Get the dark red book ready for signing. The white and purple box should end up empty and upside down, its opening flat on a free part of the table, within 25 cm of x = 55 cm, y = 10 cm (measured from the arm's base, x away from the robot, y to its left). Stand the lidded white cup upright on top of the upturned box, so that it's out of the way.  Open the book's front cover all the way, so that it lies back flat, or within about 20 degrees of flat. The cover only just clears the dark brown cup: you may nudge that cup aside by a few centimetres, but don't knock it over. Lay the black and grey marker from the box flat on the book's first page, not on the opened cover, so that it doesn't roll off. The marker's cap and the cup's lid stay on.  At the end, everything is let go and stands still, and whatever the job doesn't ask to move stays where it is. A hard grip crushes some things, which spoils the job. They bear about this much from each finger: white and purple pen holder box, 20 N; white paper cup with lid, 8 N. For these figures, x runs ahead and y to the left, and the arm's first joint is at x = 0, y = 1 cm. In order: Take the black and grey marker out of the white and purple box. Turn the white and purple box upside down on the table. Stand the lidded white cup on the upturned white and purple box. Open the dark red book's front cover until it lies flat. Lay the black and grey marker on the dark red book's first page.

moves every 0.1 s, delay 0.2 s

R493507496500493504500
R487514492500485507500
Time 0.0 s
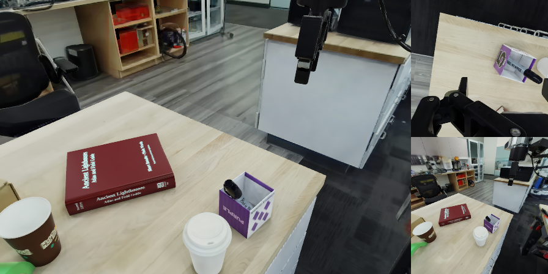C535 R543555371495599490455488411088e652449336

R481521488500479510500
R478524485499476512500
R477525485499476512500
R477525486499476513500
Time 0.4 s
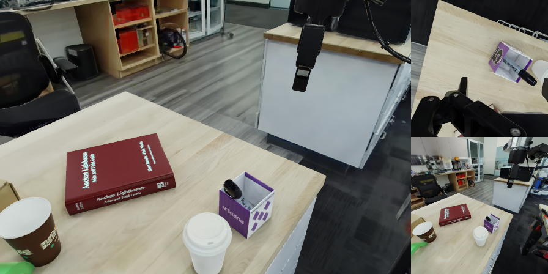C535 R540559369490599490469487406088e651449336

R477524486499476513500
R477524487499475513500
R477524487499475513500
R477524487499475513500
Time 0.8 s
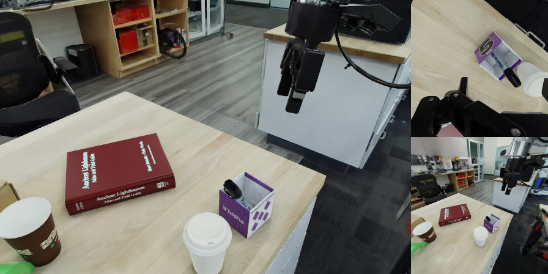C535 R534566364481597486496485401088e646449338

R477524488500476512500
R477524488500476512500
R476524488500476513500
R474523488500476513500
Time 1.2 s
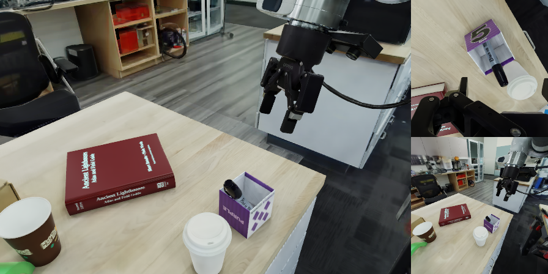C535 R528574360474594479524486404088e640450340

R478516494500483510500
R478514495500485509500
R478513495500485509500
R478512494500485509500
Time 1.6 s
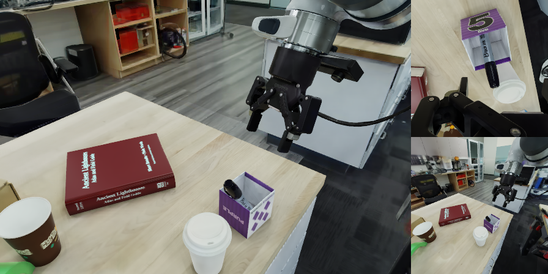C535 R524581356470591473546489412088e632452342

R482509495500490507500
R483508494500492506500
R485507494499492505500
R485506494499492506500
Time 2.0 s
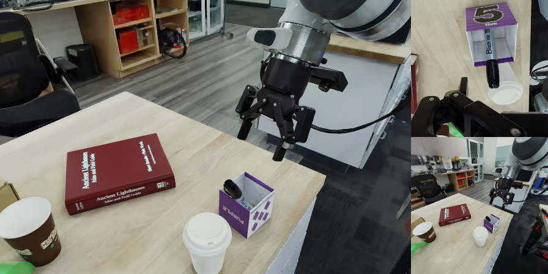C535 R521585355468590469558493419088e627454343

R486506494499492506500
R486506493499492505500
R486506493499493505500
R487505494498494505500
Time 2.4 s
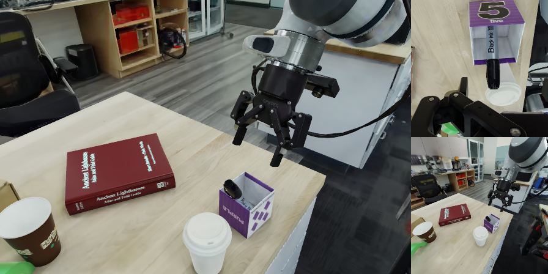C535 R520587354467589468564496423088e624455343

R489503495498496504500
R490500497498498503500
R491498498498499502500
R491497498498499502500
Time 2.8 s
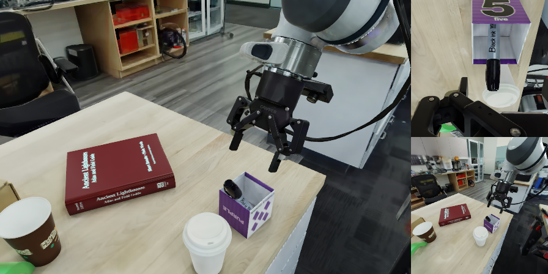C535 R519589353467588466569498427088e622456344

R492497497498499502500
R493498498
R496500499
R498500500
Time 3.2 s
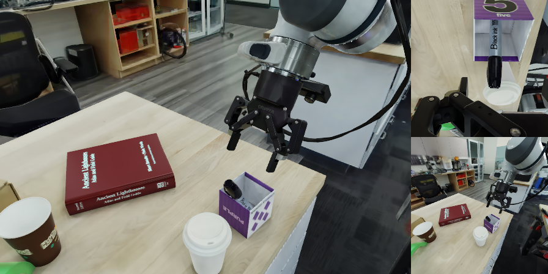C535 R517589353466587465569498428088e621456344

hold
hold
hold
hold
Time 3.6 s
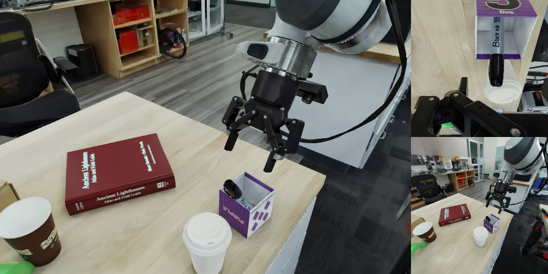C535 R516589353465587464570498428088e620456344

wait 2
R498507497500505500500
R495514494500510500500
R491523492501509500500
R490532491502506500500
R488536490503503499500
R485537491503501499500
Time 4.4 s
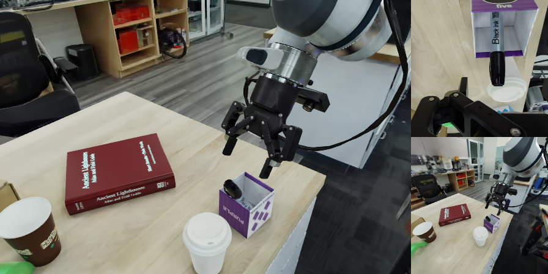C535 R515590351462585464565497424088e619457344

R487527496503501500500
R490516499
R494507503503501500500
R496501504503501500500
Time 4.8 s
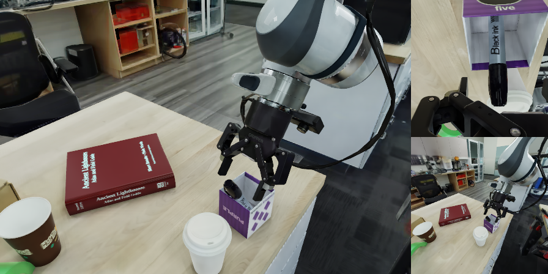C535 R512600347463586465563496423088e611462345

R498499503503501501460
R499500503503501500460
R500500502502501500460
R501500500502500500460
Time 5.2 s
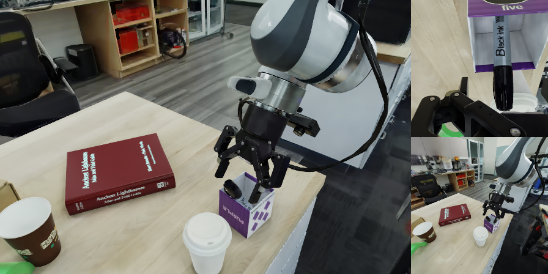C535 R511601347462586466563497422079e609463345

R501501500501500500460
R502501501500500500460
R502501501500500499470
R502501502500500499478
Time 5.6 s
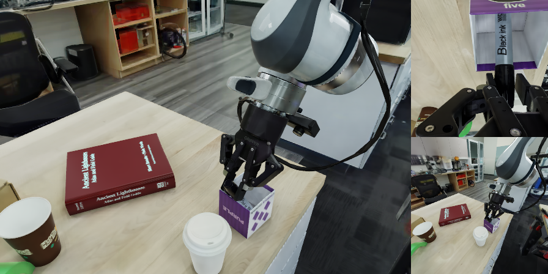C535 R510601347462586467563499422027e609463345

R502501502500500499479
R502501501500500499478
R502501501
R502501501
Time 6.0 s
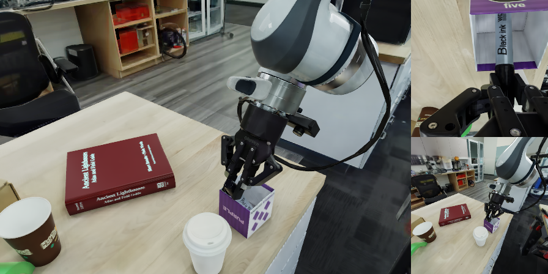C535 R510601347462586467563499422022e609463345

R502501500
R502500500
R500491498
R498482497
R494463493
R490444489
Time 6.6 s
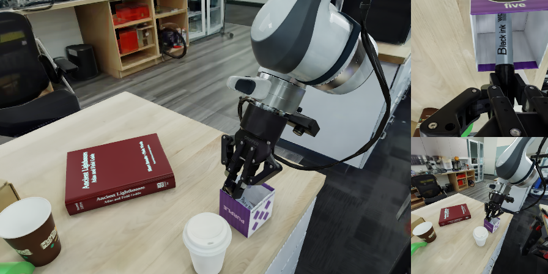C535 R510601348462587468563498422022e610462344

R487427486
R487419485499500503490
R493438488
R499461492
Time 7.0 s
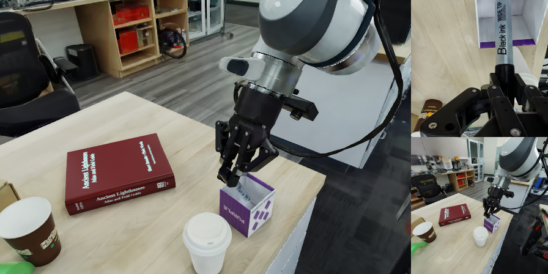C535 R507590346463588469562498422022e615459343

R504482495
R506494497
R505496497
R504495497
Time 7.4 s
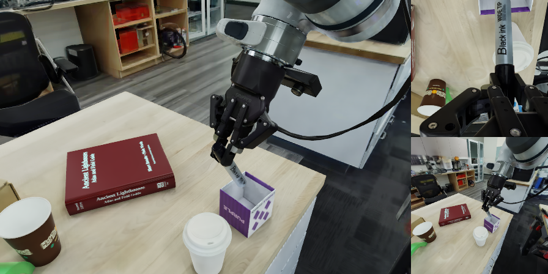C535 R504578344461586468562499421022e621456341

R502494497
R502494498
R502494498
R502495498
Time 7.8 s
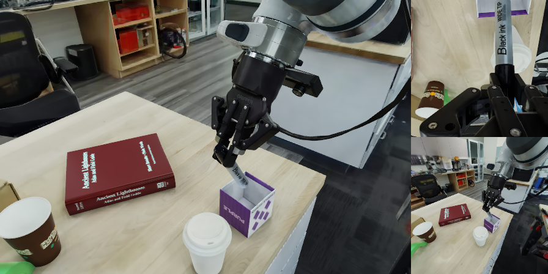C535 R505579344462587468562499422022e622456341

R502497499
hold
hold
hold
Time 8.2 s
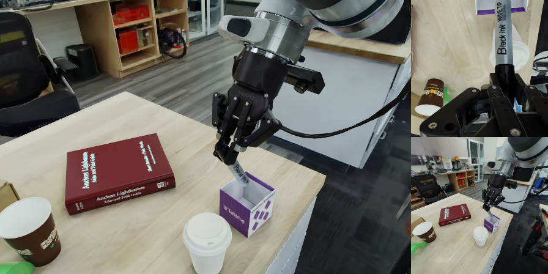C535 R506577344461586468563499422022e623455341

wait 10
R498501501
R496500514505499494490
R493498527510498489490
R488504538513498485490
R483511545514499484490
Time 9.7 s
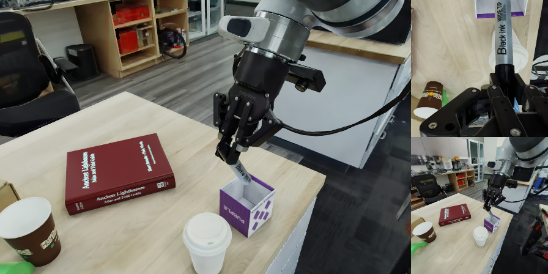C535 R507577345465589471564499423022e623455341

R483514534510499488490
R481523533510499488490
R481529533512498486490
R483524525509498488490
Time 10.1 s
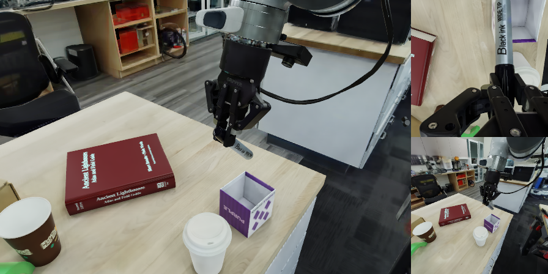C535 R506577356479596483564501423022e620457343

R481525528510498487490
R481528532513497486490
R483522526510498489490
R482526527511498488490
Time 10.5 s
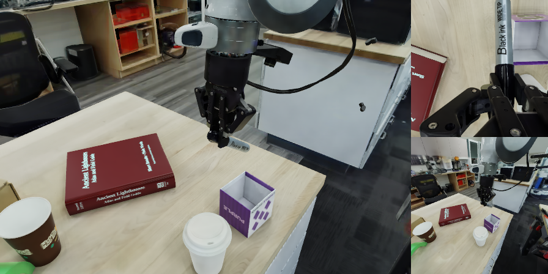C535 R504583365492600494566500425022e611462344

R483530530513498485490
R485524525511498488490
R482529526512498487490
R482533529514497486490
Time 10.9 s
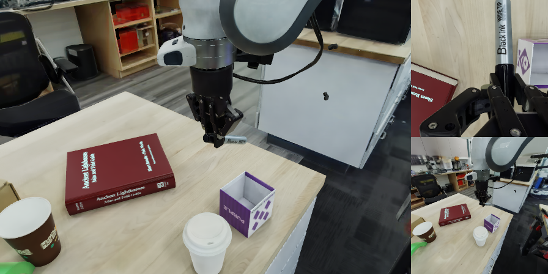C535 R503589373506600506567500426022e602468344

R485526523511497488490
R483531523512497487490
R484535525514497485490
R486528520512497488490
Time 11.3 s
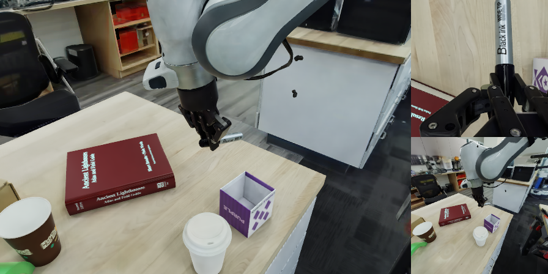C535 R501597380518597517568500427022e593477343

R484535518510497490490
R485538517509497492490
R487538518508498492490
R489529514506498494490
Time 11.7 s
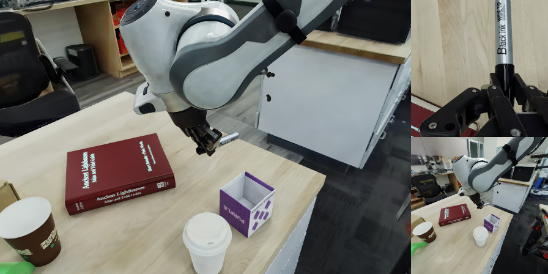C535 R499605386529592527569500428022e584489343

R489527509504498496490
R491523505503498498490
R493521503502498498490
R494519503
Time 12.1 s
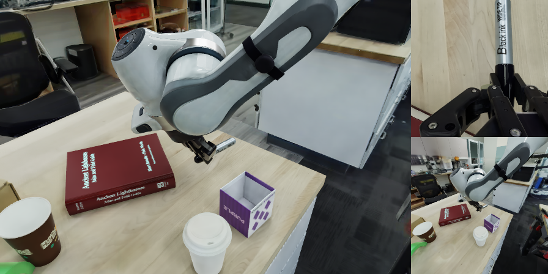C535 R498614389533589531569500428022e580498343

R493518503
R493514503
R493513503
R494514503
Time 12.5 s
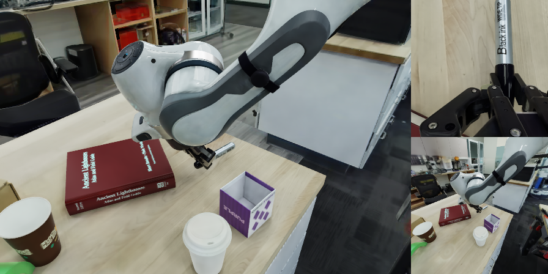C535 R498618390534588532570500428022e578501343

R494515502
R494516502
R493515502
R493513502
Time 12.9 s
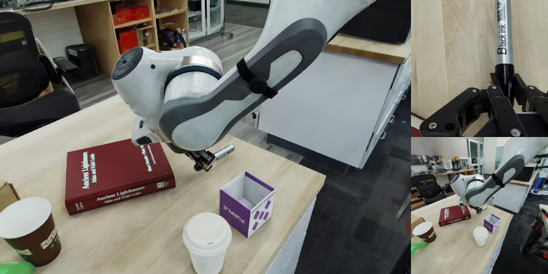C535 R498620390534588532570499428022e578503343

R493510502
R493509502
R492508502
R493508502
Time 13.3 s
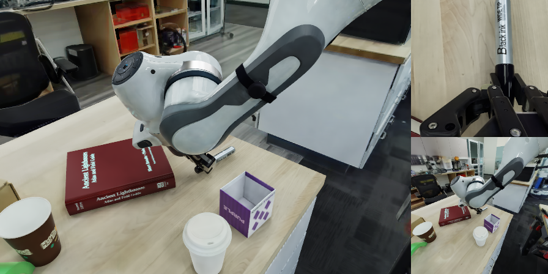C535 R498621390535588533569499428022e577504343

R493508502
R495506502500498500523
R497503501500499500523
R499500501499499500523
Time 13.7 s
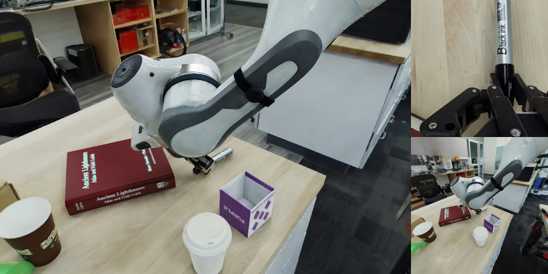C535 R497623390534588533570500428022e577506343

R500498500499499500514
R501498499
R501499498
R502499498
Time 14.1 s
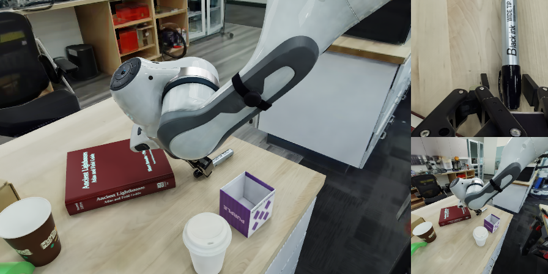C535 R496624391534588534570501429045e576507343

R502499498
R502499498
R502499498
R502499498
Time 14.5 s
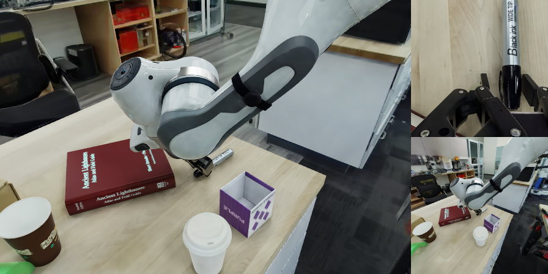C535 R496624391534588534571500429044e576507343

R502499498
R502499498
R502499498
R502499498
R502499498
R502499498
R502499499
R502499499
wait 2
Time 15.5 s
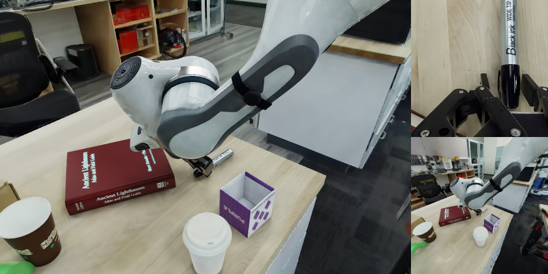C535 R496624390534588533571500429044e576507343

hold
hold
hold
hold
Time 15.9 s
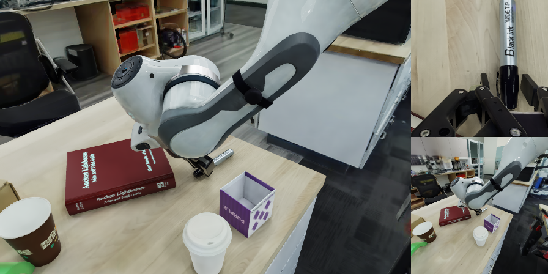C535 R496623390534588533571500429044e577506343

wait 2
R500481500499500501504
R500462499498500503505
R508449489492501508525
R518443480487501513521
R529451471485502514540
R538461465484502514528
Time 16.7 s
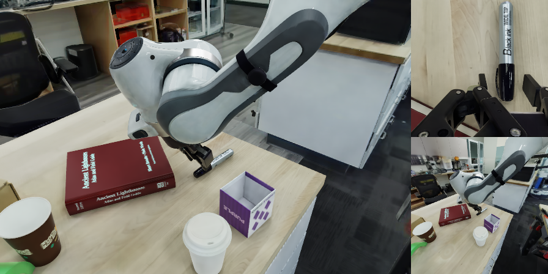C535 R495615389529591530571501429055e580499343

R538473464485501512518
R538482462486500512505
R536486461486500512500
R532488463487500512500
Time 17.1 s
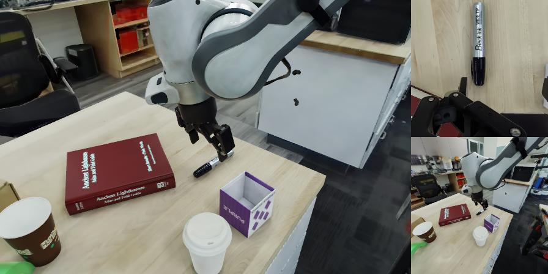C535 R502603381515598516569501428088e592479344

R531491463487500513500
R530492463487500513500
R528494466488500512500
R520494476491500508500
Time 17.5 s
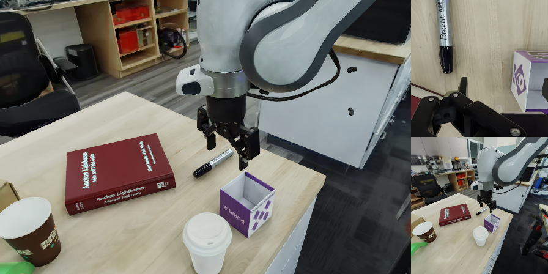C535 R511601369502600503568501427088e603467344

R514499481494500506500
R507504484495500505500
R503508485496500505500
R501508487496499504500
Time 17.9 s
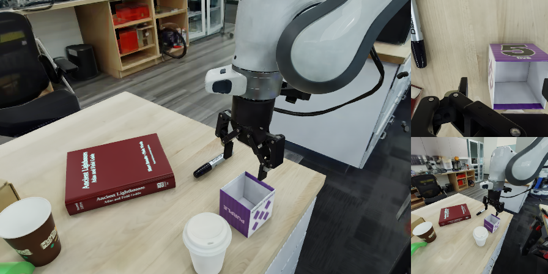C535 R518601362493600494568500426088e610462344

R500506489497499503500
R498504491497499503500
R496504491497499503500
R496504491497499503500
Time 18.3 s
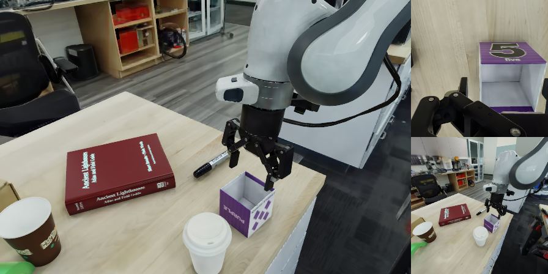C535 R521605358490599491567500426088e611462344

R496504491498500502500
R495504492
R494502494
R492500495
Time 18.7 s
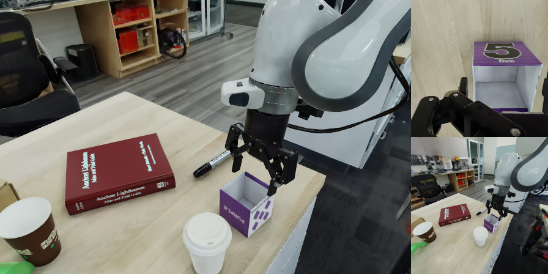C535 R522606357489599490567500426088e611462345

R491500496
R491499496
R491499496
R491500497
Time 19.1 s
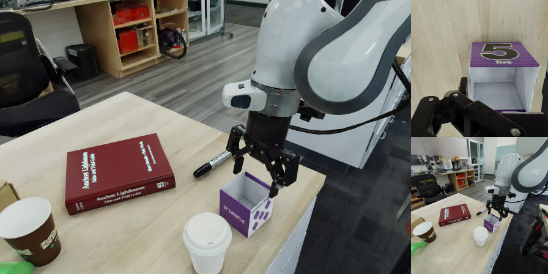C535 R522607356488599490567500426088e611462345

R492500499
R493500500
R495501501
R497503500
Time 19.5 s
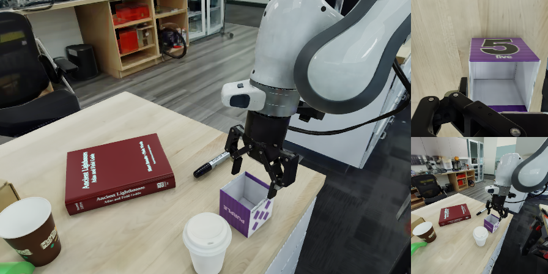C535 R521606355487599489567500426088e611462345

R499504500
R500504499
R500502499
hold
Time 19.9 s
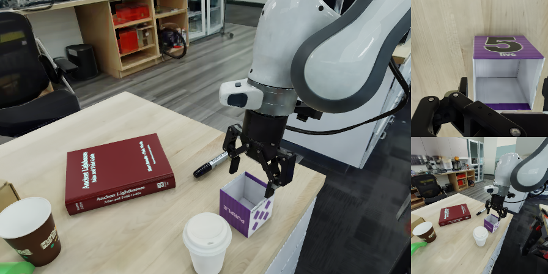C535 R520606355487599489567501426088e610462345

hold
hold
hold
hold
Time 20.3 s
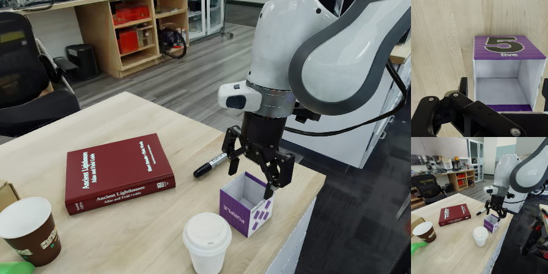C535 R520607355487599489567500426088e609463345

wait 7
R500504500499499501500
R499509499
R498514498
R498519499
R498518499
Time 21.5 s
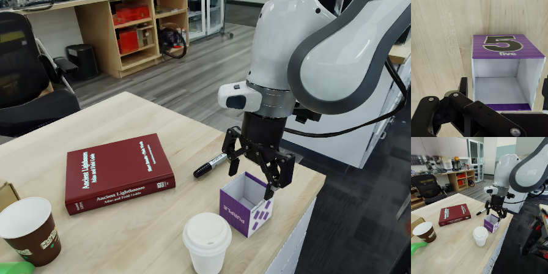C535 R520607355487598488567499426088e609463345

R497515500
R496511501
R495508502
R495506503
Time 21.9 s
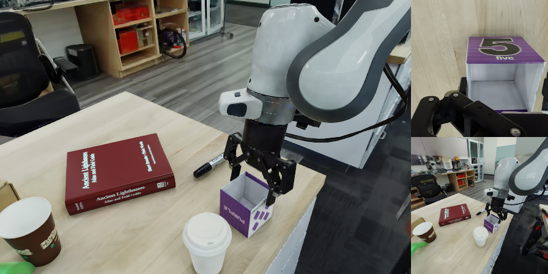C535 R521610353489598487568498426088e608464346

R495506503
R496506502501499501493
R498505501501499501493
R498503501501499500494
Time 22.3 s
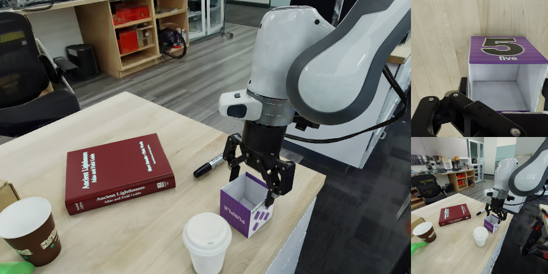C535 R520611354488598487568499427088e607464346

hold
hold
hold
hold
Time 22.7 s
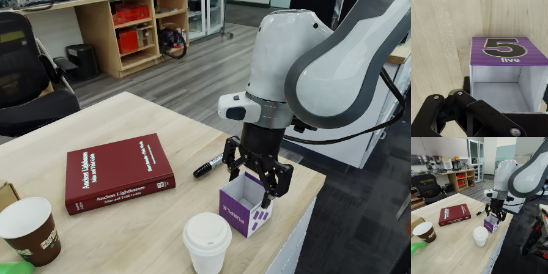C535 R519612354487598488568500427082e606465346

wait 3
R501497500
R501494500
R501482500
R502470500
R503471500
R505474500
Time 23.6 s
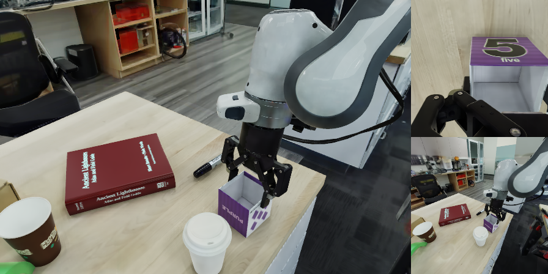C535 R519611354487598488569500428082e606465346

R508480500
R509486499
R509489499
R510489499
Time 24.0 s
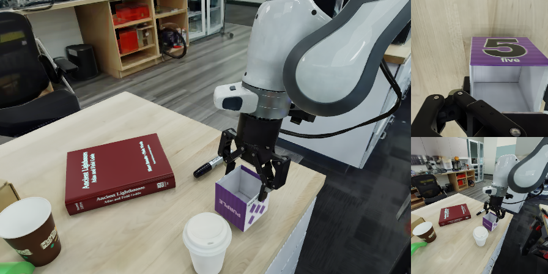C535 R517607354486598488570501428082e608463346

R509489499
R508491499
R506494499
R504498500
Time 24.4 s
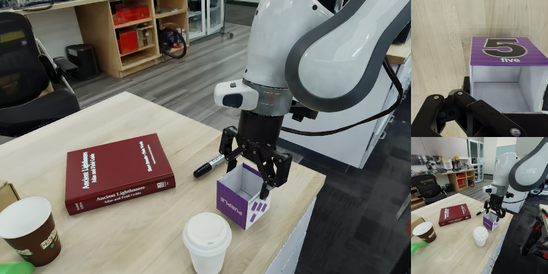C535 R518605354487598488569500428082e610463345

R502501500
R500503501
R498503501
R497502501
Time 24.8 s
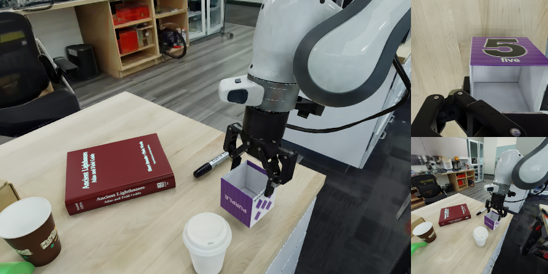C535 R520604354488599488568500427082e612461345

R497502501
R497502501
R497502501
R497502501
R497502501
R497502501
R497502501
R497502501
R497502501
R497502501
R497502501
R498502500
R498501500
hold
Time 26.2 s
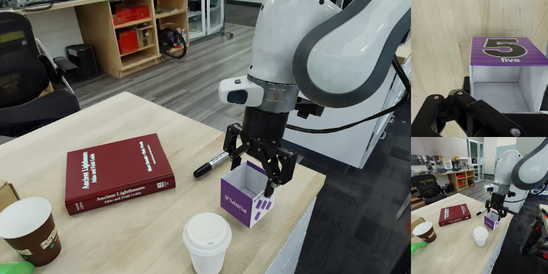C535 R520604354488599488568500427082e611461345

hold
hold
hold
hold
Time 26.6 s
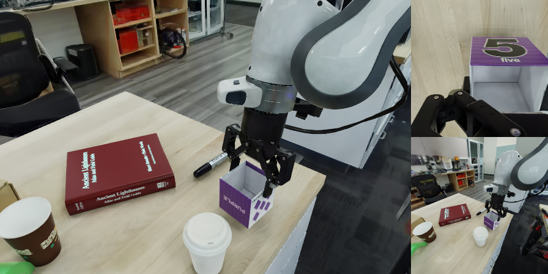C535 R519604354488599488568500427082e611462345

R501496501497506495500
R500492501494512490500
R501489503492516484500
R500487505491518482500
R500488506491519481500
R500490506491519481500
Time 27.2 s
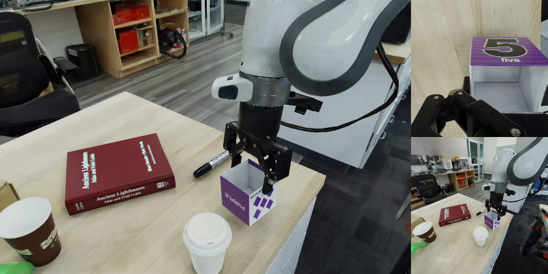C535 R520602355495599484560490421082e611462346

R501493507491519481500
R502494508491519481500
R502495508491520480500
R502495507490520480500
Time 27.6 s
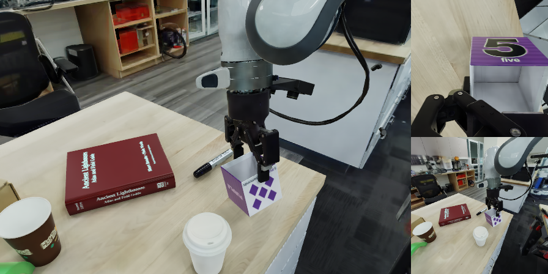C535 R521598357509596475540474412082e608464348

R501495506489520481500
R500495505489520482500
R500495503488521482500
R499495502487521482500
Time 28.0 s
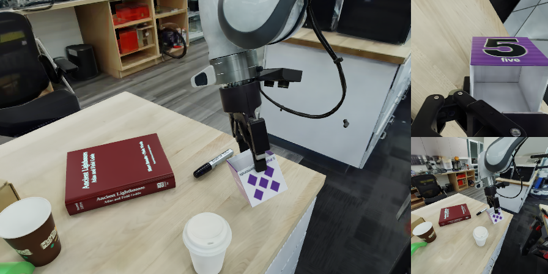C535 R524597362522591466517462409082e603469352

R498495501487521482500
R498495502487522483500
R497496502487522483500
R498496502487522483500
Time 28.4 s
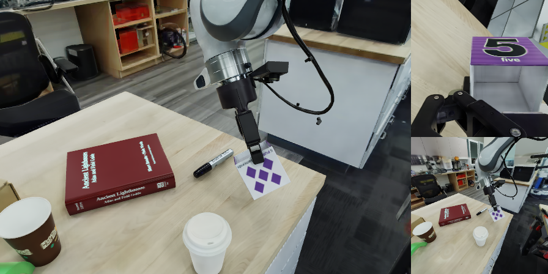C535 R526597366531583454490454412082e598475357

R498495502487521483500
R497495501487521483500
R497495501486521483500
R497496502486521483500
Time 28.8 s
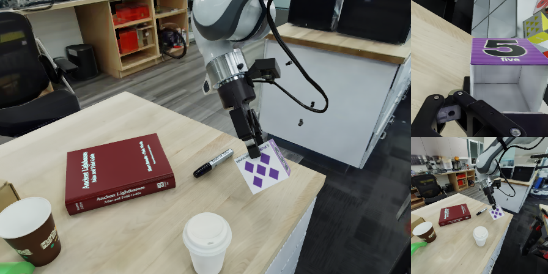C535 R528598370534573440464451420082e594482364

R497496503487521483500
R496496503487521483500
R496496503487522483500
R496496502487522483500
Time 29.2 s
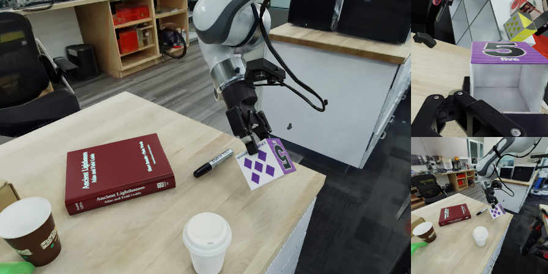C535 R531599373532561427440454435082e592490371

R496497503487521483500
R496497503487521483500
R496497503487521484500
R496497503487521484500
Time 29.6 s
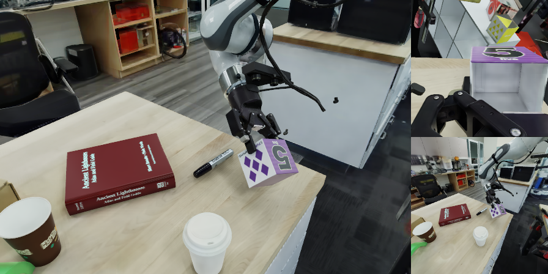C535 R533602376526548416420462453082e591496377

R496497503487521484500
R495497503487522483500
R495498502487522483500
R495499502487522484500
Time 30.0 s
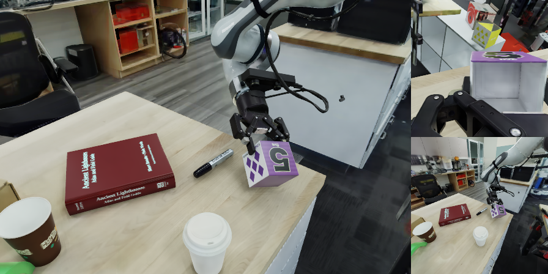C535 R535604378516537408407475473082e592502383

R496500501487522484500
R496501499487522484500
R496503497489517488500
R495504496491512493500
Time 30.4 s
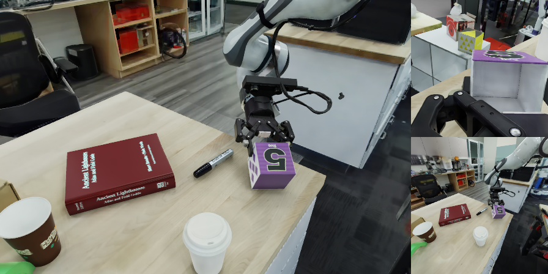C535 R536608381503527404401491495082e594506387

R493503495494508496500
R491502495495507498500
R490498495496506499500
R489498497496505500500
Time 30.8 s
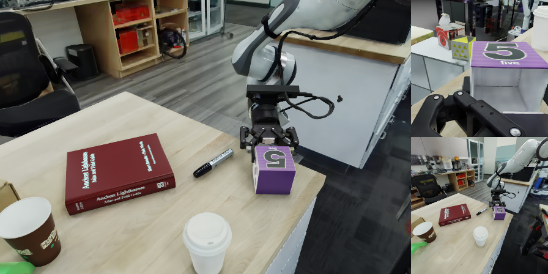C535 R538612381496521402400500504082e595509390

R488499498497505501500
R488501498497505501500
R488503498497505501500
R488503499497505501500
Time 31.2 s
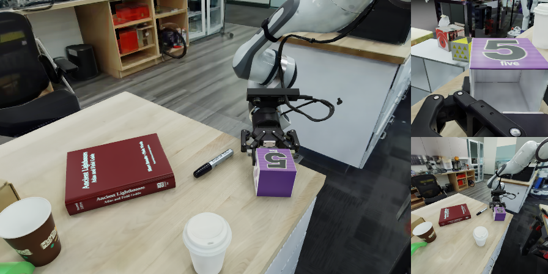C535 R538614381495520402400502505082e595511390

R488502499498505501500
R487501499498504502500
R487499499498504502500
R487499499498504502500
R487499499498504502500
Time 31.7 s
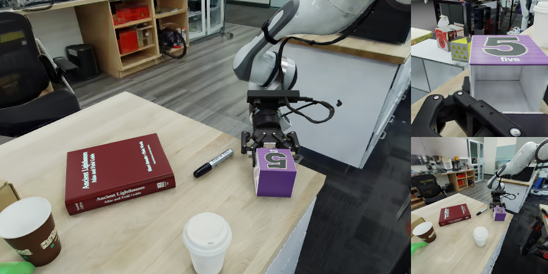C535 R539615381495520402400502505082e595512390

R489498499498503501500
R492498499
R495498499499501500507
R498498499499501500507
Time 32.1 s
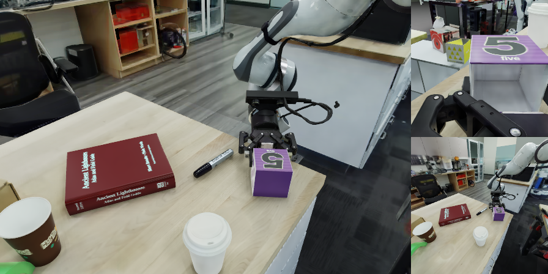C535 R536615381492519402400501508082e595512390

R499498499500500500506
R500498499
R500497499
R501498499
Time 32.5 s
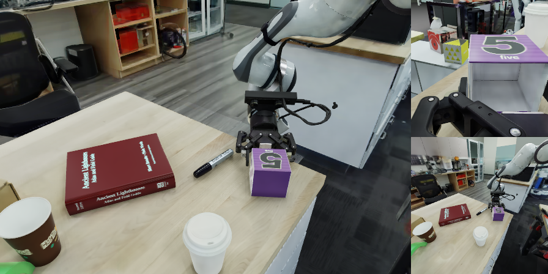C535 R535615381491518402400500509088e594513390

R501498499
R501498499
R501498499
R502498499
R502498500
R502498500
R502498500
R502498500
R502498500
R502498500
R502498500
R502499499
R502500499
R503500499
R503500499
R502500499
hold
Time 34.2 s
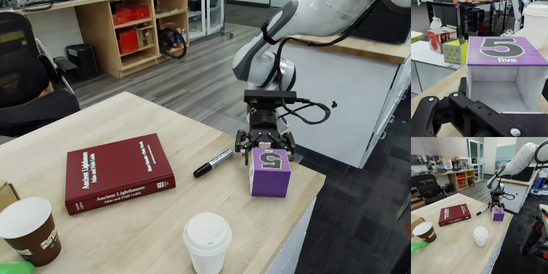C535 R535614381491518402400500509088e595513390

hold
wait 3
R503501499507500500500
R504500499514500499500
R504498498520500499500
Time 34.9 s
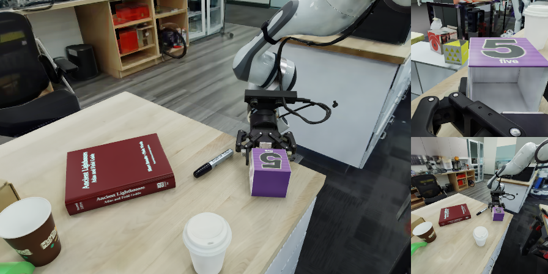C535 R535614380491519402400501509088e594511390

R505494497523499499500
R504492495524499500500
R505493495524499500500
R506495496523499500500
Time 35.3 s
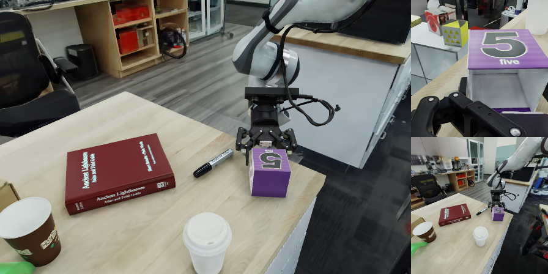C535 R535615381492536407400502510088e594501384

R506496497523499500500
R505497498523500499500
R504497498523500499500
R504496498523501498500
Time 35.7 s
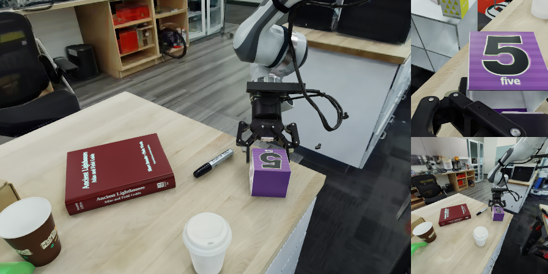C535 R535614379493558419400500509088e595487373

R503495498523501498500
R502494499523501498500
R501494499522501498500
R501494500522501498500
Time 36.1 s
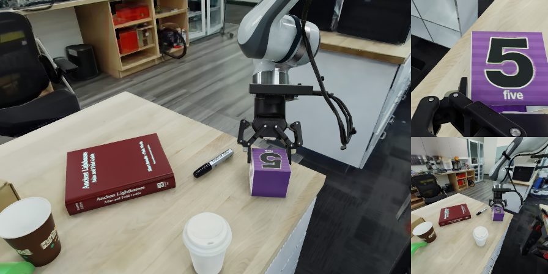C535 R536614379494576435400500508088e598477363

R500495500522501498500
R500495500523501498500
R499495500523501498500
R499495500523501499500
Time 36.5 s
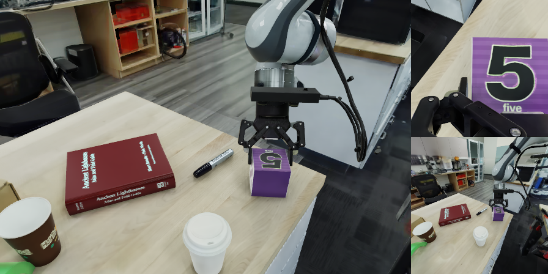C535 R536613378497589454400500508088e602469354

R498494500522501499500
R498495501522502499500
R498495501522502499500
R497495501522502499500
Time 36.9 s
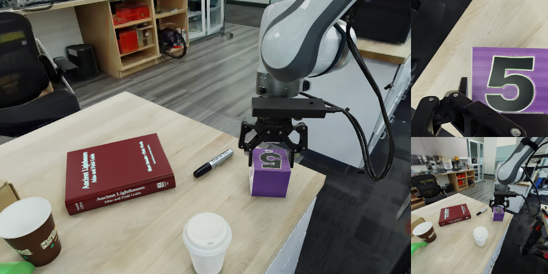C535 R536613377499597477400501508088e606465345

R498495501522501499500
R497496501522501500500
R497496501522501500500
R496497503515501500500
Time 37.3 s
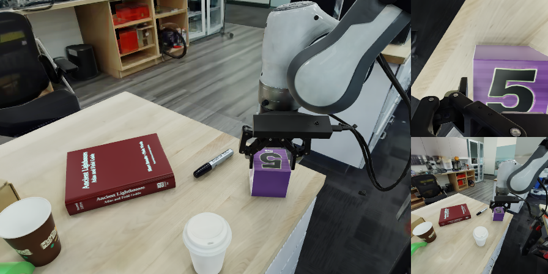C535 R536613376501600498400501508088e607464338

R495498505509501501500
R493499510505501501500
R493499515504502501500
R493499514503502501500
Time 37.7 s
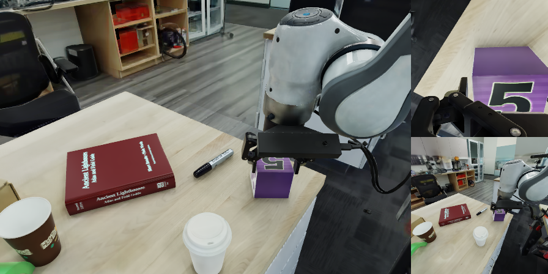C535 R537612373502599514400501508088e608463330

R492499512503502501500
R492500509
R493501506
R493502503
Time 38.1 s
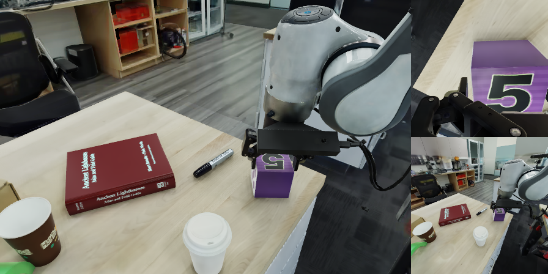C535 R537611375501599516400500509088e608463330

R494502502
R496502501
R499501501
hold
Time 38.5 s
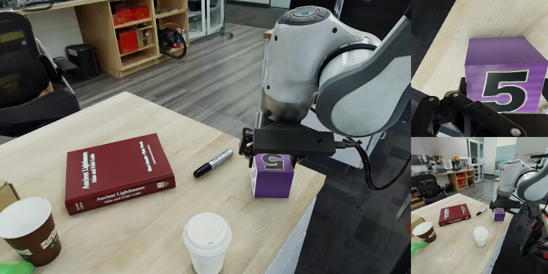C535 R535612376501599517400499509088e607464330

hold
hold
R501499499
R501499498
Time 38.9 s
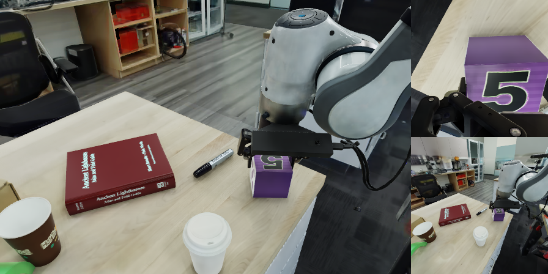C535 R535612377501598518400500509088e606465329

R501499498
R501499498
R501499498
R501499498
R501499498
R501499498
R501499498
R501499498
R502498498499497500500
R503497497499495500500
R503497497499495500500
R503497497499496500500
R503497497499497500500
R503497498499497500500
R503497498499497500500
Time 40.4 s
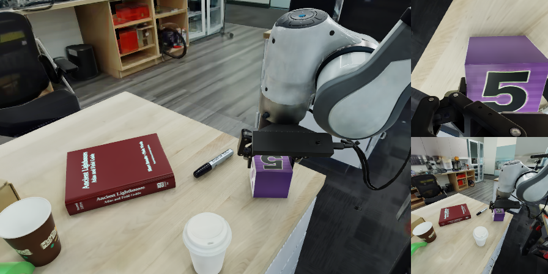C535 R535612377501598518400500508088e607465329

R503497498499497500500
R504498498499498500493
R504498498499499500493
R503499499500499500494
hold
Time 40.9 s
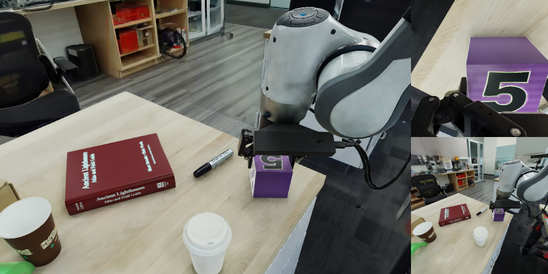C535 R535612376501598517400500506085e607464329

hold
hold
R499500501
R498500501
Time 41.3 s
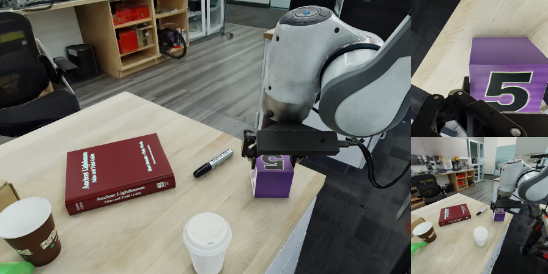C535 R536611376501599517400500505082e608464330

R498500501
R498500501
R498497501
R499495501
R499483501
R499471501
R500474499
R503481496498503499500
R504491495498503499500
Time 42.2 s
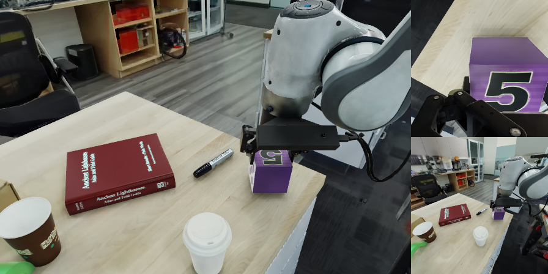C535 R535607377500598519400499503082e610462330

R505497497
R505500498
R504500499
R503499499
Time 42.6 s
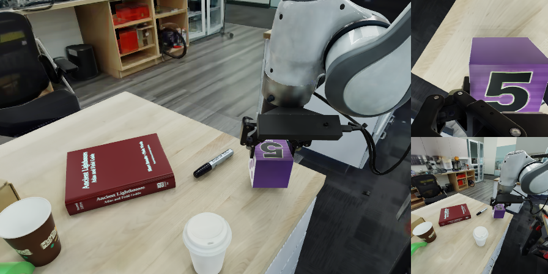C535 R535604376500599517400499504082e613460332

hold
hold
hold
hold
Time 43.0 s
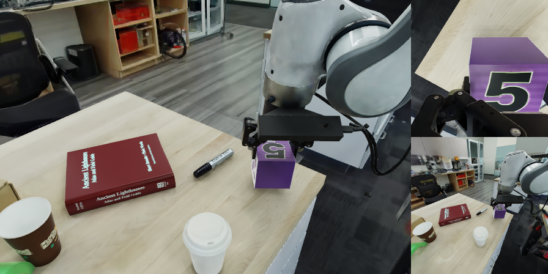C535 R536604376501599517400500506082e614460331

hold
R499498501492500500500
R499497502484500501500
R497496503477499501500
R495494505474499502500
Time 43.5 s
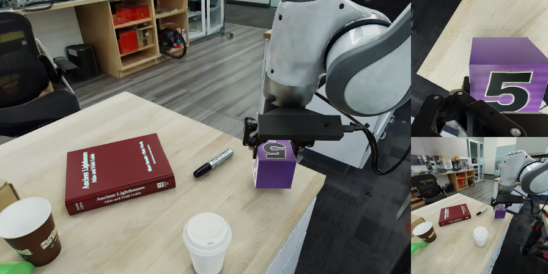C535 R536604376502599517400501506082e614460331

R492494504473499503500
R491495502472499503500
R489499500472499504500
R488502500473499504500
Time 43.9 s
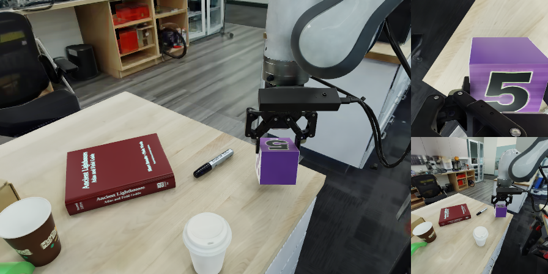C535 R538602378502599490400503507082e615459340

R487509502473499503500
R486516504474499503500
R484522505474500502500
R483527506474500502500
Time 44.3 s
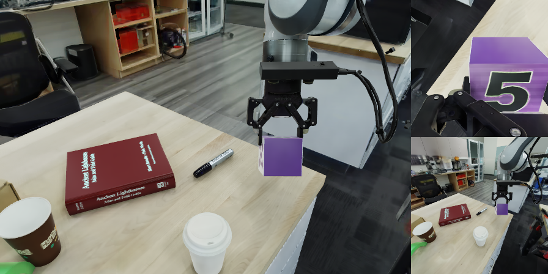C535 R539597377500593462400502506082e614460347

R482528505473500503500
R482529505473500503500
R482528505473500504500
R482528505472501504500
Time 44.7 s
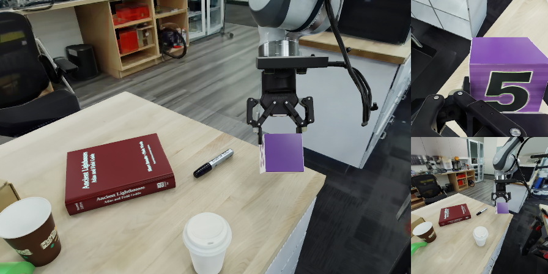C535 R540598378500580440400504505082e606467355

R481527504472501505500
R481527504471502505500
R481527504471502505500
R481528503471502506500
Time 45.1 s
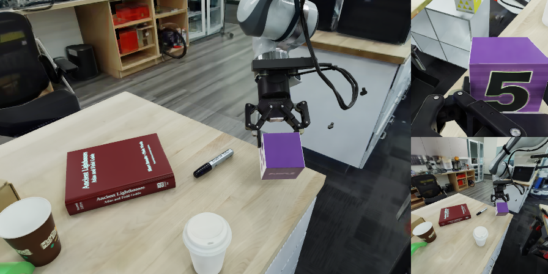C535 R540600379501561421400506503082e598478365

R481529503471503506500
R482529502471503506500
R482530502475503506500
R482530502481503507500
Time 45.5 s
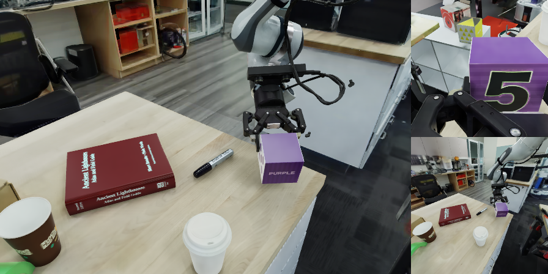C535 R540603380501538408400507502082e594493377

R482528501486504507500
R482525499490504506500
R483522498493504506500
R484521498494505506500
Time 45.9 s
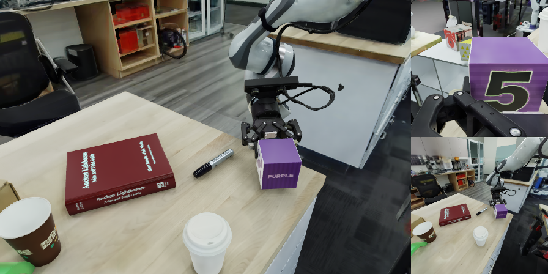C535 R539608381501523403400507500082e593506385

R485521498495505506500
R486519498495505506500
R486517498495505506500
R487516498495505506500
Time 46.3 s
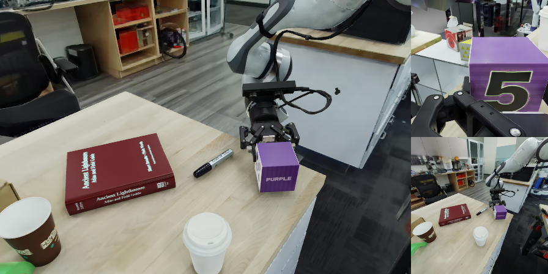C535 R539610381502522403400507499082e592510386

R487515498495506506500
R487515498495506505500
R490516498495505504500
R495515499497503503500
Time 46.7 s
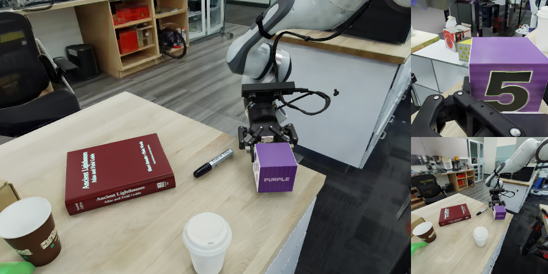C535 R537610380500521402400505501082e592511387

R497511499
R498505499500500501507
R498499500501500500507
R499499499501500499506
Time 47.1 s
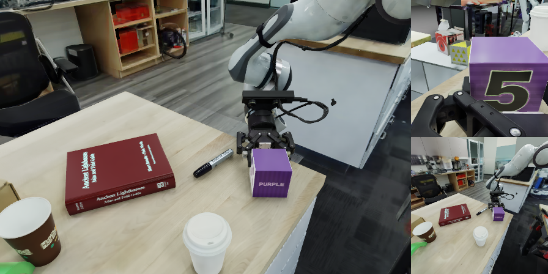C535 R536614380496517402400501504082e592515389

hold
hold
hold
hold
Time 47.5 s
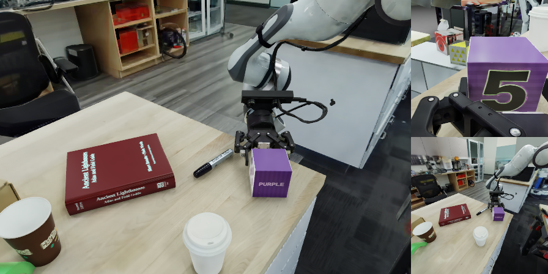C535 R535614380496517402400501504088e592516389

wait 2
R502499499
R502499500
R502499500
R502498500
R501498500
R501498500
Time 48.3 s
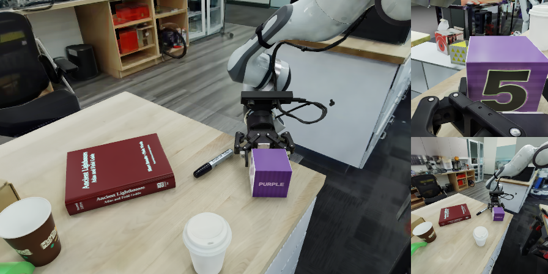C535 R535614380496517402400502504088e592516389

R501498501
R501498501
hold
hold
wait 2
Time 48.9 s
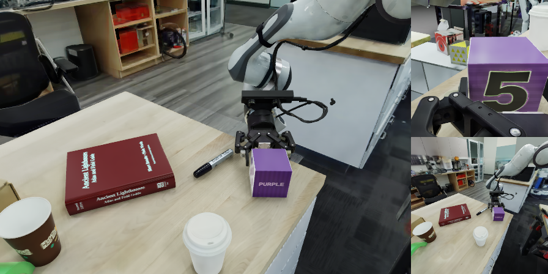C535 R535614380496517402400502505088e592515389

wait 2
R500498514
R501495529
R499484537501499501500
R498473540500498501500
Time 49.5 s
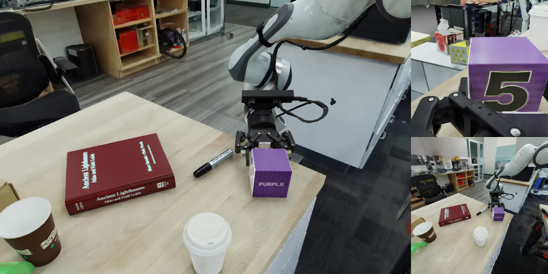C535 R535614381496518402400502505088e593515389

R489461523501495501500
R480453504502493500500
R474458485503492500500
R471465473504492500500
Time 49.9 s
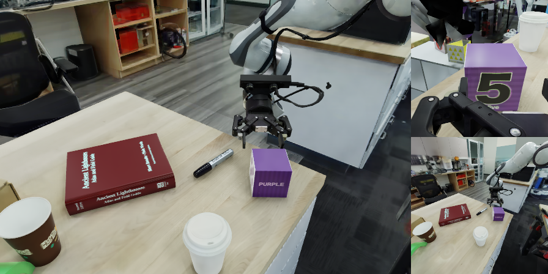C535 R533606390494520402400501506088e594514391

R473473468504493500500
R474483467504494500500
R475489467503495500500
R476492467503496500500
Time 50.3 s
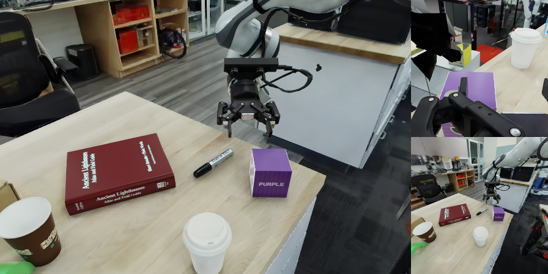C535 R523595383500524403400500500088e592508385

R475495466503497500500
R474496465503497500500
R474497465502497500500
R474500464502498500500
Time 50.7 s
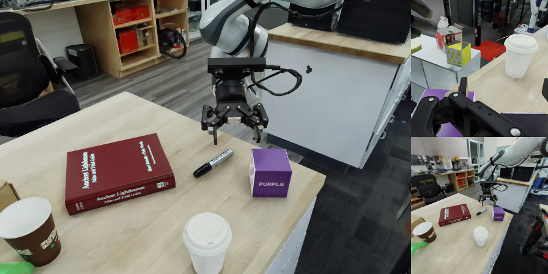C535 R515592372505528404400500495088e589505380

R473503464502498500500
R472504465502498501500
R473509465502498501500
R473512466502498501500
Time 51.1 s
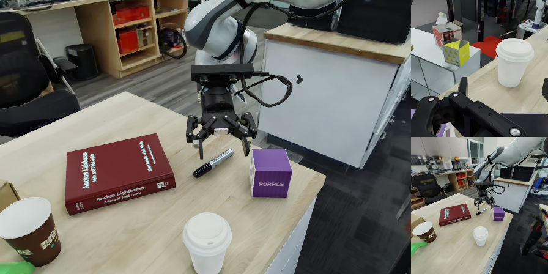C535 R507593360508532406400501492088e586504374

R475514469502498501500
R479513479
R484516485
R487519490499499501500
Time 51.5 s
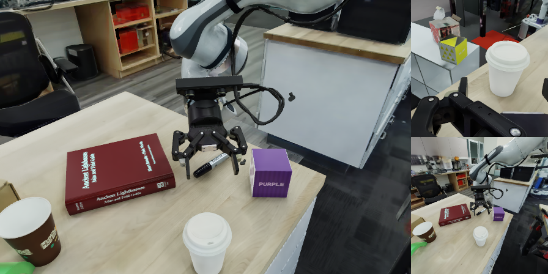C535 R502596349511536407401501489088e583505369

R488521492
R488520493
R488518493499499501500
R488515494
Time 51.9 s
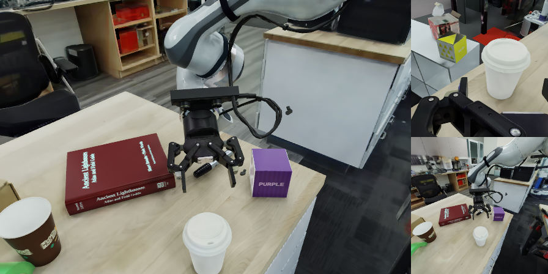C535 R500600345512537408401501488088e582506367

R488513495
R488512496
R489512496499499502500
R489512496
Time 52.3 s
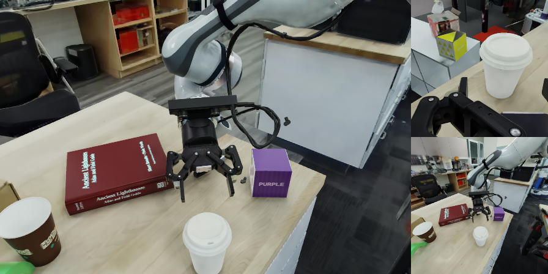C535 R500603342512538408401502487088e581508366

R490510498
R490508499
R491506501
R491505502
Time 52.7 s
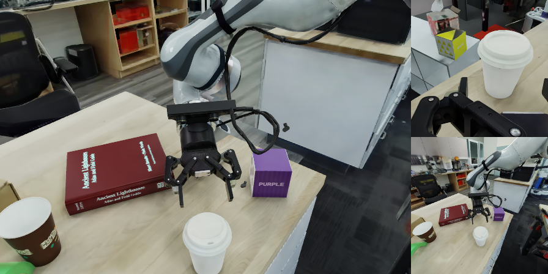C535 R499605341513539409401502487088e581509366

R491505502
R491505502
R492504502
R492501502
R494497503
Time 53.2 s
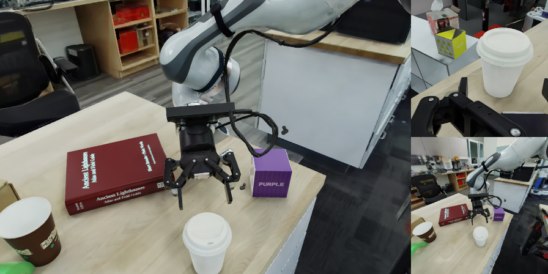C535 R499606340513538409401502487088e580511366

R496494503
R499493502
R501495500
R502498499
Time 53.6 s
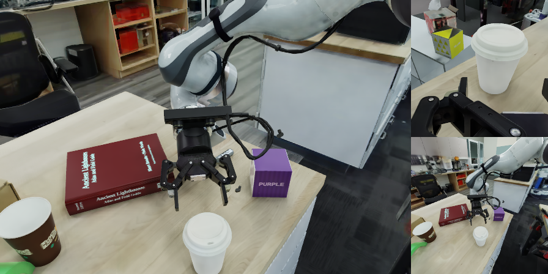C535 R496607341512537408401499487088e580514367

R503499498
R502500499
R502500499
R502500499
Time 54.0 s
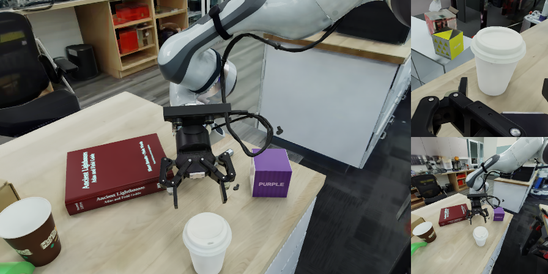C535 R496606341512537408401499487088e580514367

R502501499
R502501499
R502501499
R502501499
R502501499
R502500499
R502500500
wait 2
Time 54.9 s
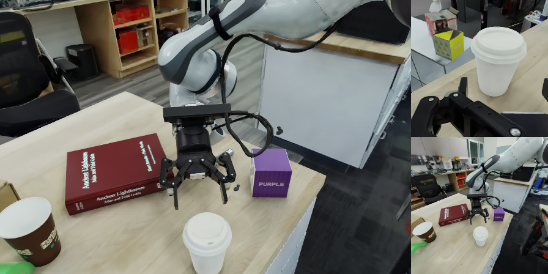C535 R496606341512537408401500487088e580514367

hold
R502504490
R504509478
R505513468
R505515462
R505514461
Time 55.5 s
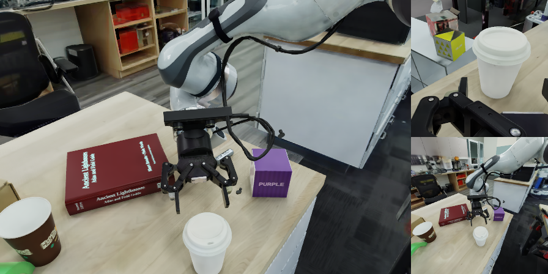C535 R498608338513537408401501486088e579513366

R504513462
R502507475500502503500
R499501487499502503500
R496497497498503504500
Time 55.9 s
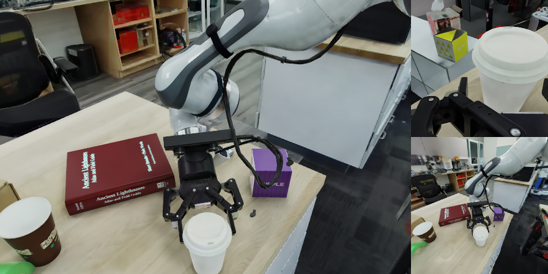C535 R500613326516538409401503484088e578512361

R494495501498503504500
R494496502498503504500
R494497502498503504500
R495498501498503503500
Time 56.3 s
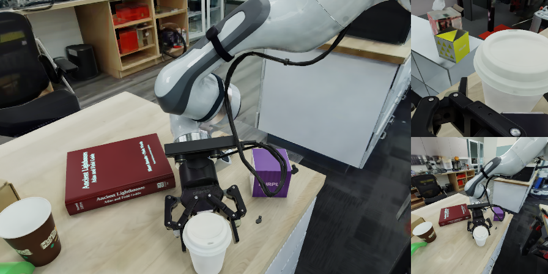C535 R501614324517538409401503483088e578511360

R497498501499502502500
R498499500500501501482
R499499499500501500482
R499500499500500500483
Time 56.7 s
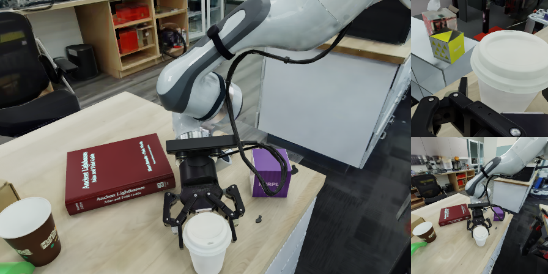C535 R500613324513537408401500486088e578510360

hold
hold
hold
hold
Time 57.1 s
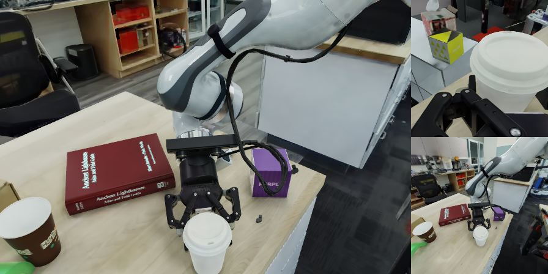C535 R499613324513537408401500486070e579509360

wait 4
R500496499
R500491500
R500486500
R500482500
R501471500
R503461500
R505452500
R507447500500500497500
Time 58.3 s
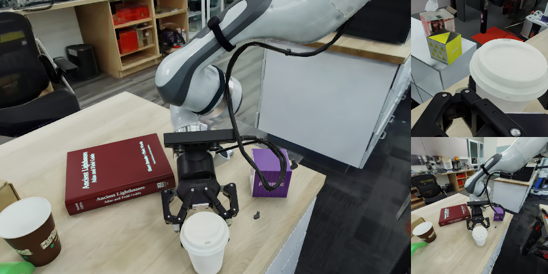C535 R498609324512538408401498486070e579507360

R508460501500500496500
R509475501500501496500
R509489501500500496500
R509497502499500496500
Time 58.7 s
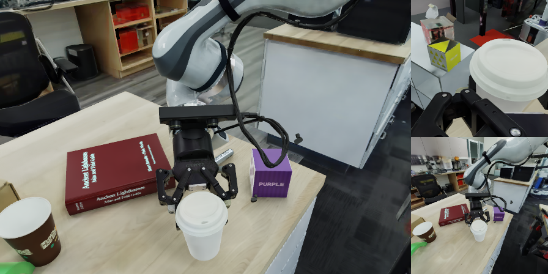C535 R497596324512538408401497486070e582499359

R507499502499500496500
R506498503500500497500
R504497503
R503496503
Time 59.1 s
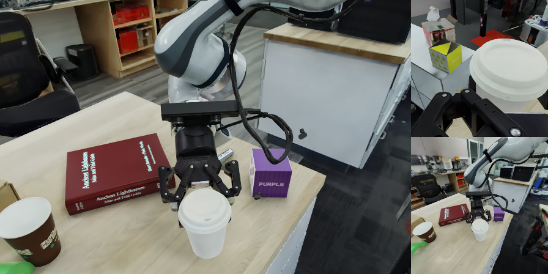C535 R498595323512538408401498486070e583497359

R502497502
R502497501
R502499501
R502500500
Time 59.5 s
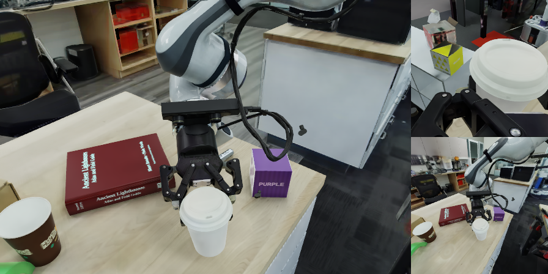C535 R499595324512537408401500487070e583497359

R502501500
hold
hold
hold
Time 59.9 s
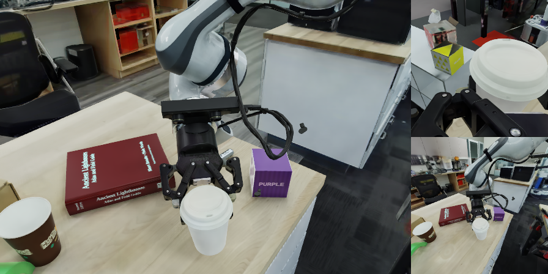C535 R499594324512538408401500487070e583497359

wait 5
R507487511
R514475521
R521470532
R526471539
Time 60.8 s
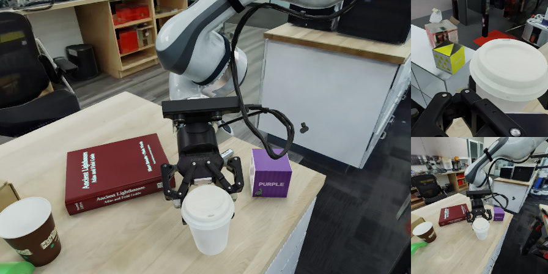C535 R500593325513538408401500486070e584496360

R525478535
R526485535
R527490534
R524493530
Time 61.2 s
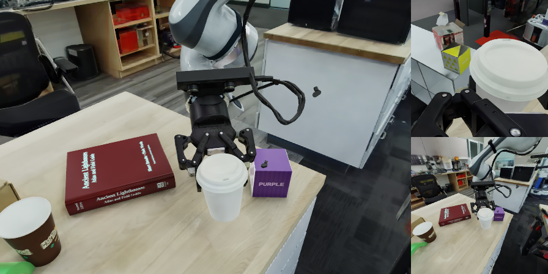C535 R506585335513538408401502487070e588489363

R525494533
R526494535
R523494532
R524494534
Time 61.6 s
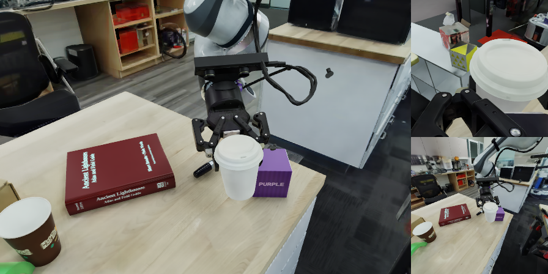C535 R514583345513538408401502487070e592486366

R525494536
R523495533
R524496535
R525497536
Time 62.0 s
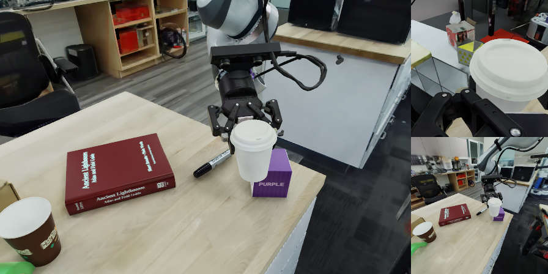C535 R522581355513538408401503487070e595484369

R522498532
R523501534
R522504533
R520506531
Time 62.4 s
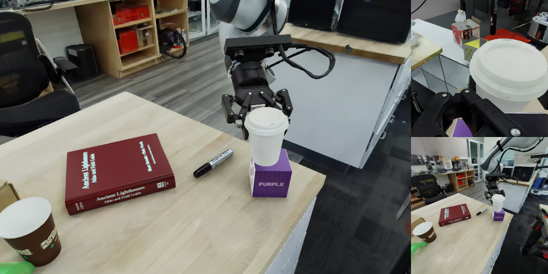C535 R529581365513538408401503487070e597483373

R513512521
R506518512498499502500
R501522505498499502500
R498525503499498502500
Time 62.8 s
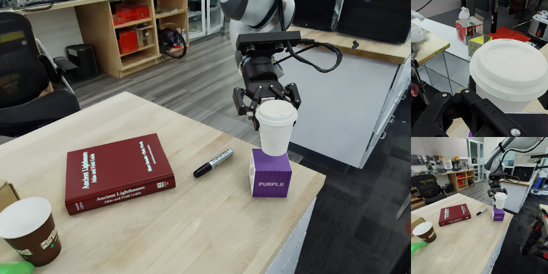C535 R535582373512538408401502488070e599484376

R497525503499498503500
R495520504500498503500
R494519505500499503500
R493518506501499503500
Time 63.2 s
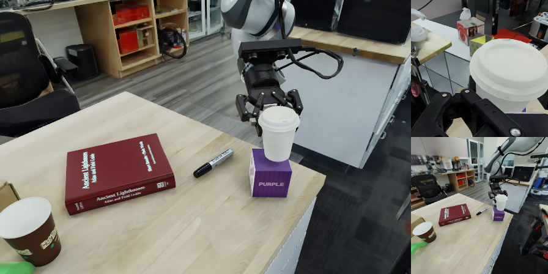C535 R537585373513537408401503487070e598485377

R492519506501499503500
R492520506501499503500
R492519505500499503500
R492517505500498503500
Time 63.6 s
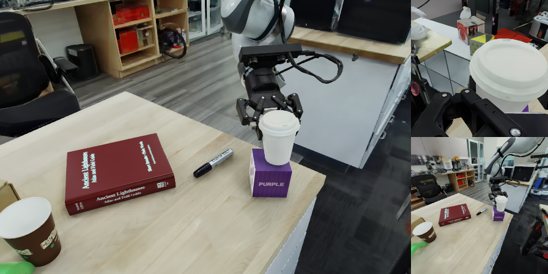C535 R537588373513537408401503488070e598486377

R491515505500498503500
R491513506501499504500
R490511506501499504500
R490511506501499504500
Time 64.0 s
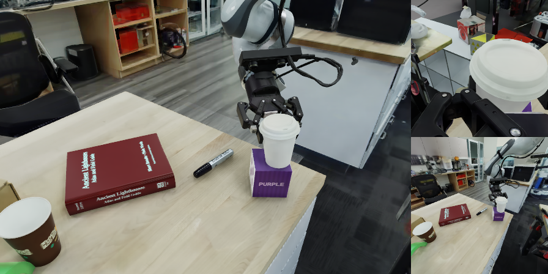C535 R537590373513536408401503487070e597487377

R491510505501499503500
R491510505
R493508503
R495505502
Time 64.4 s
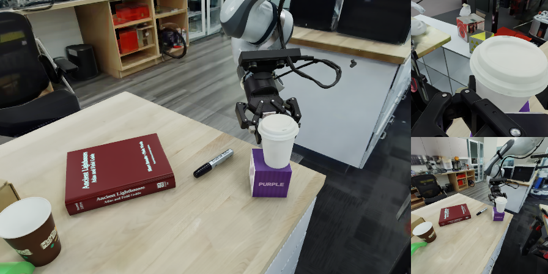C535 R536591373513537408401501487070e597488378

R498502501
hold
R500497500
R500496500
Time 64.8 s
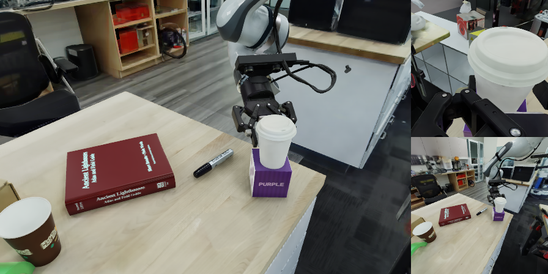C535 R535593374513538408401500486070e596491378

R500496499
R500496499
R500496498
R500496498
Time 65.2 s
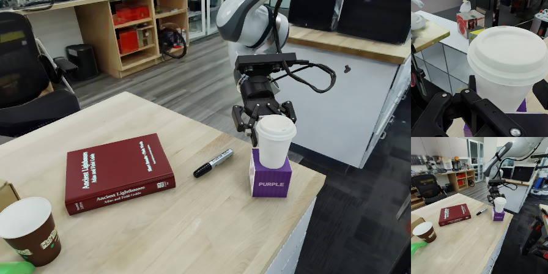C535 R535593375513538409401501486070e595491378

R500496498
R501496498
R501497499
R502497499
R502498499
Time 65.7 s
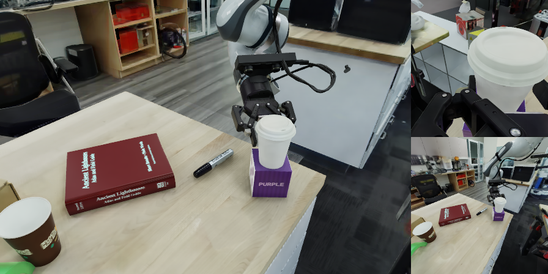C535 R535593374513538408401500486070e595491378

R501498499
R501499499
R501499499
R502500499
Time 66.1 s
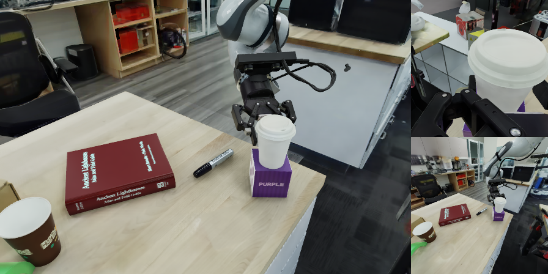C535 R535592374513538408401500486070e596491378

R502500499
hold
hold
hold
hold
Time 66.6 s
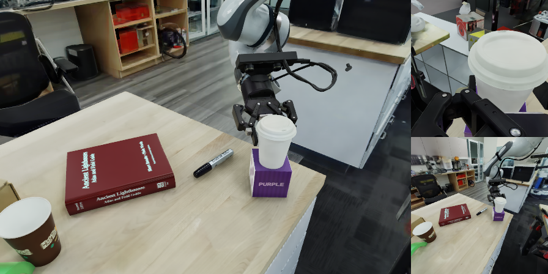C535 R535592374513537408401500486070e596490378

hold
R499501500500500500518
R499501500500500500518
R499501500500500500517
hold
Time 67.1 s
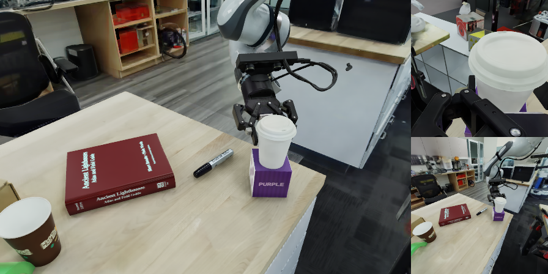C535 R535592374513537408401500486071e596490378

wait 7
R497496513
R495491526
R494486539
R494482547
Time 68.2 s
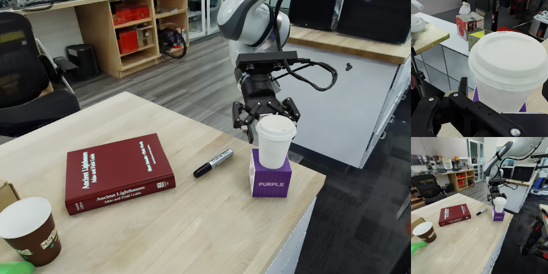C535 R535592375512538408401500487088e596490378

R486489548
R478497547500498498500
R474505541500497498500
R467512535504499504500
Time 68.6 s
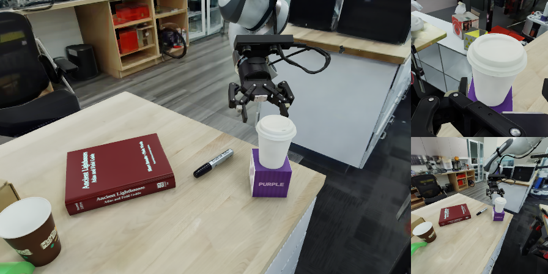C535 R533585384509538408401498489088e598492382

R461515531507501509500
R470511522506502508500
R467509522508503512500
R463510523510505515500
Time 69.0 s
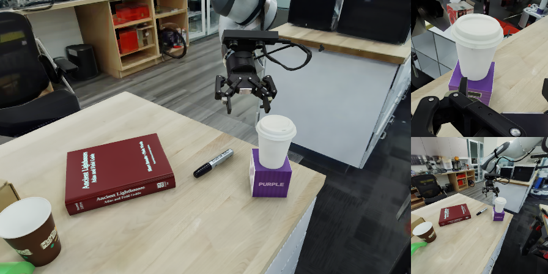C535 R523587396506544410401493490088e596502387

R458512525512506519500
R456512525513506520500
R456510523514506521500
R457508521514506521500
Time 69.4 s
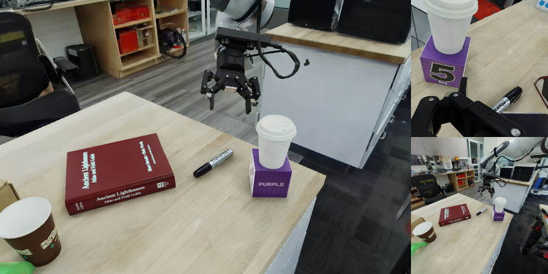C535 R512590403493554416402480495088e595502387

R458508518514505520500
R459508516514505520500
R473506509510503514500
R474507508510503514500
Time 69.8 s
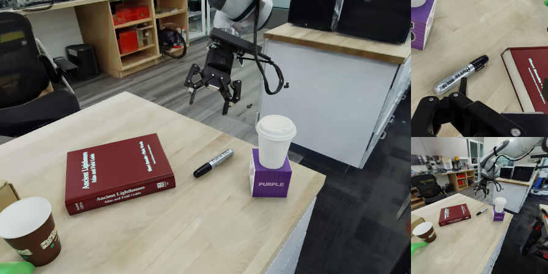C535 R499593410477562425407462497088e595502386

R470507510511504516500
R463509513513505519500
R461510513514506520500
R460511512514506520500
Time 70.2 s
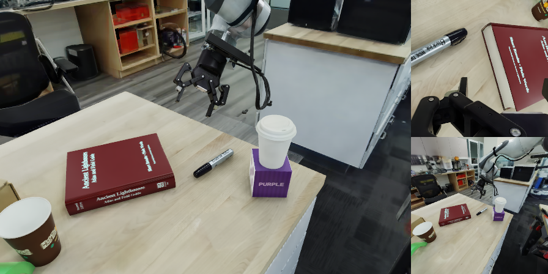C535 R487596416460566436416446497088e594501384

R459511512515505520500
R458513513515505520500
R456515514515505520500
R455518514515505520500
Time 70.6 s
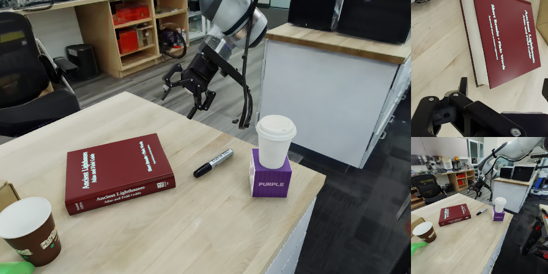C535 R474599421442565451428431494088e593502383

R457519513514505518500
R462515512511503515500
R465512511508502512500
R468510511505501509500
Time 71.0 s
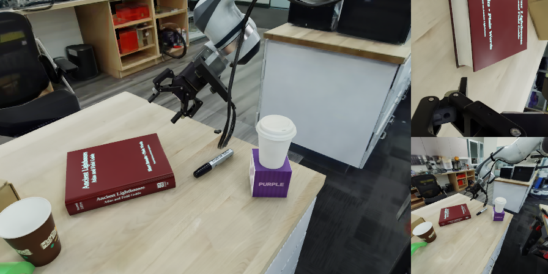C535 R464603424428560464440421487088e591506382

R470508510504501508500
R473508508504500507500
R475508506504500506500
R478507505503500505500
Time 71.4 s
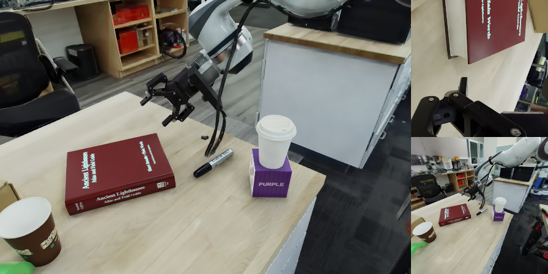C535 R457605426424557468445418485088e589512383

R479506505503500505500
R480506505503500505500
R481506505503500505500
R483506504502500504500
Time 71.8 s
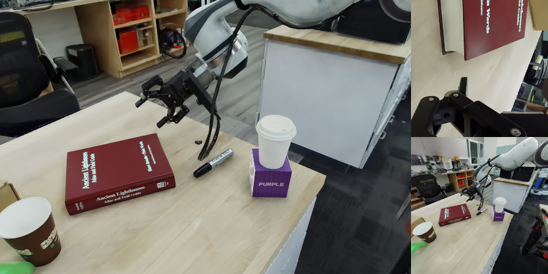C535 R454606426423555469447417484088e587517382

R486505504502500503500
R488504503502500503500
R490503503
R491502502
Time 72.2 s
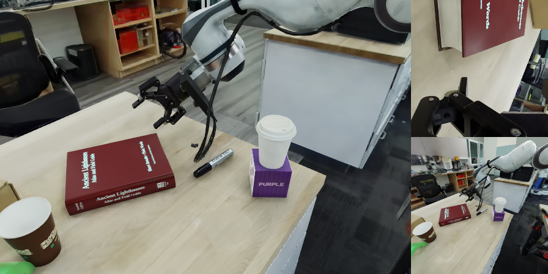C535 R451608427422554470448416483088e586521382

R492502502
R492502502
R493502502
R494501502
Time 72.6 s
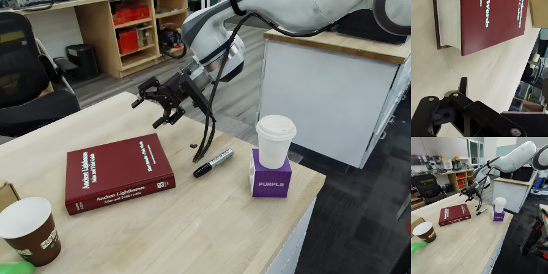C535 R451608427421554470449416482088e586522382

R496499502
R498498501
R500498500
hold
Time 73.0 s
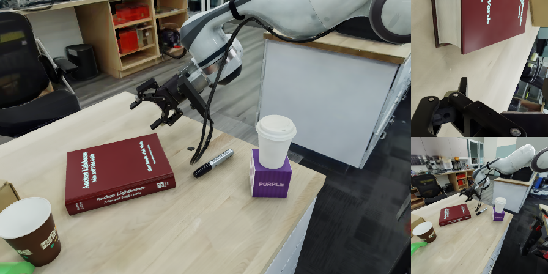C535 R449609428420553471450415482088e586525382

hold
R502500499
R502500499
R502500499
R502500499
R502500499
R502500499
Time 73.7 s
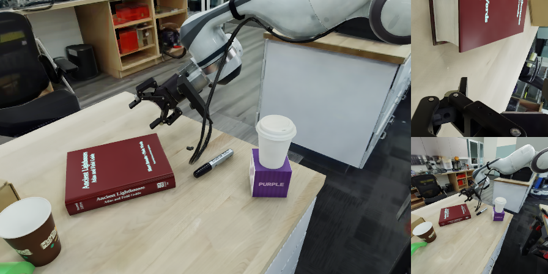C535 R448608428420553471451415481088e586526382

R502500499
R502500499
R502500499
R502500499
R502500499
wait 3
R501498500
hold
hold
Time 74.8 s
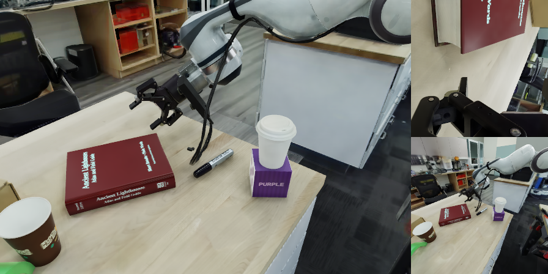C535 R449608428420553471450415481088e586525382

hold
hold
hold
hold
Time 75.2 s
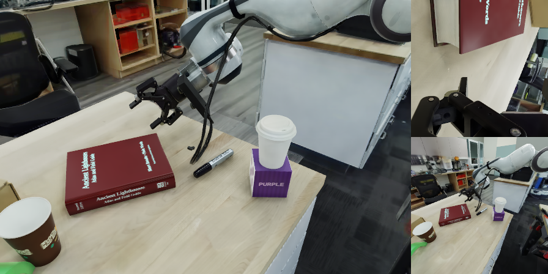C535 R449608428421553471450415481088e586525382

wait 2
R498507494
R496514488
R497517484500499500500
R497517482
R499514484
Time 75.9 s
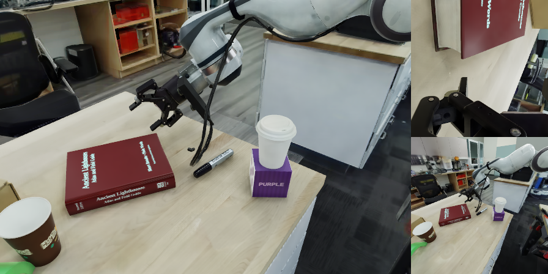C535 R449609426421553470450415482088e586525382

R500510485
R501506486
R502503486
R501499491
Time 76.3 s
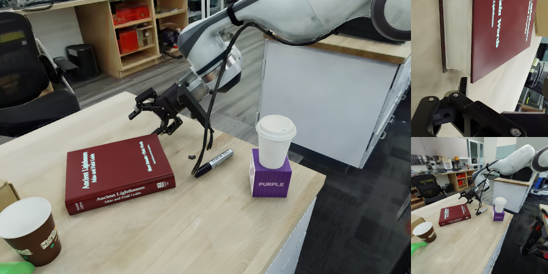C535 R449613420422554469450416480088e585524381

R501498492
R501499493497501501500
R500499493497501501500
R499493494497501501500
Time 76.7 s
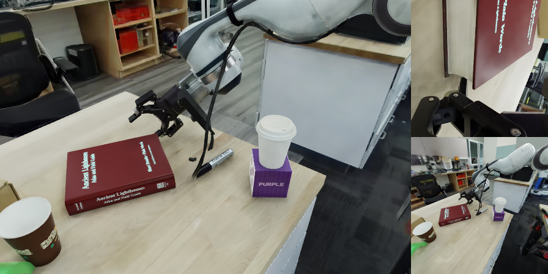C535 R450614419422555470450416479088e585523381

R499488494497501501500
R498482493
R498478493
R498477491497501501500
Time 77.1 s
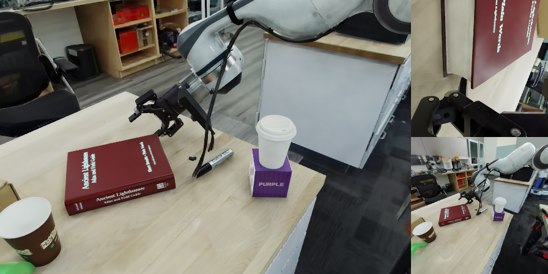C535 R450613419422555470450416479088e585522381

R499477490497501501500
R499476488497501501500
R499474485497501501500
R499472482497501501500
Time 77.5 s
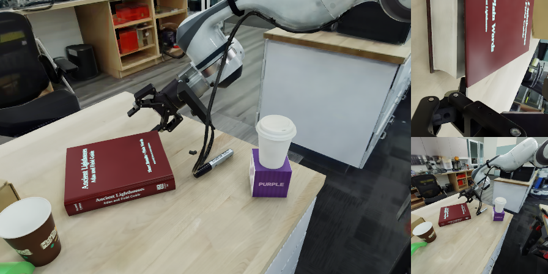C535 R450608418422555470450416479088e586517380

R500470483498501501500
R501467483
R502464483
R504459480499502501500
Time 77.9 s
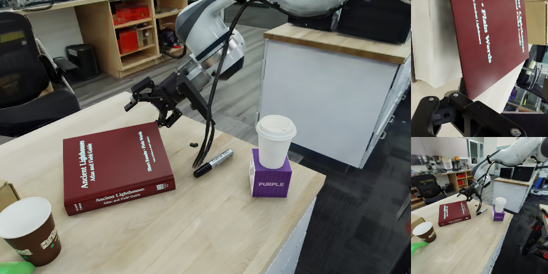C535 R450601413422554469450416479088e587510379

R506455478499503501500
R509452470500503498500
R511450462501502495500
R512456457502502492500
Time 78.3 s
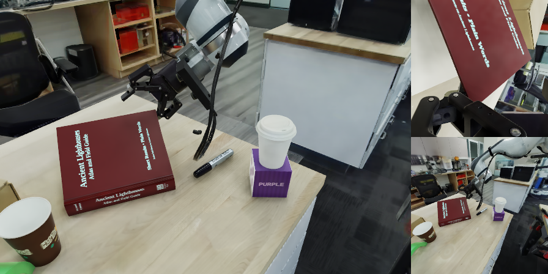C535 R451590407422554469450416479088e590499376

R513463455502503489500
R512472459502503488500
R514481463503503487500
R515486465503503488500
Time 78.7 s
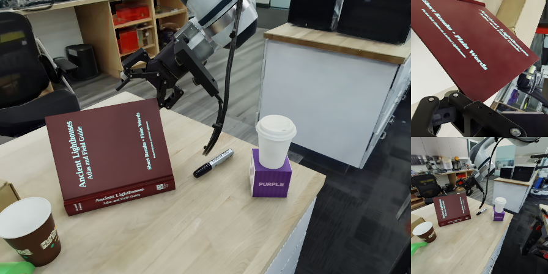C535 R454578394426560470445420476088e593485368

R514489467503503488500
R514493466504503488500
R514496465504503488500
R513497467504504489500
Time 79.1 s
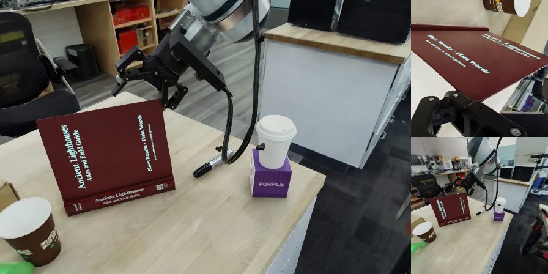C535 R458574382433568472437427473088e596478359

R513501467504504489500
R513505467504504489500
R512507470504504490500
R512512472504504490500
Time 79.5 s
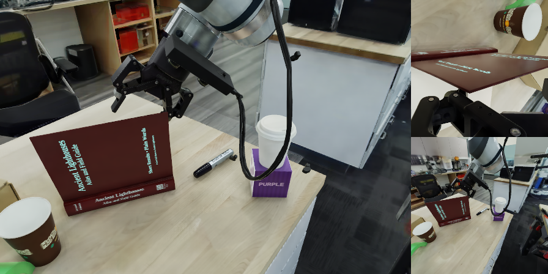C535 R463575367442578476428437469088e598473350

R511516473505504489500
R509516477504504490500
R506520478505504490500
R505524479505504491500
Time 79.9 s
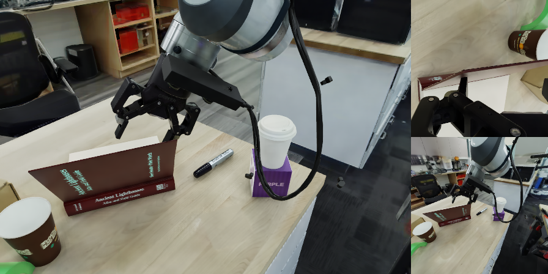C535 R468581355452585479422447467088e598471343

R501519488504504493500
R498524490503504493500
R495528492504504493500
R494534493503504494500
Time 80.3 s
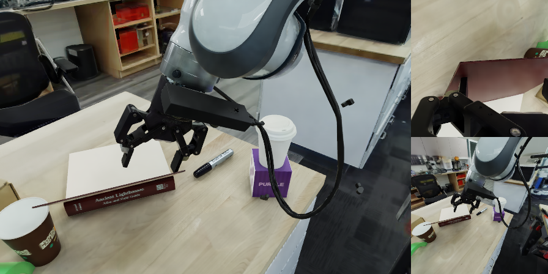C535 R473587346460590482417456465088e597472338

R493538492503504495500
R490529497502503497500
R487526501503504499500
R484522503502504501500
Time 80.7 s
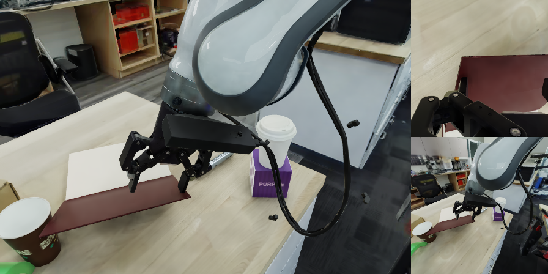C535 R476596340466592483415462465088e595474335

R483521503502504502500
R483516503502504502500
R482515502501504502500
R482513502500504502500
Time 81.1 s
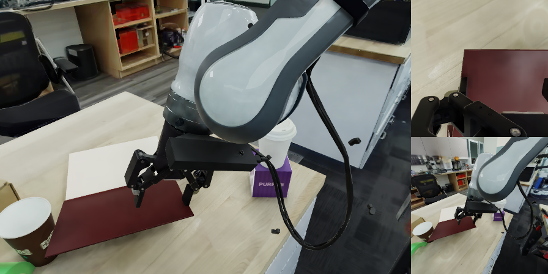C535 R477603340467593485414464464088e592477334

R482512503500504502500
R481512503500504502500
R481512503500504502500
R480512503500504502500
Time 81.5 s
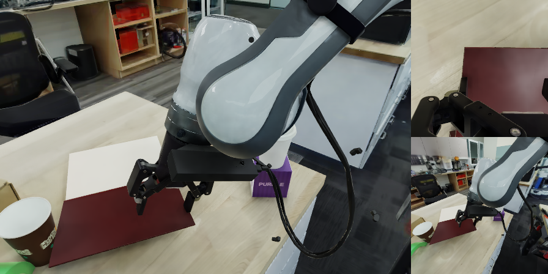C535 R478607339467593486414464464088e591479334

R480512503499504503500
R479509504499504503500
R479506504499504503500
R478503505499504503500
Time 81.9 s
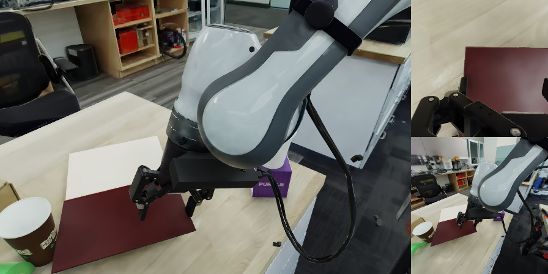C535 R478610338468594486414465464088e590480334

R478501505499504503500
R478501505499504503500
R478501505499504503500
R479501504499503502500
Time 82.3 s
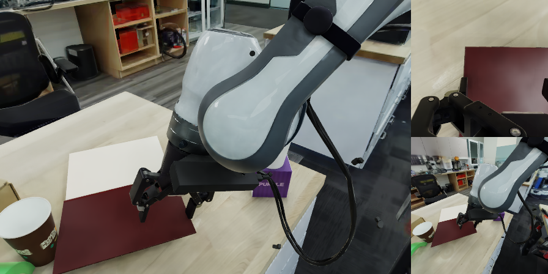C535 R478610339467594486414465464088e590481334

R482500503499502502500
R486498502
R492496500
R497495500
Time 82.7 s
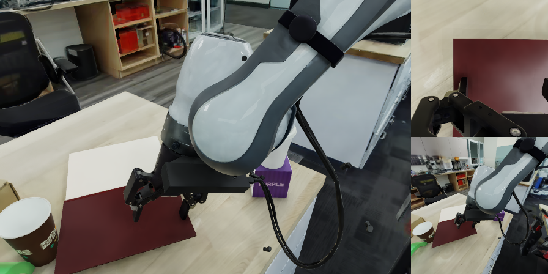C535 R474612340466593487413463466088e588483334

R501496499
R503497499
R504498499
R504498499
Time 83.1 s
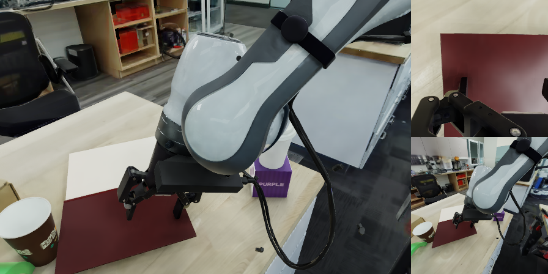C535 R472611340465593486414462467088e587485334

R504498499
R504498499
R504498499
R504498500
R503498500
R503497500
R503498500
R503498500
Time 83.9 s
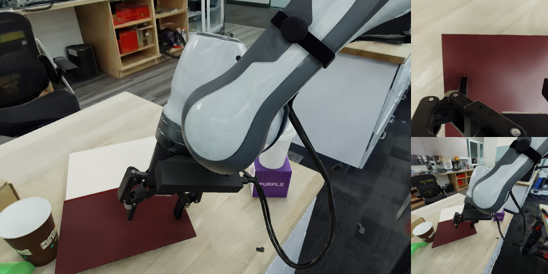C535 R472611340465593486414462467088e587484334

R503499500
R503500500
R502501500
hold
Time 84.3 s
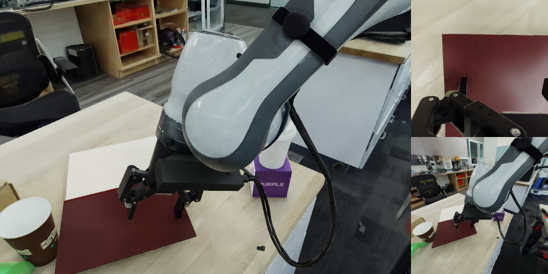C535 R473611340465593486413462467088e587484334

hold
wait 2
R500483502501499501500
R502467505501498501500
R506462510503490501500
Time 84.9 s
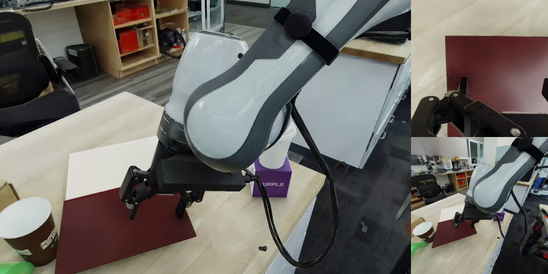C535 R473611340465593486413463467088e588483334

R511463514505482501500
R516471521507475501500
R519480526508473501500
R519487528508472502500
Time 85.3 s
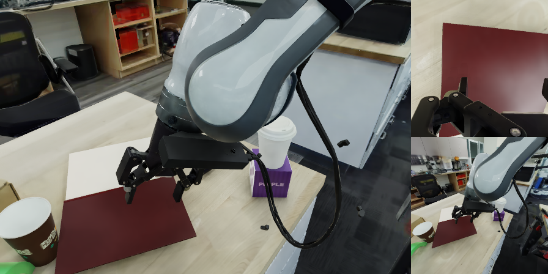C535 R473600342464592485418462458088e592478335

R519490527508471502500
R518492526508471502500
R517493525508471502500
R517493526507471502500
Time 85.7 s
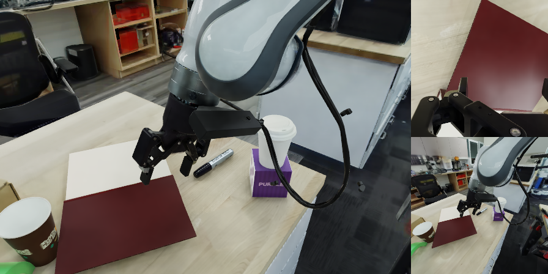C535 R479596351467593483433464435088e596473340

R517494526507471502500
R517496527507471502500
R517497527508471503500
R516498527508471503500
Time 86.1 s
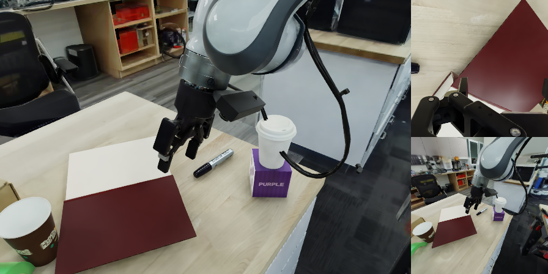C535 R484594359470593481454468417088e599471346

R516499527508471503500
R516500527508471502500
R516500528508471502500
R516501528508472503500
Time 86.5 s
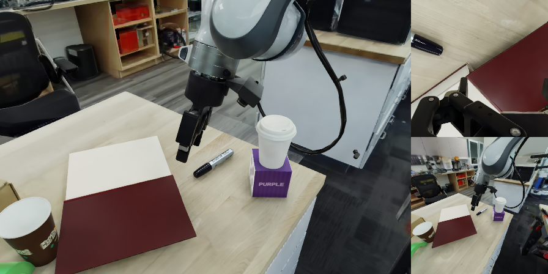C535 R489594367472594480480474406088e601470351

R515502528507472503500
R516504528507471503500
R516505528507471502500
R515506529508471503500
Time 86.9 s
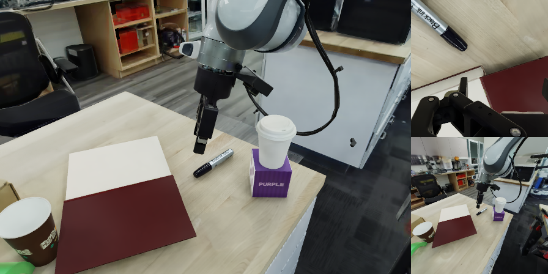C535 R494595375475595480503480402088e603469354

R514508529508472503500
R513510528508472503500
R512513527507472502500
R510516526507471502500
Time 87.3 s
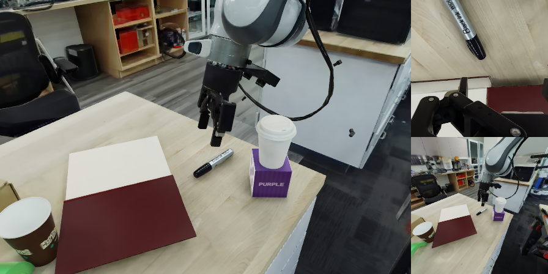C535 R499596383478596480531488406088e604469358

R508519526507472502500
R503518520505479502500
R499521515503485502500
R496521512502490501500
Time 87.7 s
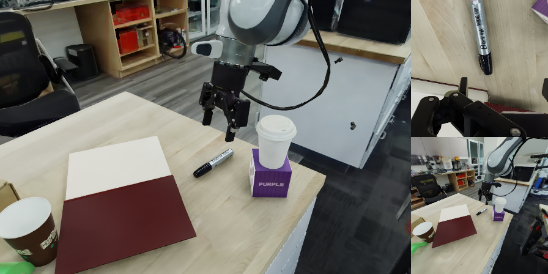C535 R505599391482597482557496418088e605470362

R494521511502492501500
R492520511502493502500
R490519512503494502500
R490517512503495503500
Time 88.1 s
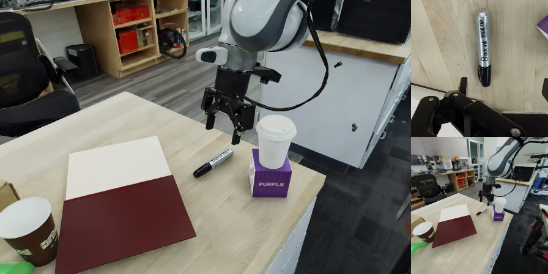C535 R508603393484597481565496424088e605471364

R489517512502495503500
R490516512502495502500
R490515512502495502500
R488512511502496502500
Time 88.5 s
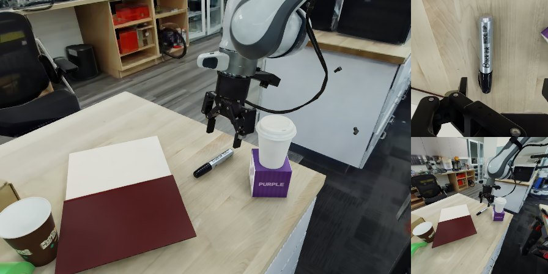C535 R508606394484597482567497426088e604473365

R487510510502497503500
R486508509501497503500
R487508509501498502500
R487508509501498502500
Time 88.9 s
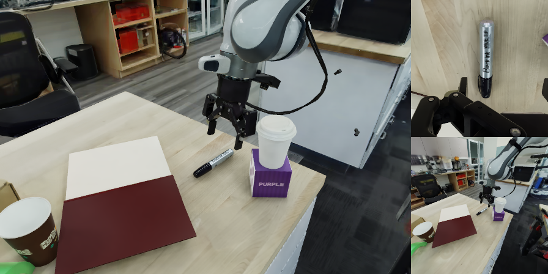C535 R509608395484597482568498427088e603473366

R487508508501498502500
R488508507
R491506506
R495504503
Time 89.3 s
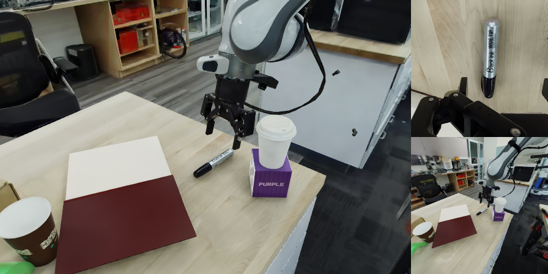C535 R507609396483597483569499428088e603474367

R498500501
R500498499
R501497498
R502497499
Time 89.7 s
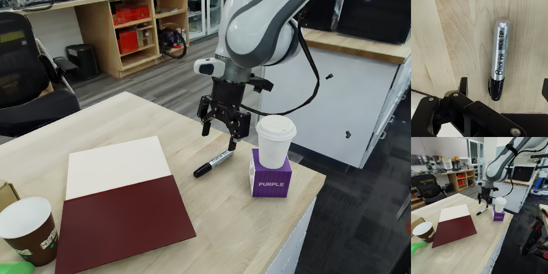C535 R505611398483597483569500428088e601477369

R503498499
R503498499
R503498499
R503498499
R503498499
R503498499
R503498499
R503498499
R503498499
R503498499
R503499499
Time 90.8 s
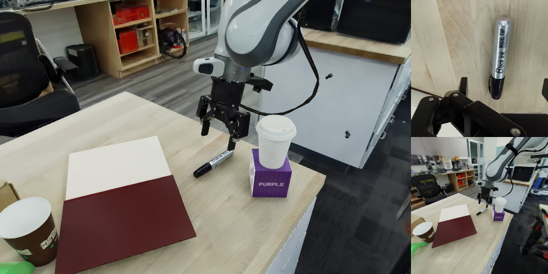C535 R505610397482597483570500428088e601477369

R502500499
R501500500
hold
hold
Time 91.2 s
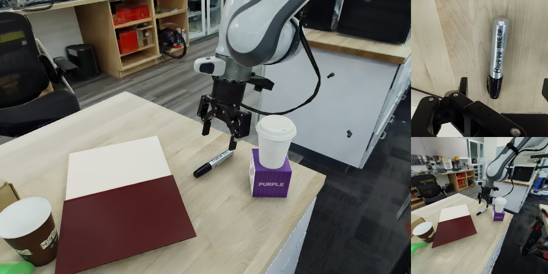C535 R506610397483597483570500428088e602476369

hold
R498514499
R496527497
R494540495
R490550495
R489543497
R489530500
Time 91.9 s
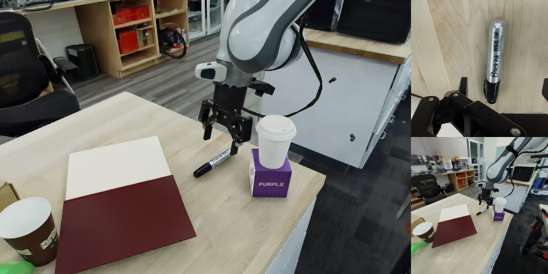C535 R506614396483597483570499428088e601477369

R487517503
R487508505
R487506505500499502460
R489506504500499501460
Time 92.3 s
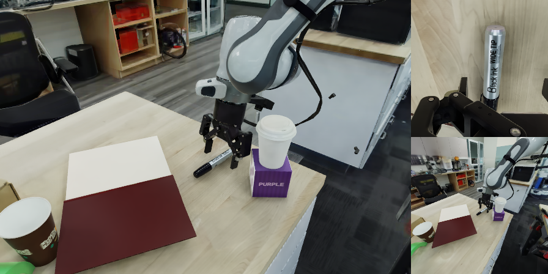C535 R507622394484597483570499428088e597482370

R491508503500499501460
R494508502500499500460
R496506501499499500460
R498503500500500500460
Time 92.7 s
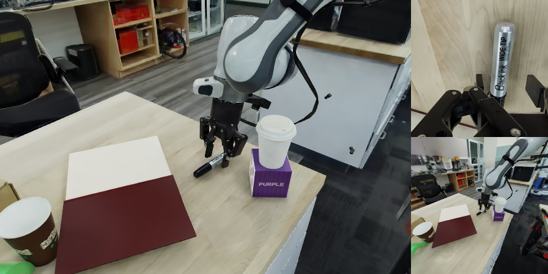C535 R504622395483597483570500428051e597483371

R499500499500500500469
R501498498500500500480
R501498498500500500480
R501498499500500500480
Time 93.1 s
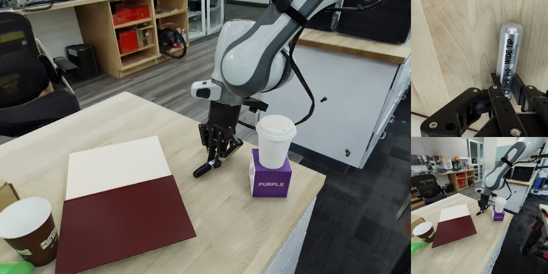C535 R503624396483597483570500429020e596484371

R502498499
R502498499
R502498499
R502498499
R502485499
R502473499
R502453499
R504438498
R507448497
R510465497
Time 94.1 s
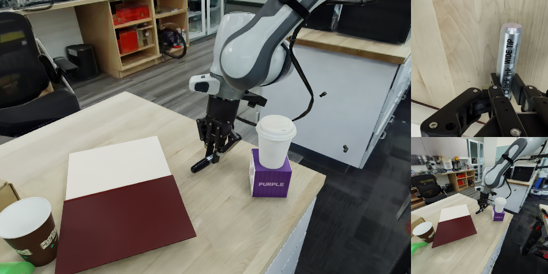C535 R502618396482597483571501429020e597482370

R513484498499502498490
R514497498499502497490
R512501499499503497490
R510500500499503498490
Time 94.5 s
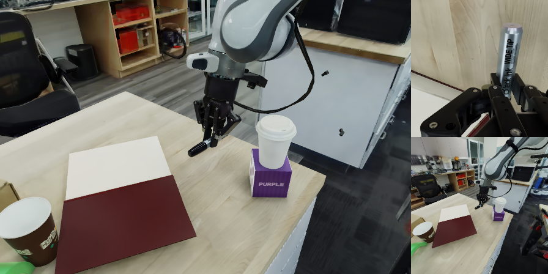C535 R501607395481597483572502430020e601476368

R507497501
R505496501
R503495499
R501496498
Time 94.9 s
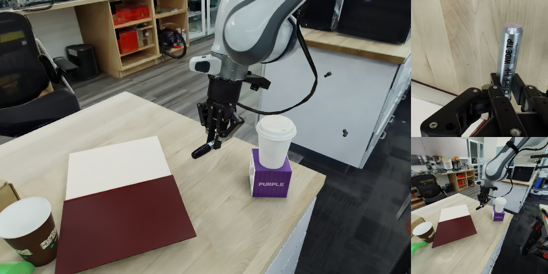C535 R503608395483597483570500429020e601476368

R500497498
R500499498
hold
hold
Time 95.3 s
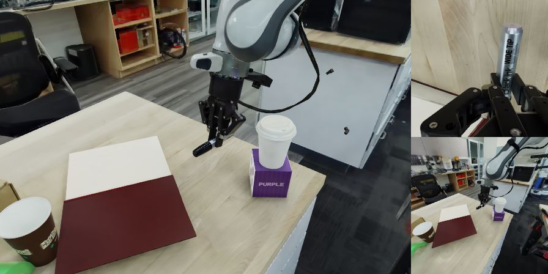C535 R504607395483597483570500428020e602475367

hold
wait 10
R484498498500503500490
R470494496500507500490
R459492495500509500490
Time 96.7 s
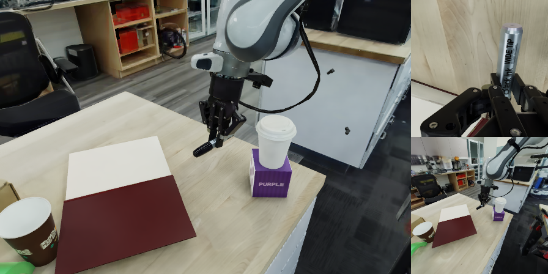C535 R504607395483597483570500428020e602475367

R450495493500510500490
R446500493500511499490
R447505496500511499490
R446508497500511498490
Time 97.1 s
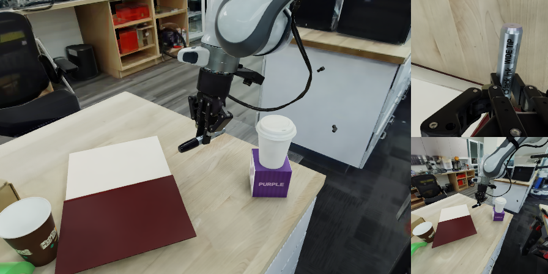C535 R495602392480597484563500422020e600476366

R446509498500511498490
R447508499501511498490
R445509498501511499490
R444509497501511499490
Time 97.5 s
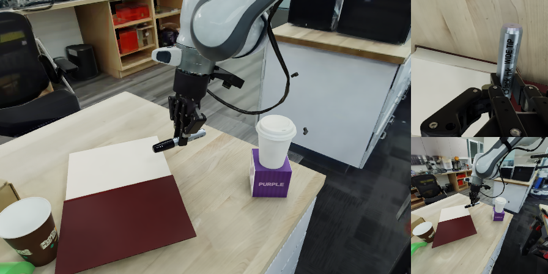C535 R481601390478597486552499415020e594483364

R446510496501510499490
R445513496501510499490
R445515496502509499490
R448516496502508499490
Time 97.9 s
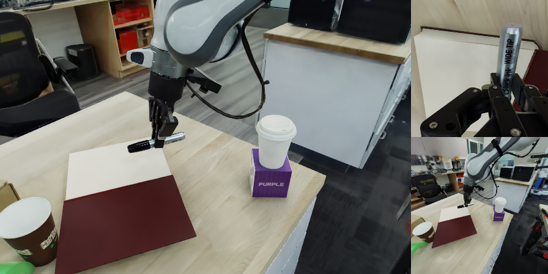C535 R468601388477597488541499409020e587492362

R458515497502506499490
R465518497502503499490
R473520498
R477520497
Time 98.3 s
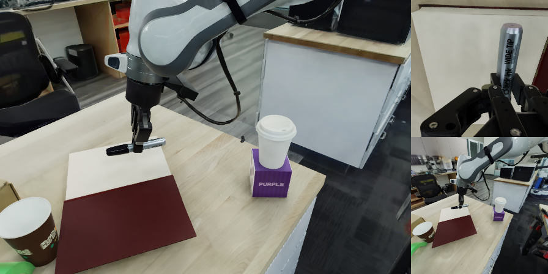C535 R456604387477597490533498406020e580505361

R480519496
R482516495
R485512494503499500490
R488511494503499500490
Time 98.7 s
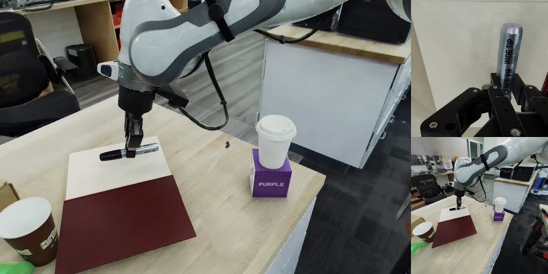C535 R452608388477597490531497405020e578514361

R491511494503499500490
R494513493503499499490
R494514493503498499490
R494512493503498500490
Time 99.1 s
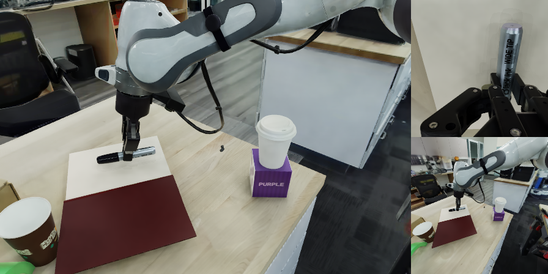C535 R450611388477597490531498405020e577519361

R494509493503498500490
R494506494503498500490
R493505494503498500490
R493505494503498500490
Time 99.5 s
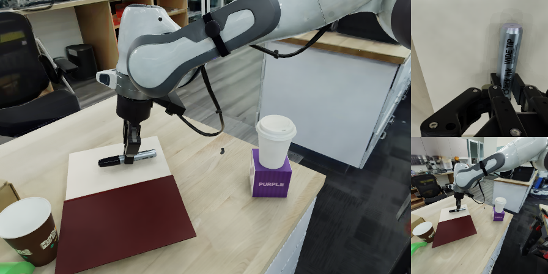C535 R450613388477597490531497405020e577521361

R493505494503498500490
R494505494
R496504495501499500529
R498501498500500500529
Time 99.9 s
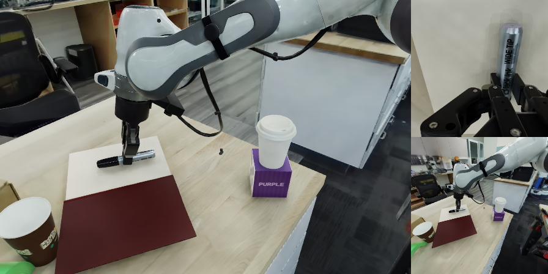C535 R449613387477597491532499405020e576522360

R500499501500500500529
R501498502500500500519
R502498501499500499507
R502499500
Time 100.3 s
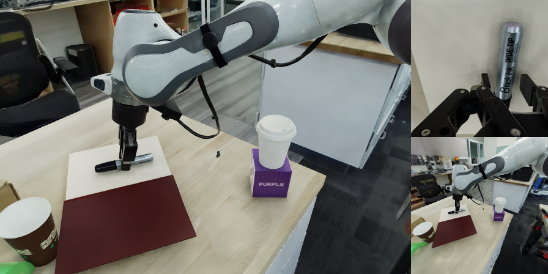C535 R448614386477597493532501405046e576524359

hold
hold
hold
hold
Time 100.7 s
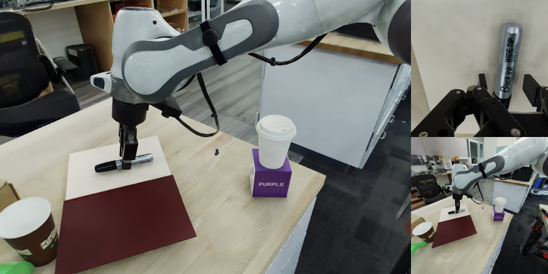C535 R448614387478597492533500405049e576524359

hold
hold
hold
hold
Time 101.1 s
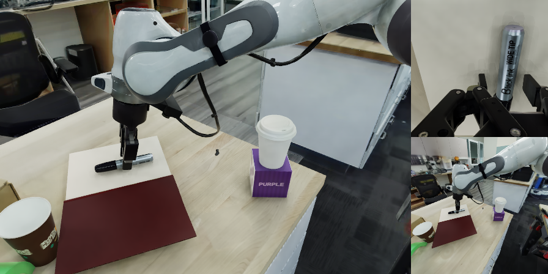C535 R448614387478597492532500405049e576525359

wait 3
R505480498500500501515
R511461499500500501515
R527445498500500500514
R545436497
R562434494499500498524
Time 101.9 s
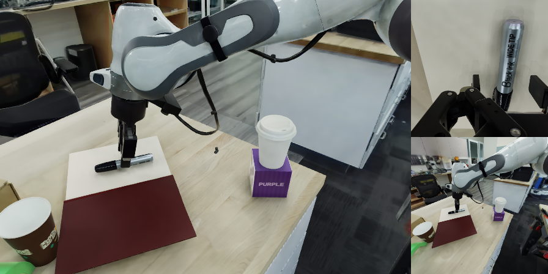C535 R448610387476597493532501405063e577521359

R557453493499499498524
R564456491499499498523
R567458491499498499510
R571453492
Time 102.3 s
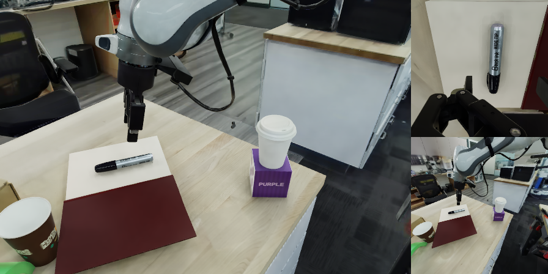C535 R456592388477597493531500405083e582499359

R559464494
R546476495
R531490495
R521500496
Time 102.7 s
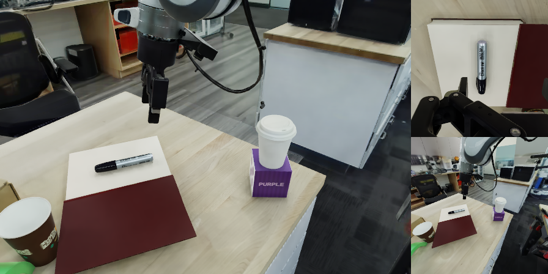C535 R468580387478597493531500405088e591482357

R515503498
R513502499
R514501499
R515502498
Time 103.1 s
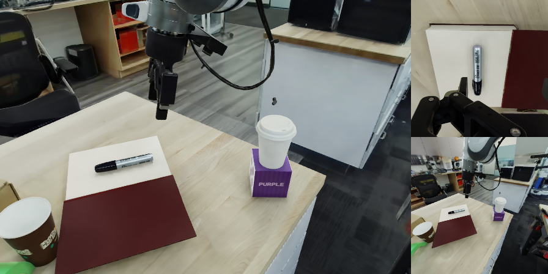C535 R471579386477597492532500405088e595478356

R513504497
R509506497
R504506498
R500505500
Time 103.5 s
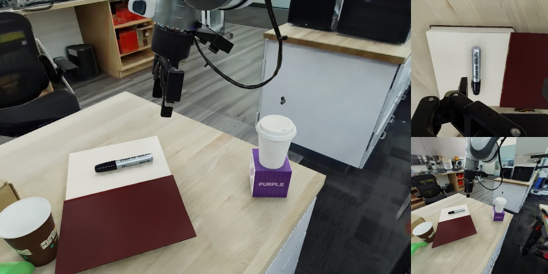C535 R474577386476597492532500405088e597475356

R498503500
R497501500
R496500501
R497500501
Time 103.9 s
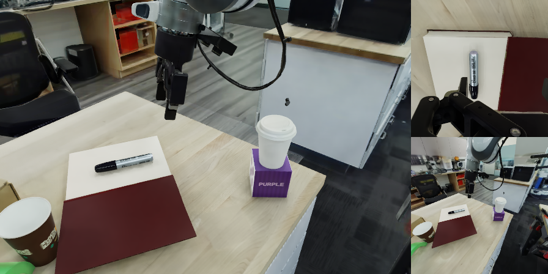C535 R476579385477597492532499405088e597475356

R497501501
R497501501
R497501501
R497501501
R497501501
R497501501
R497501501
R497501501
R498502500
R498502500
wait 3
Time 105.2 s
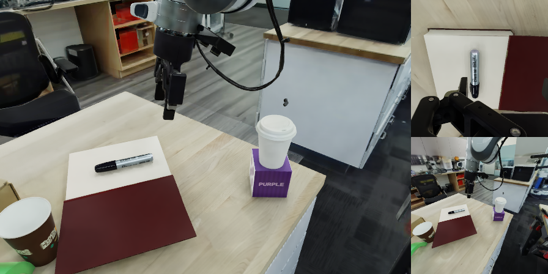C535 R475579386477597492532500405088e597475356

hold
R501499499
R502499499
R502499499
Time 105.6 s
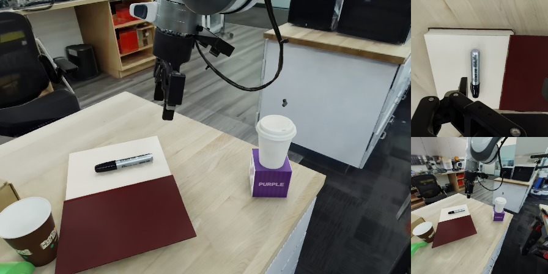C535 R475579386477597492532500405088e597476356

R502499499
R502499499
R502499499
R502499499
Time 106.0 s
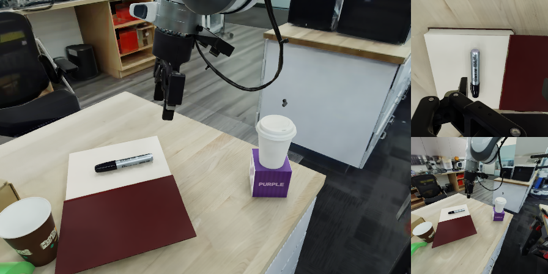C535 R475579386477597492532500405088e597476356

R502499500
R502499500
R502499500
hold
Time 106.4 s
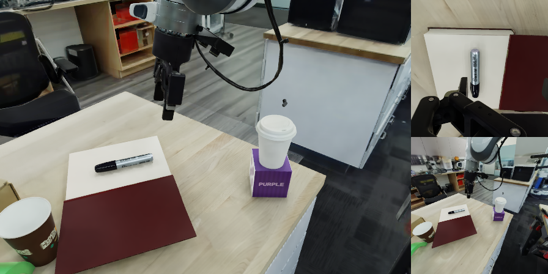C535 R475579385477597492532500405088e597476356

hold
hold
hold
hold
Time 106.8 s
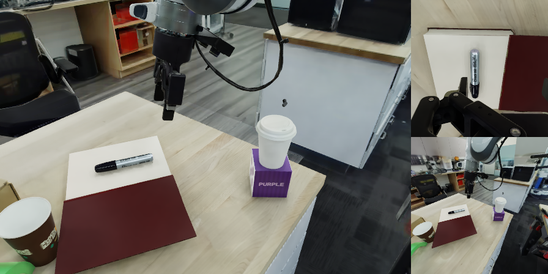C535 R475579385477597492532499405088e597476356

done
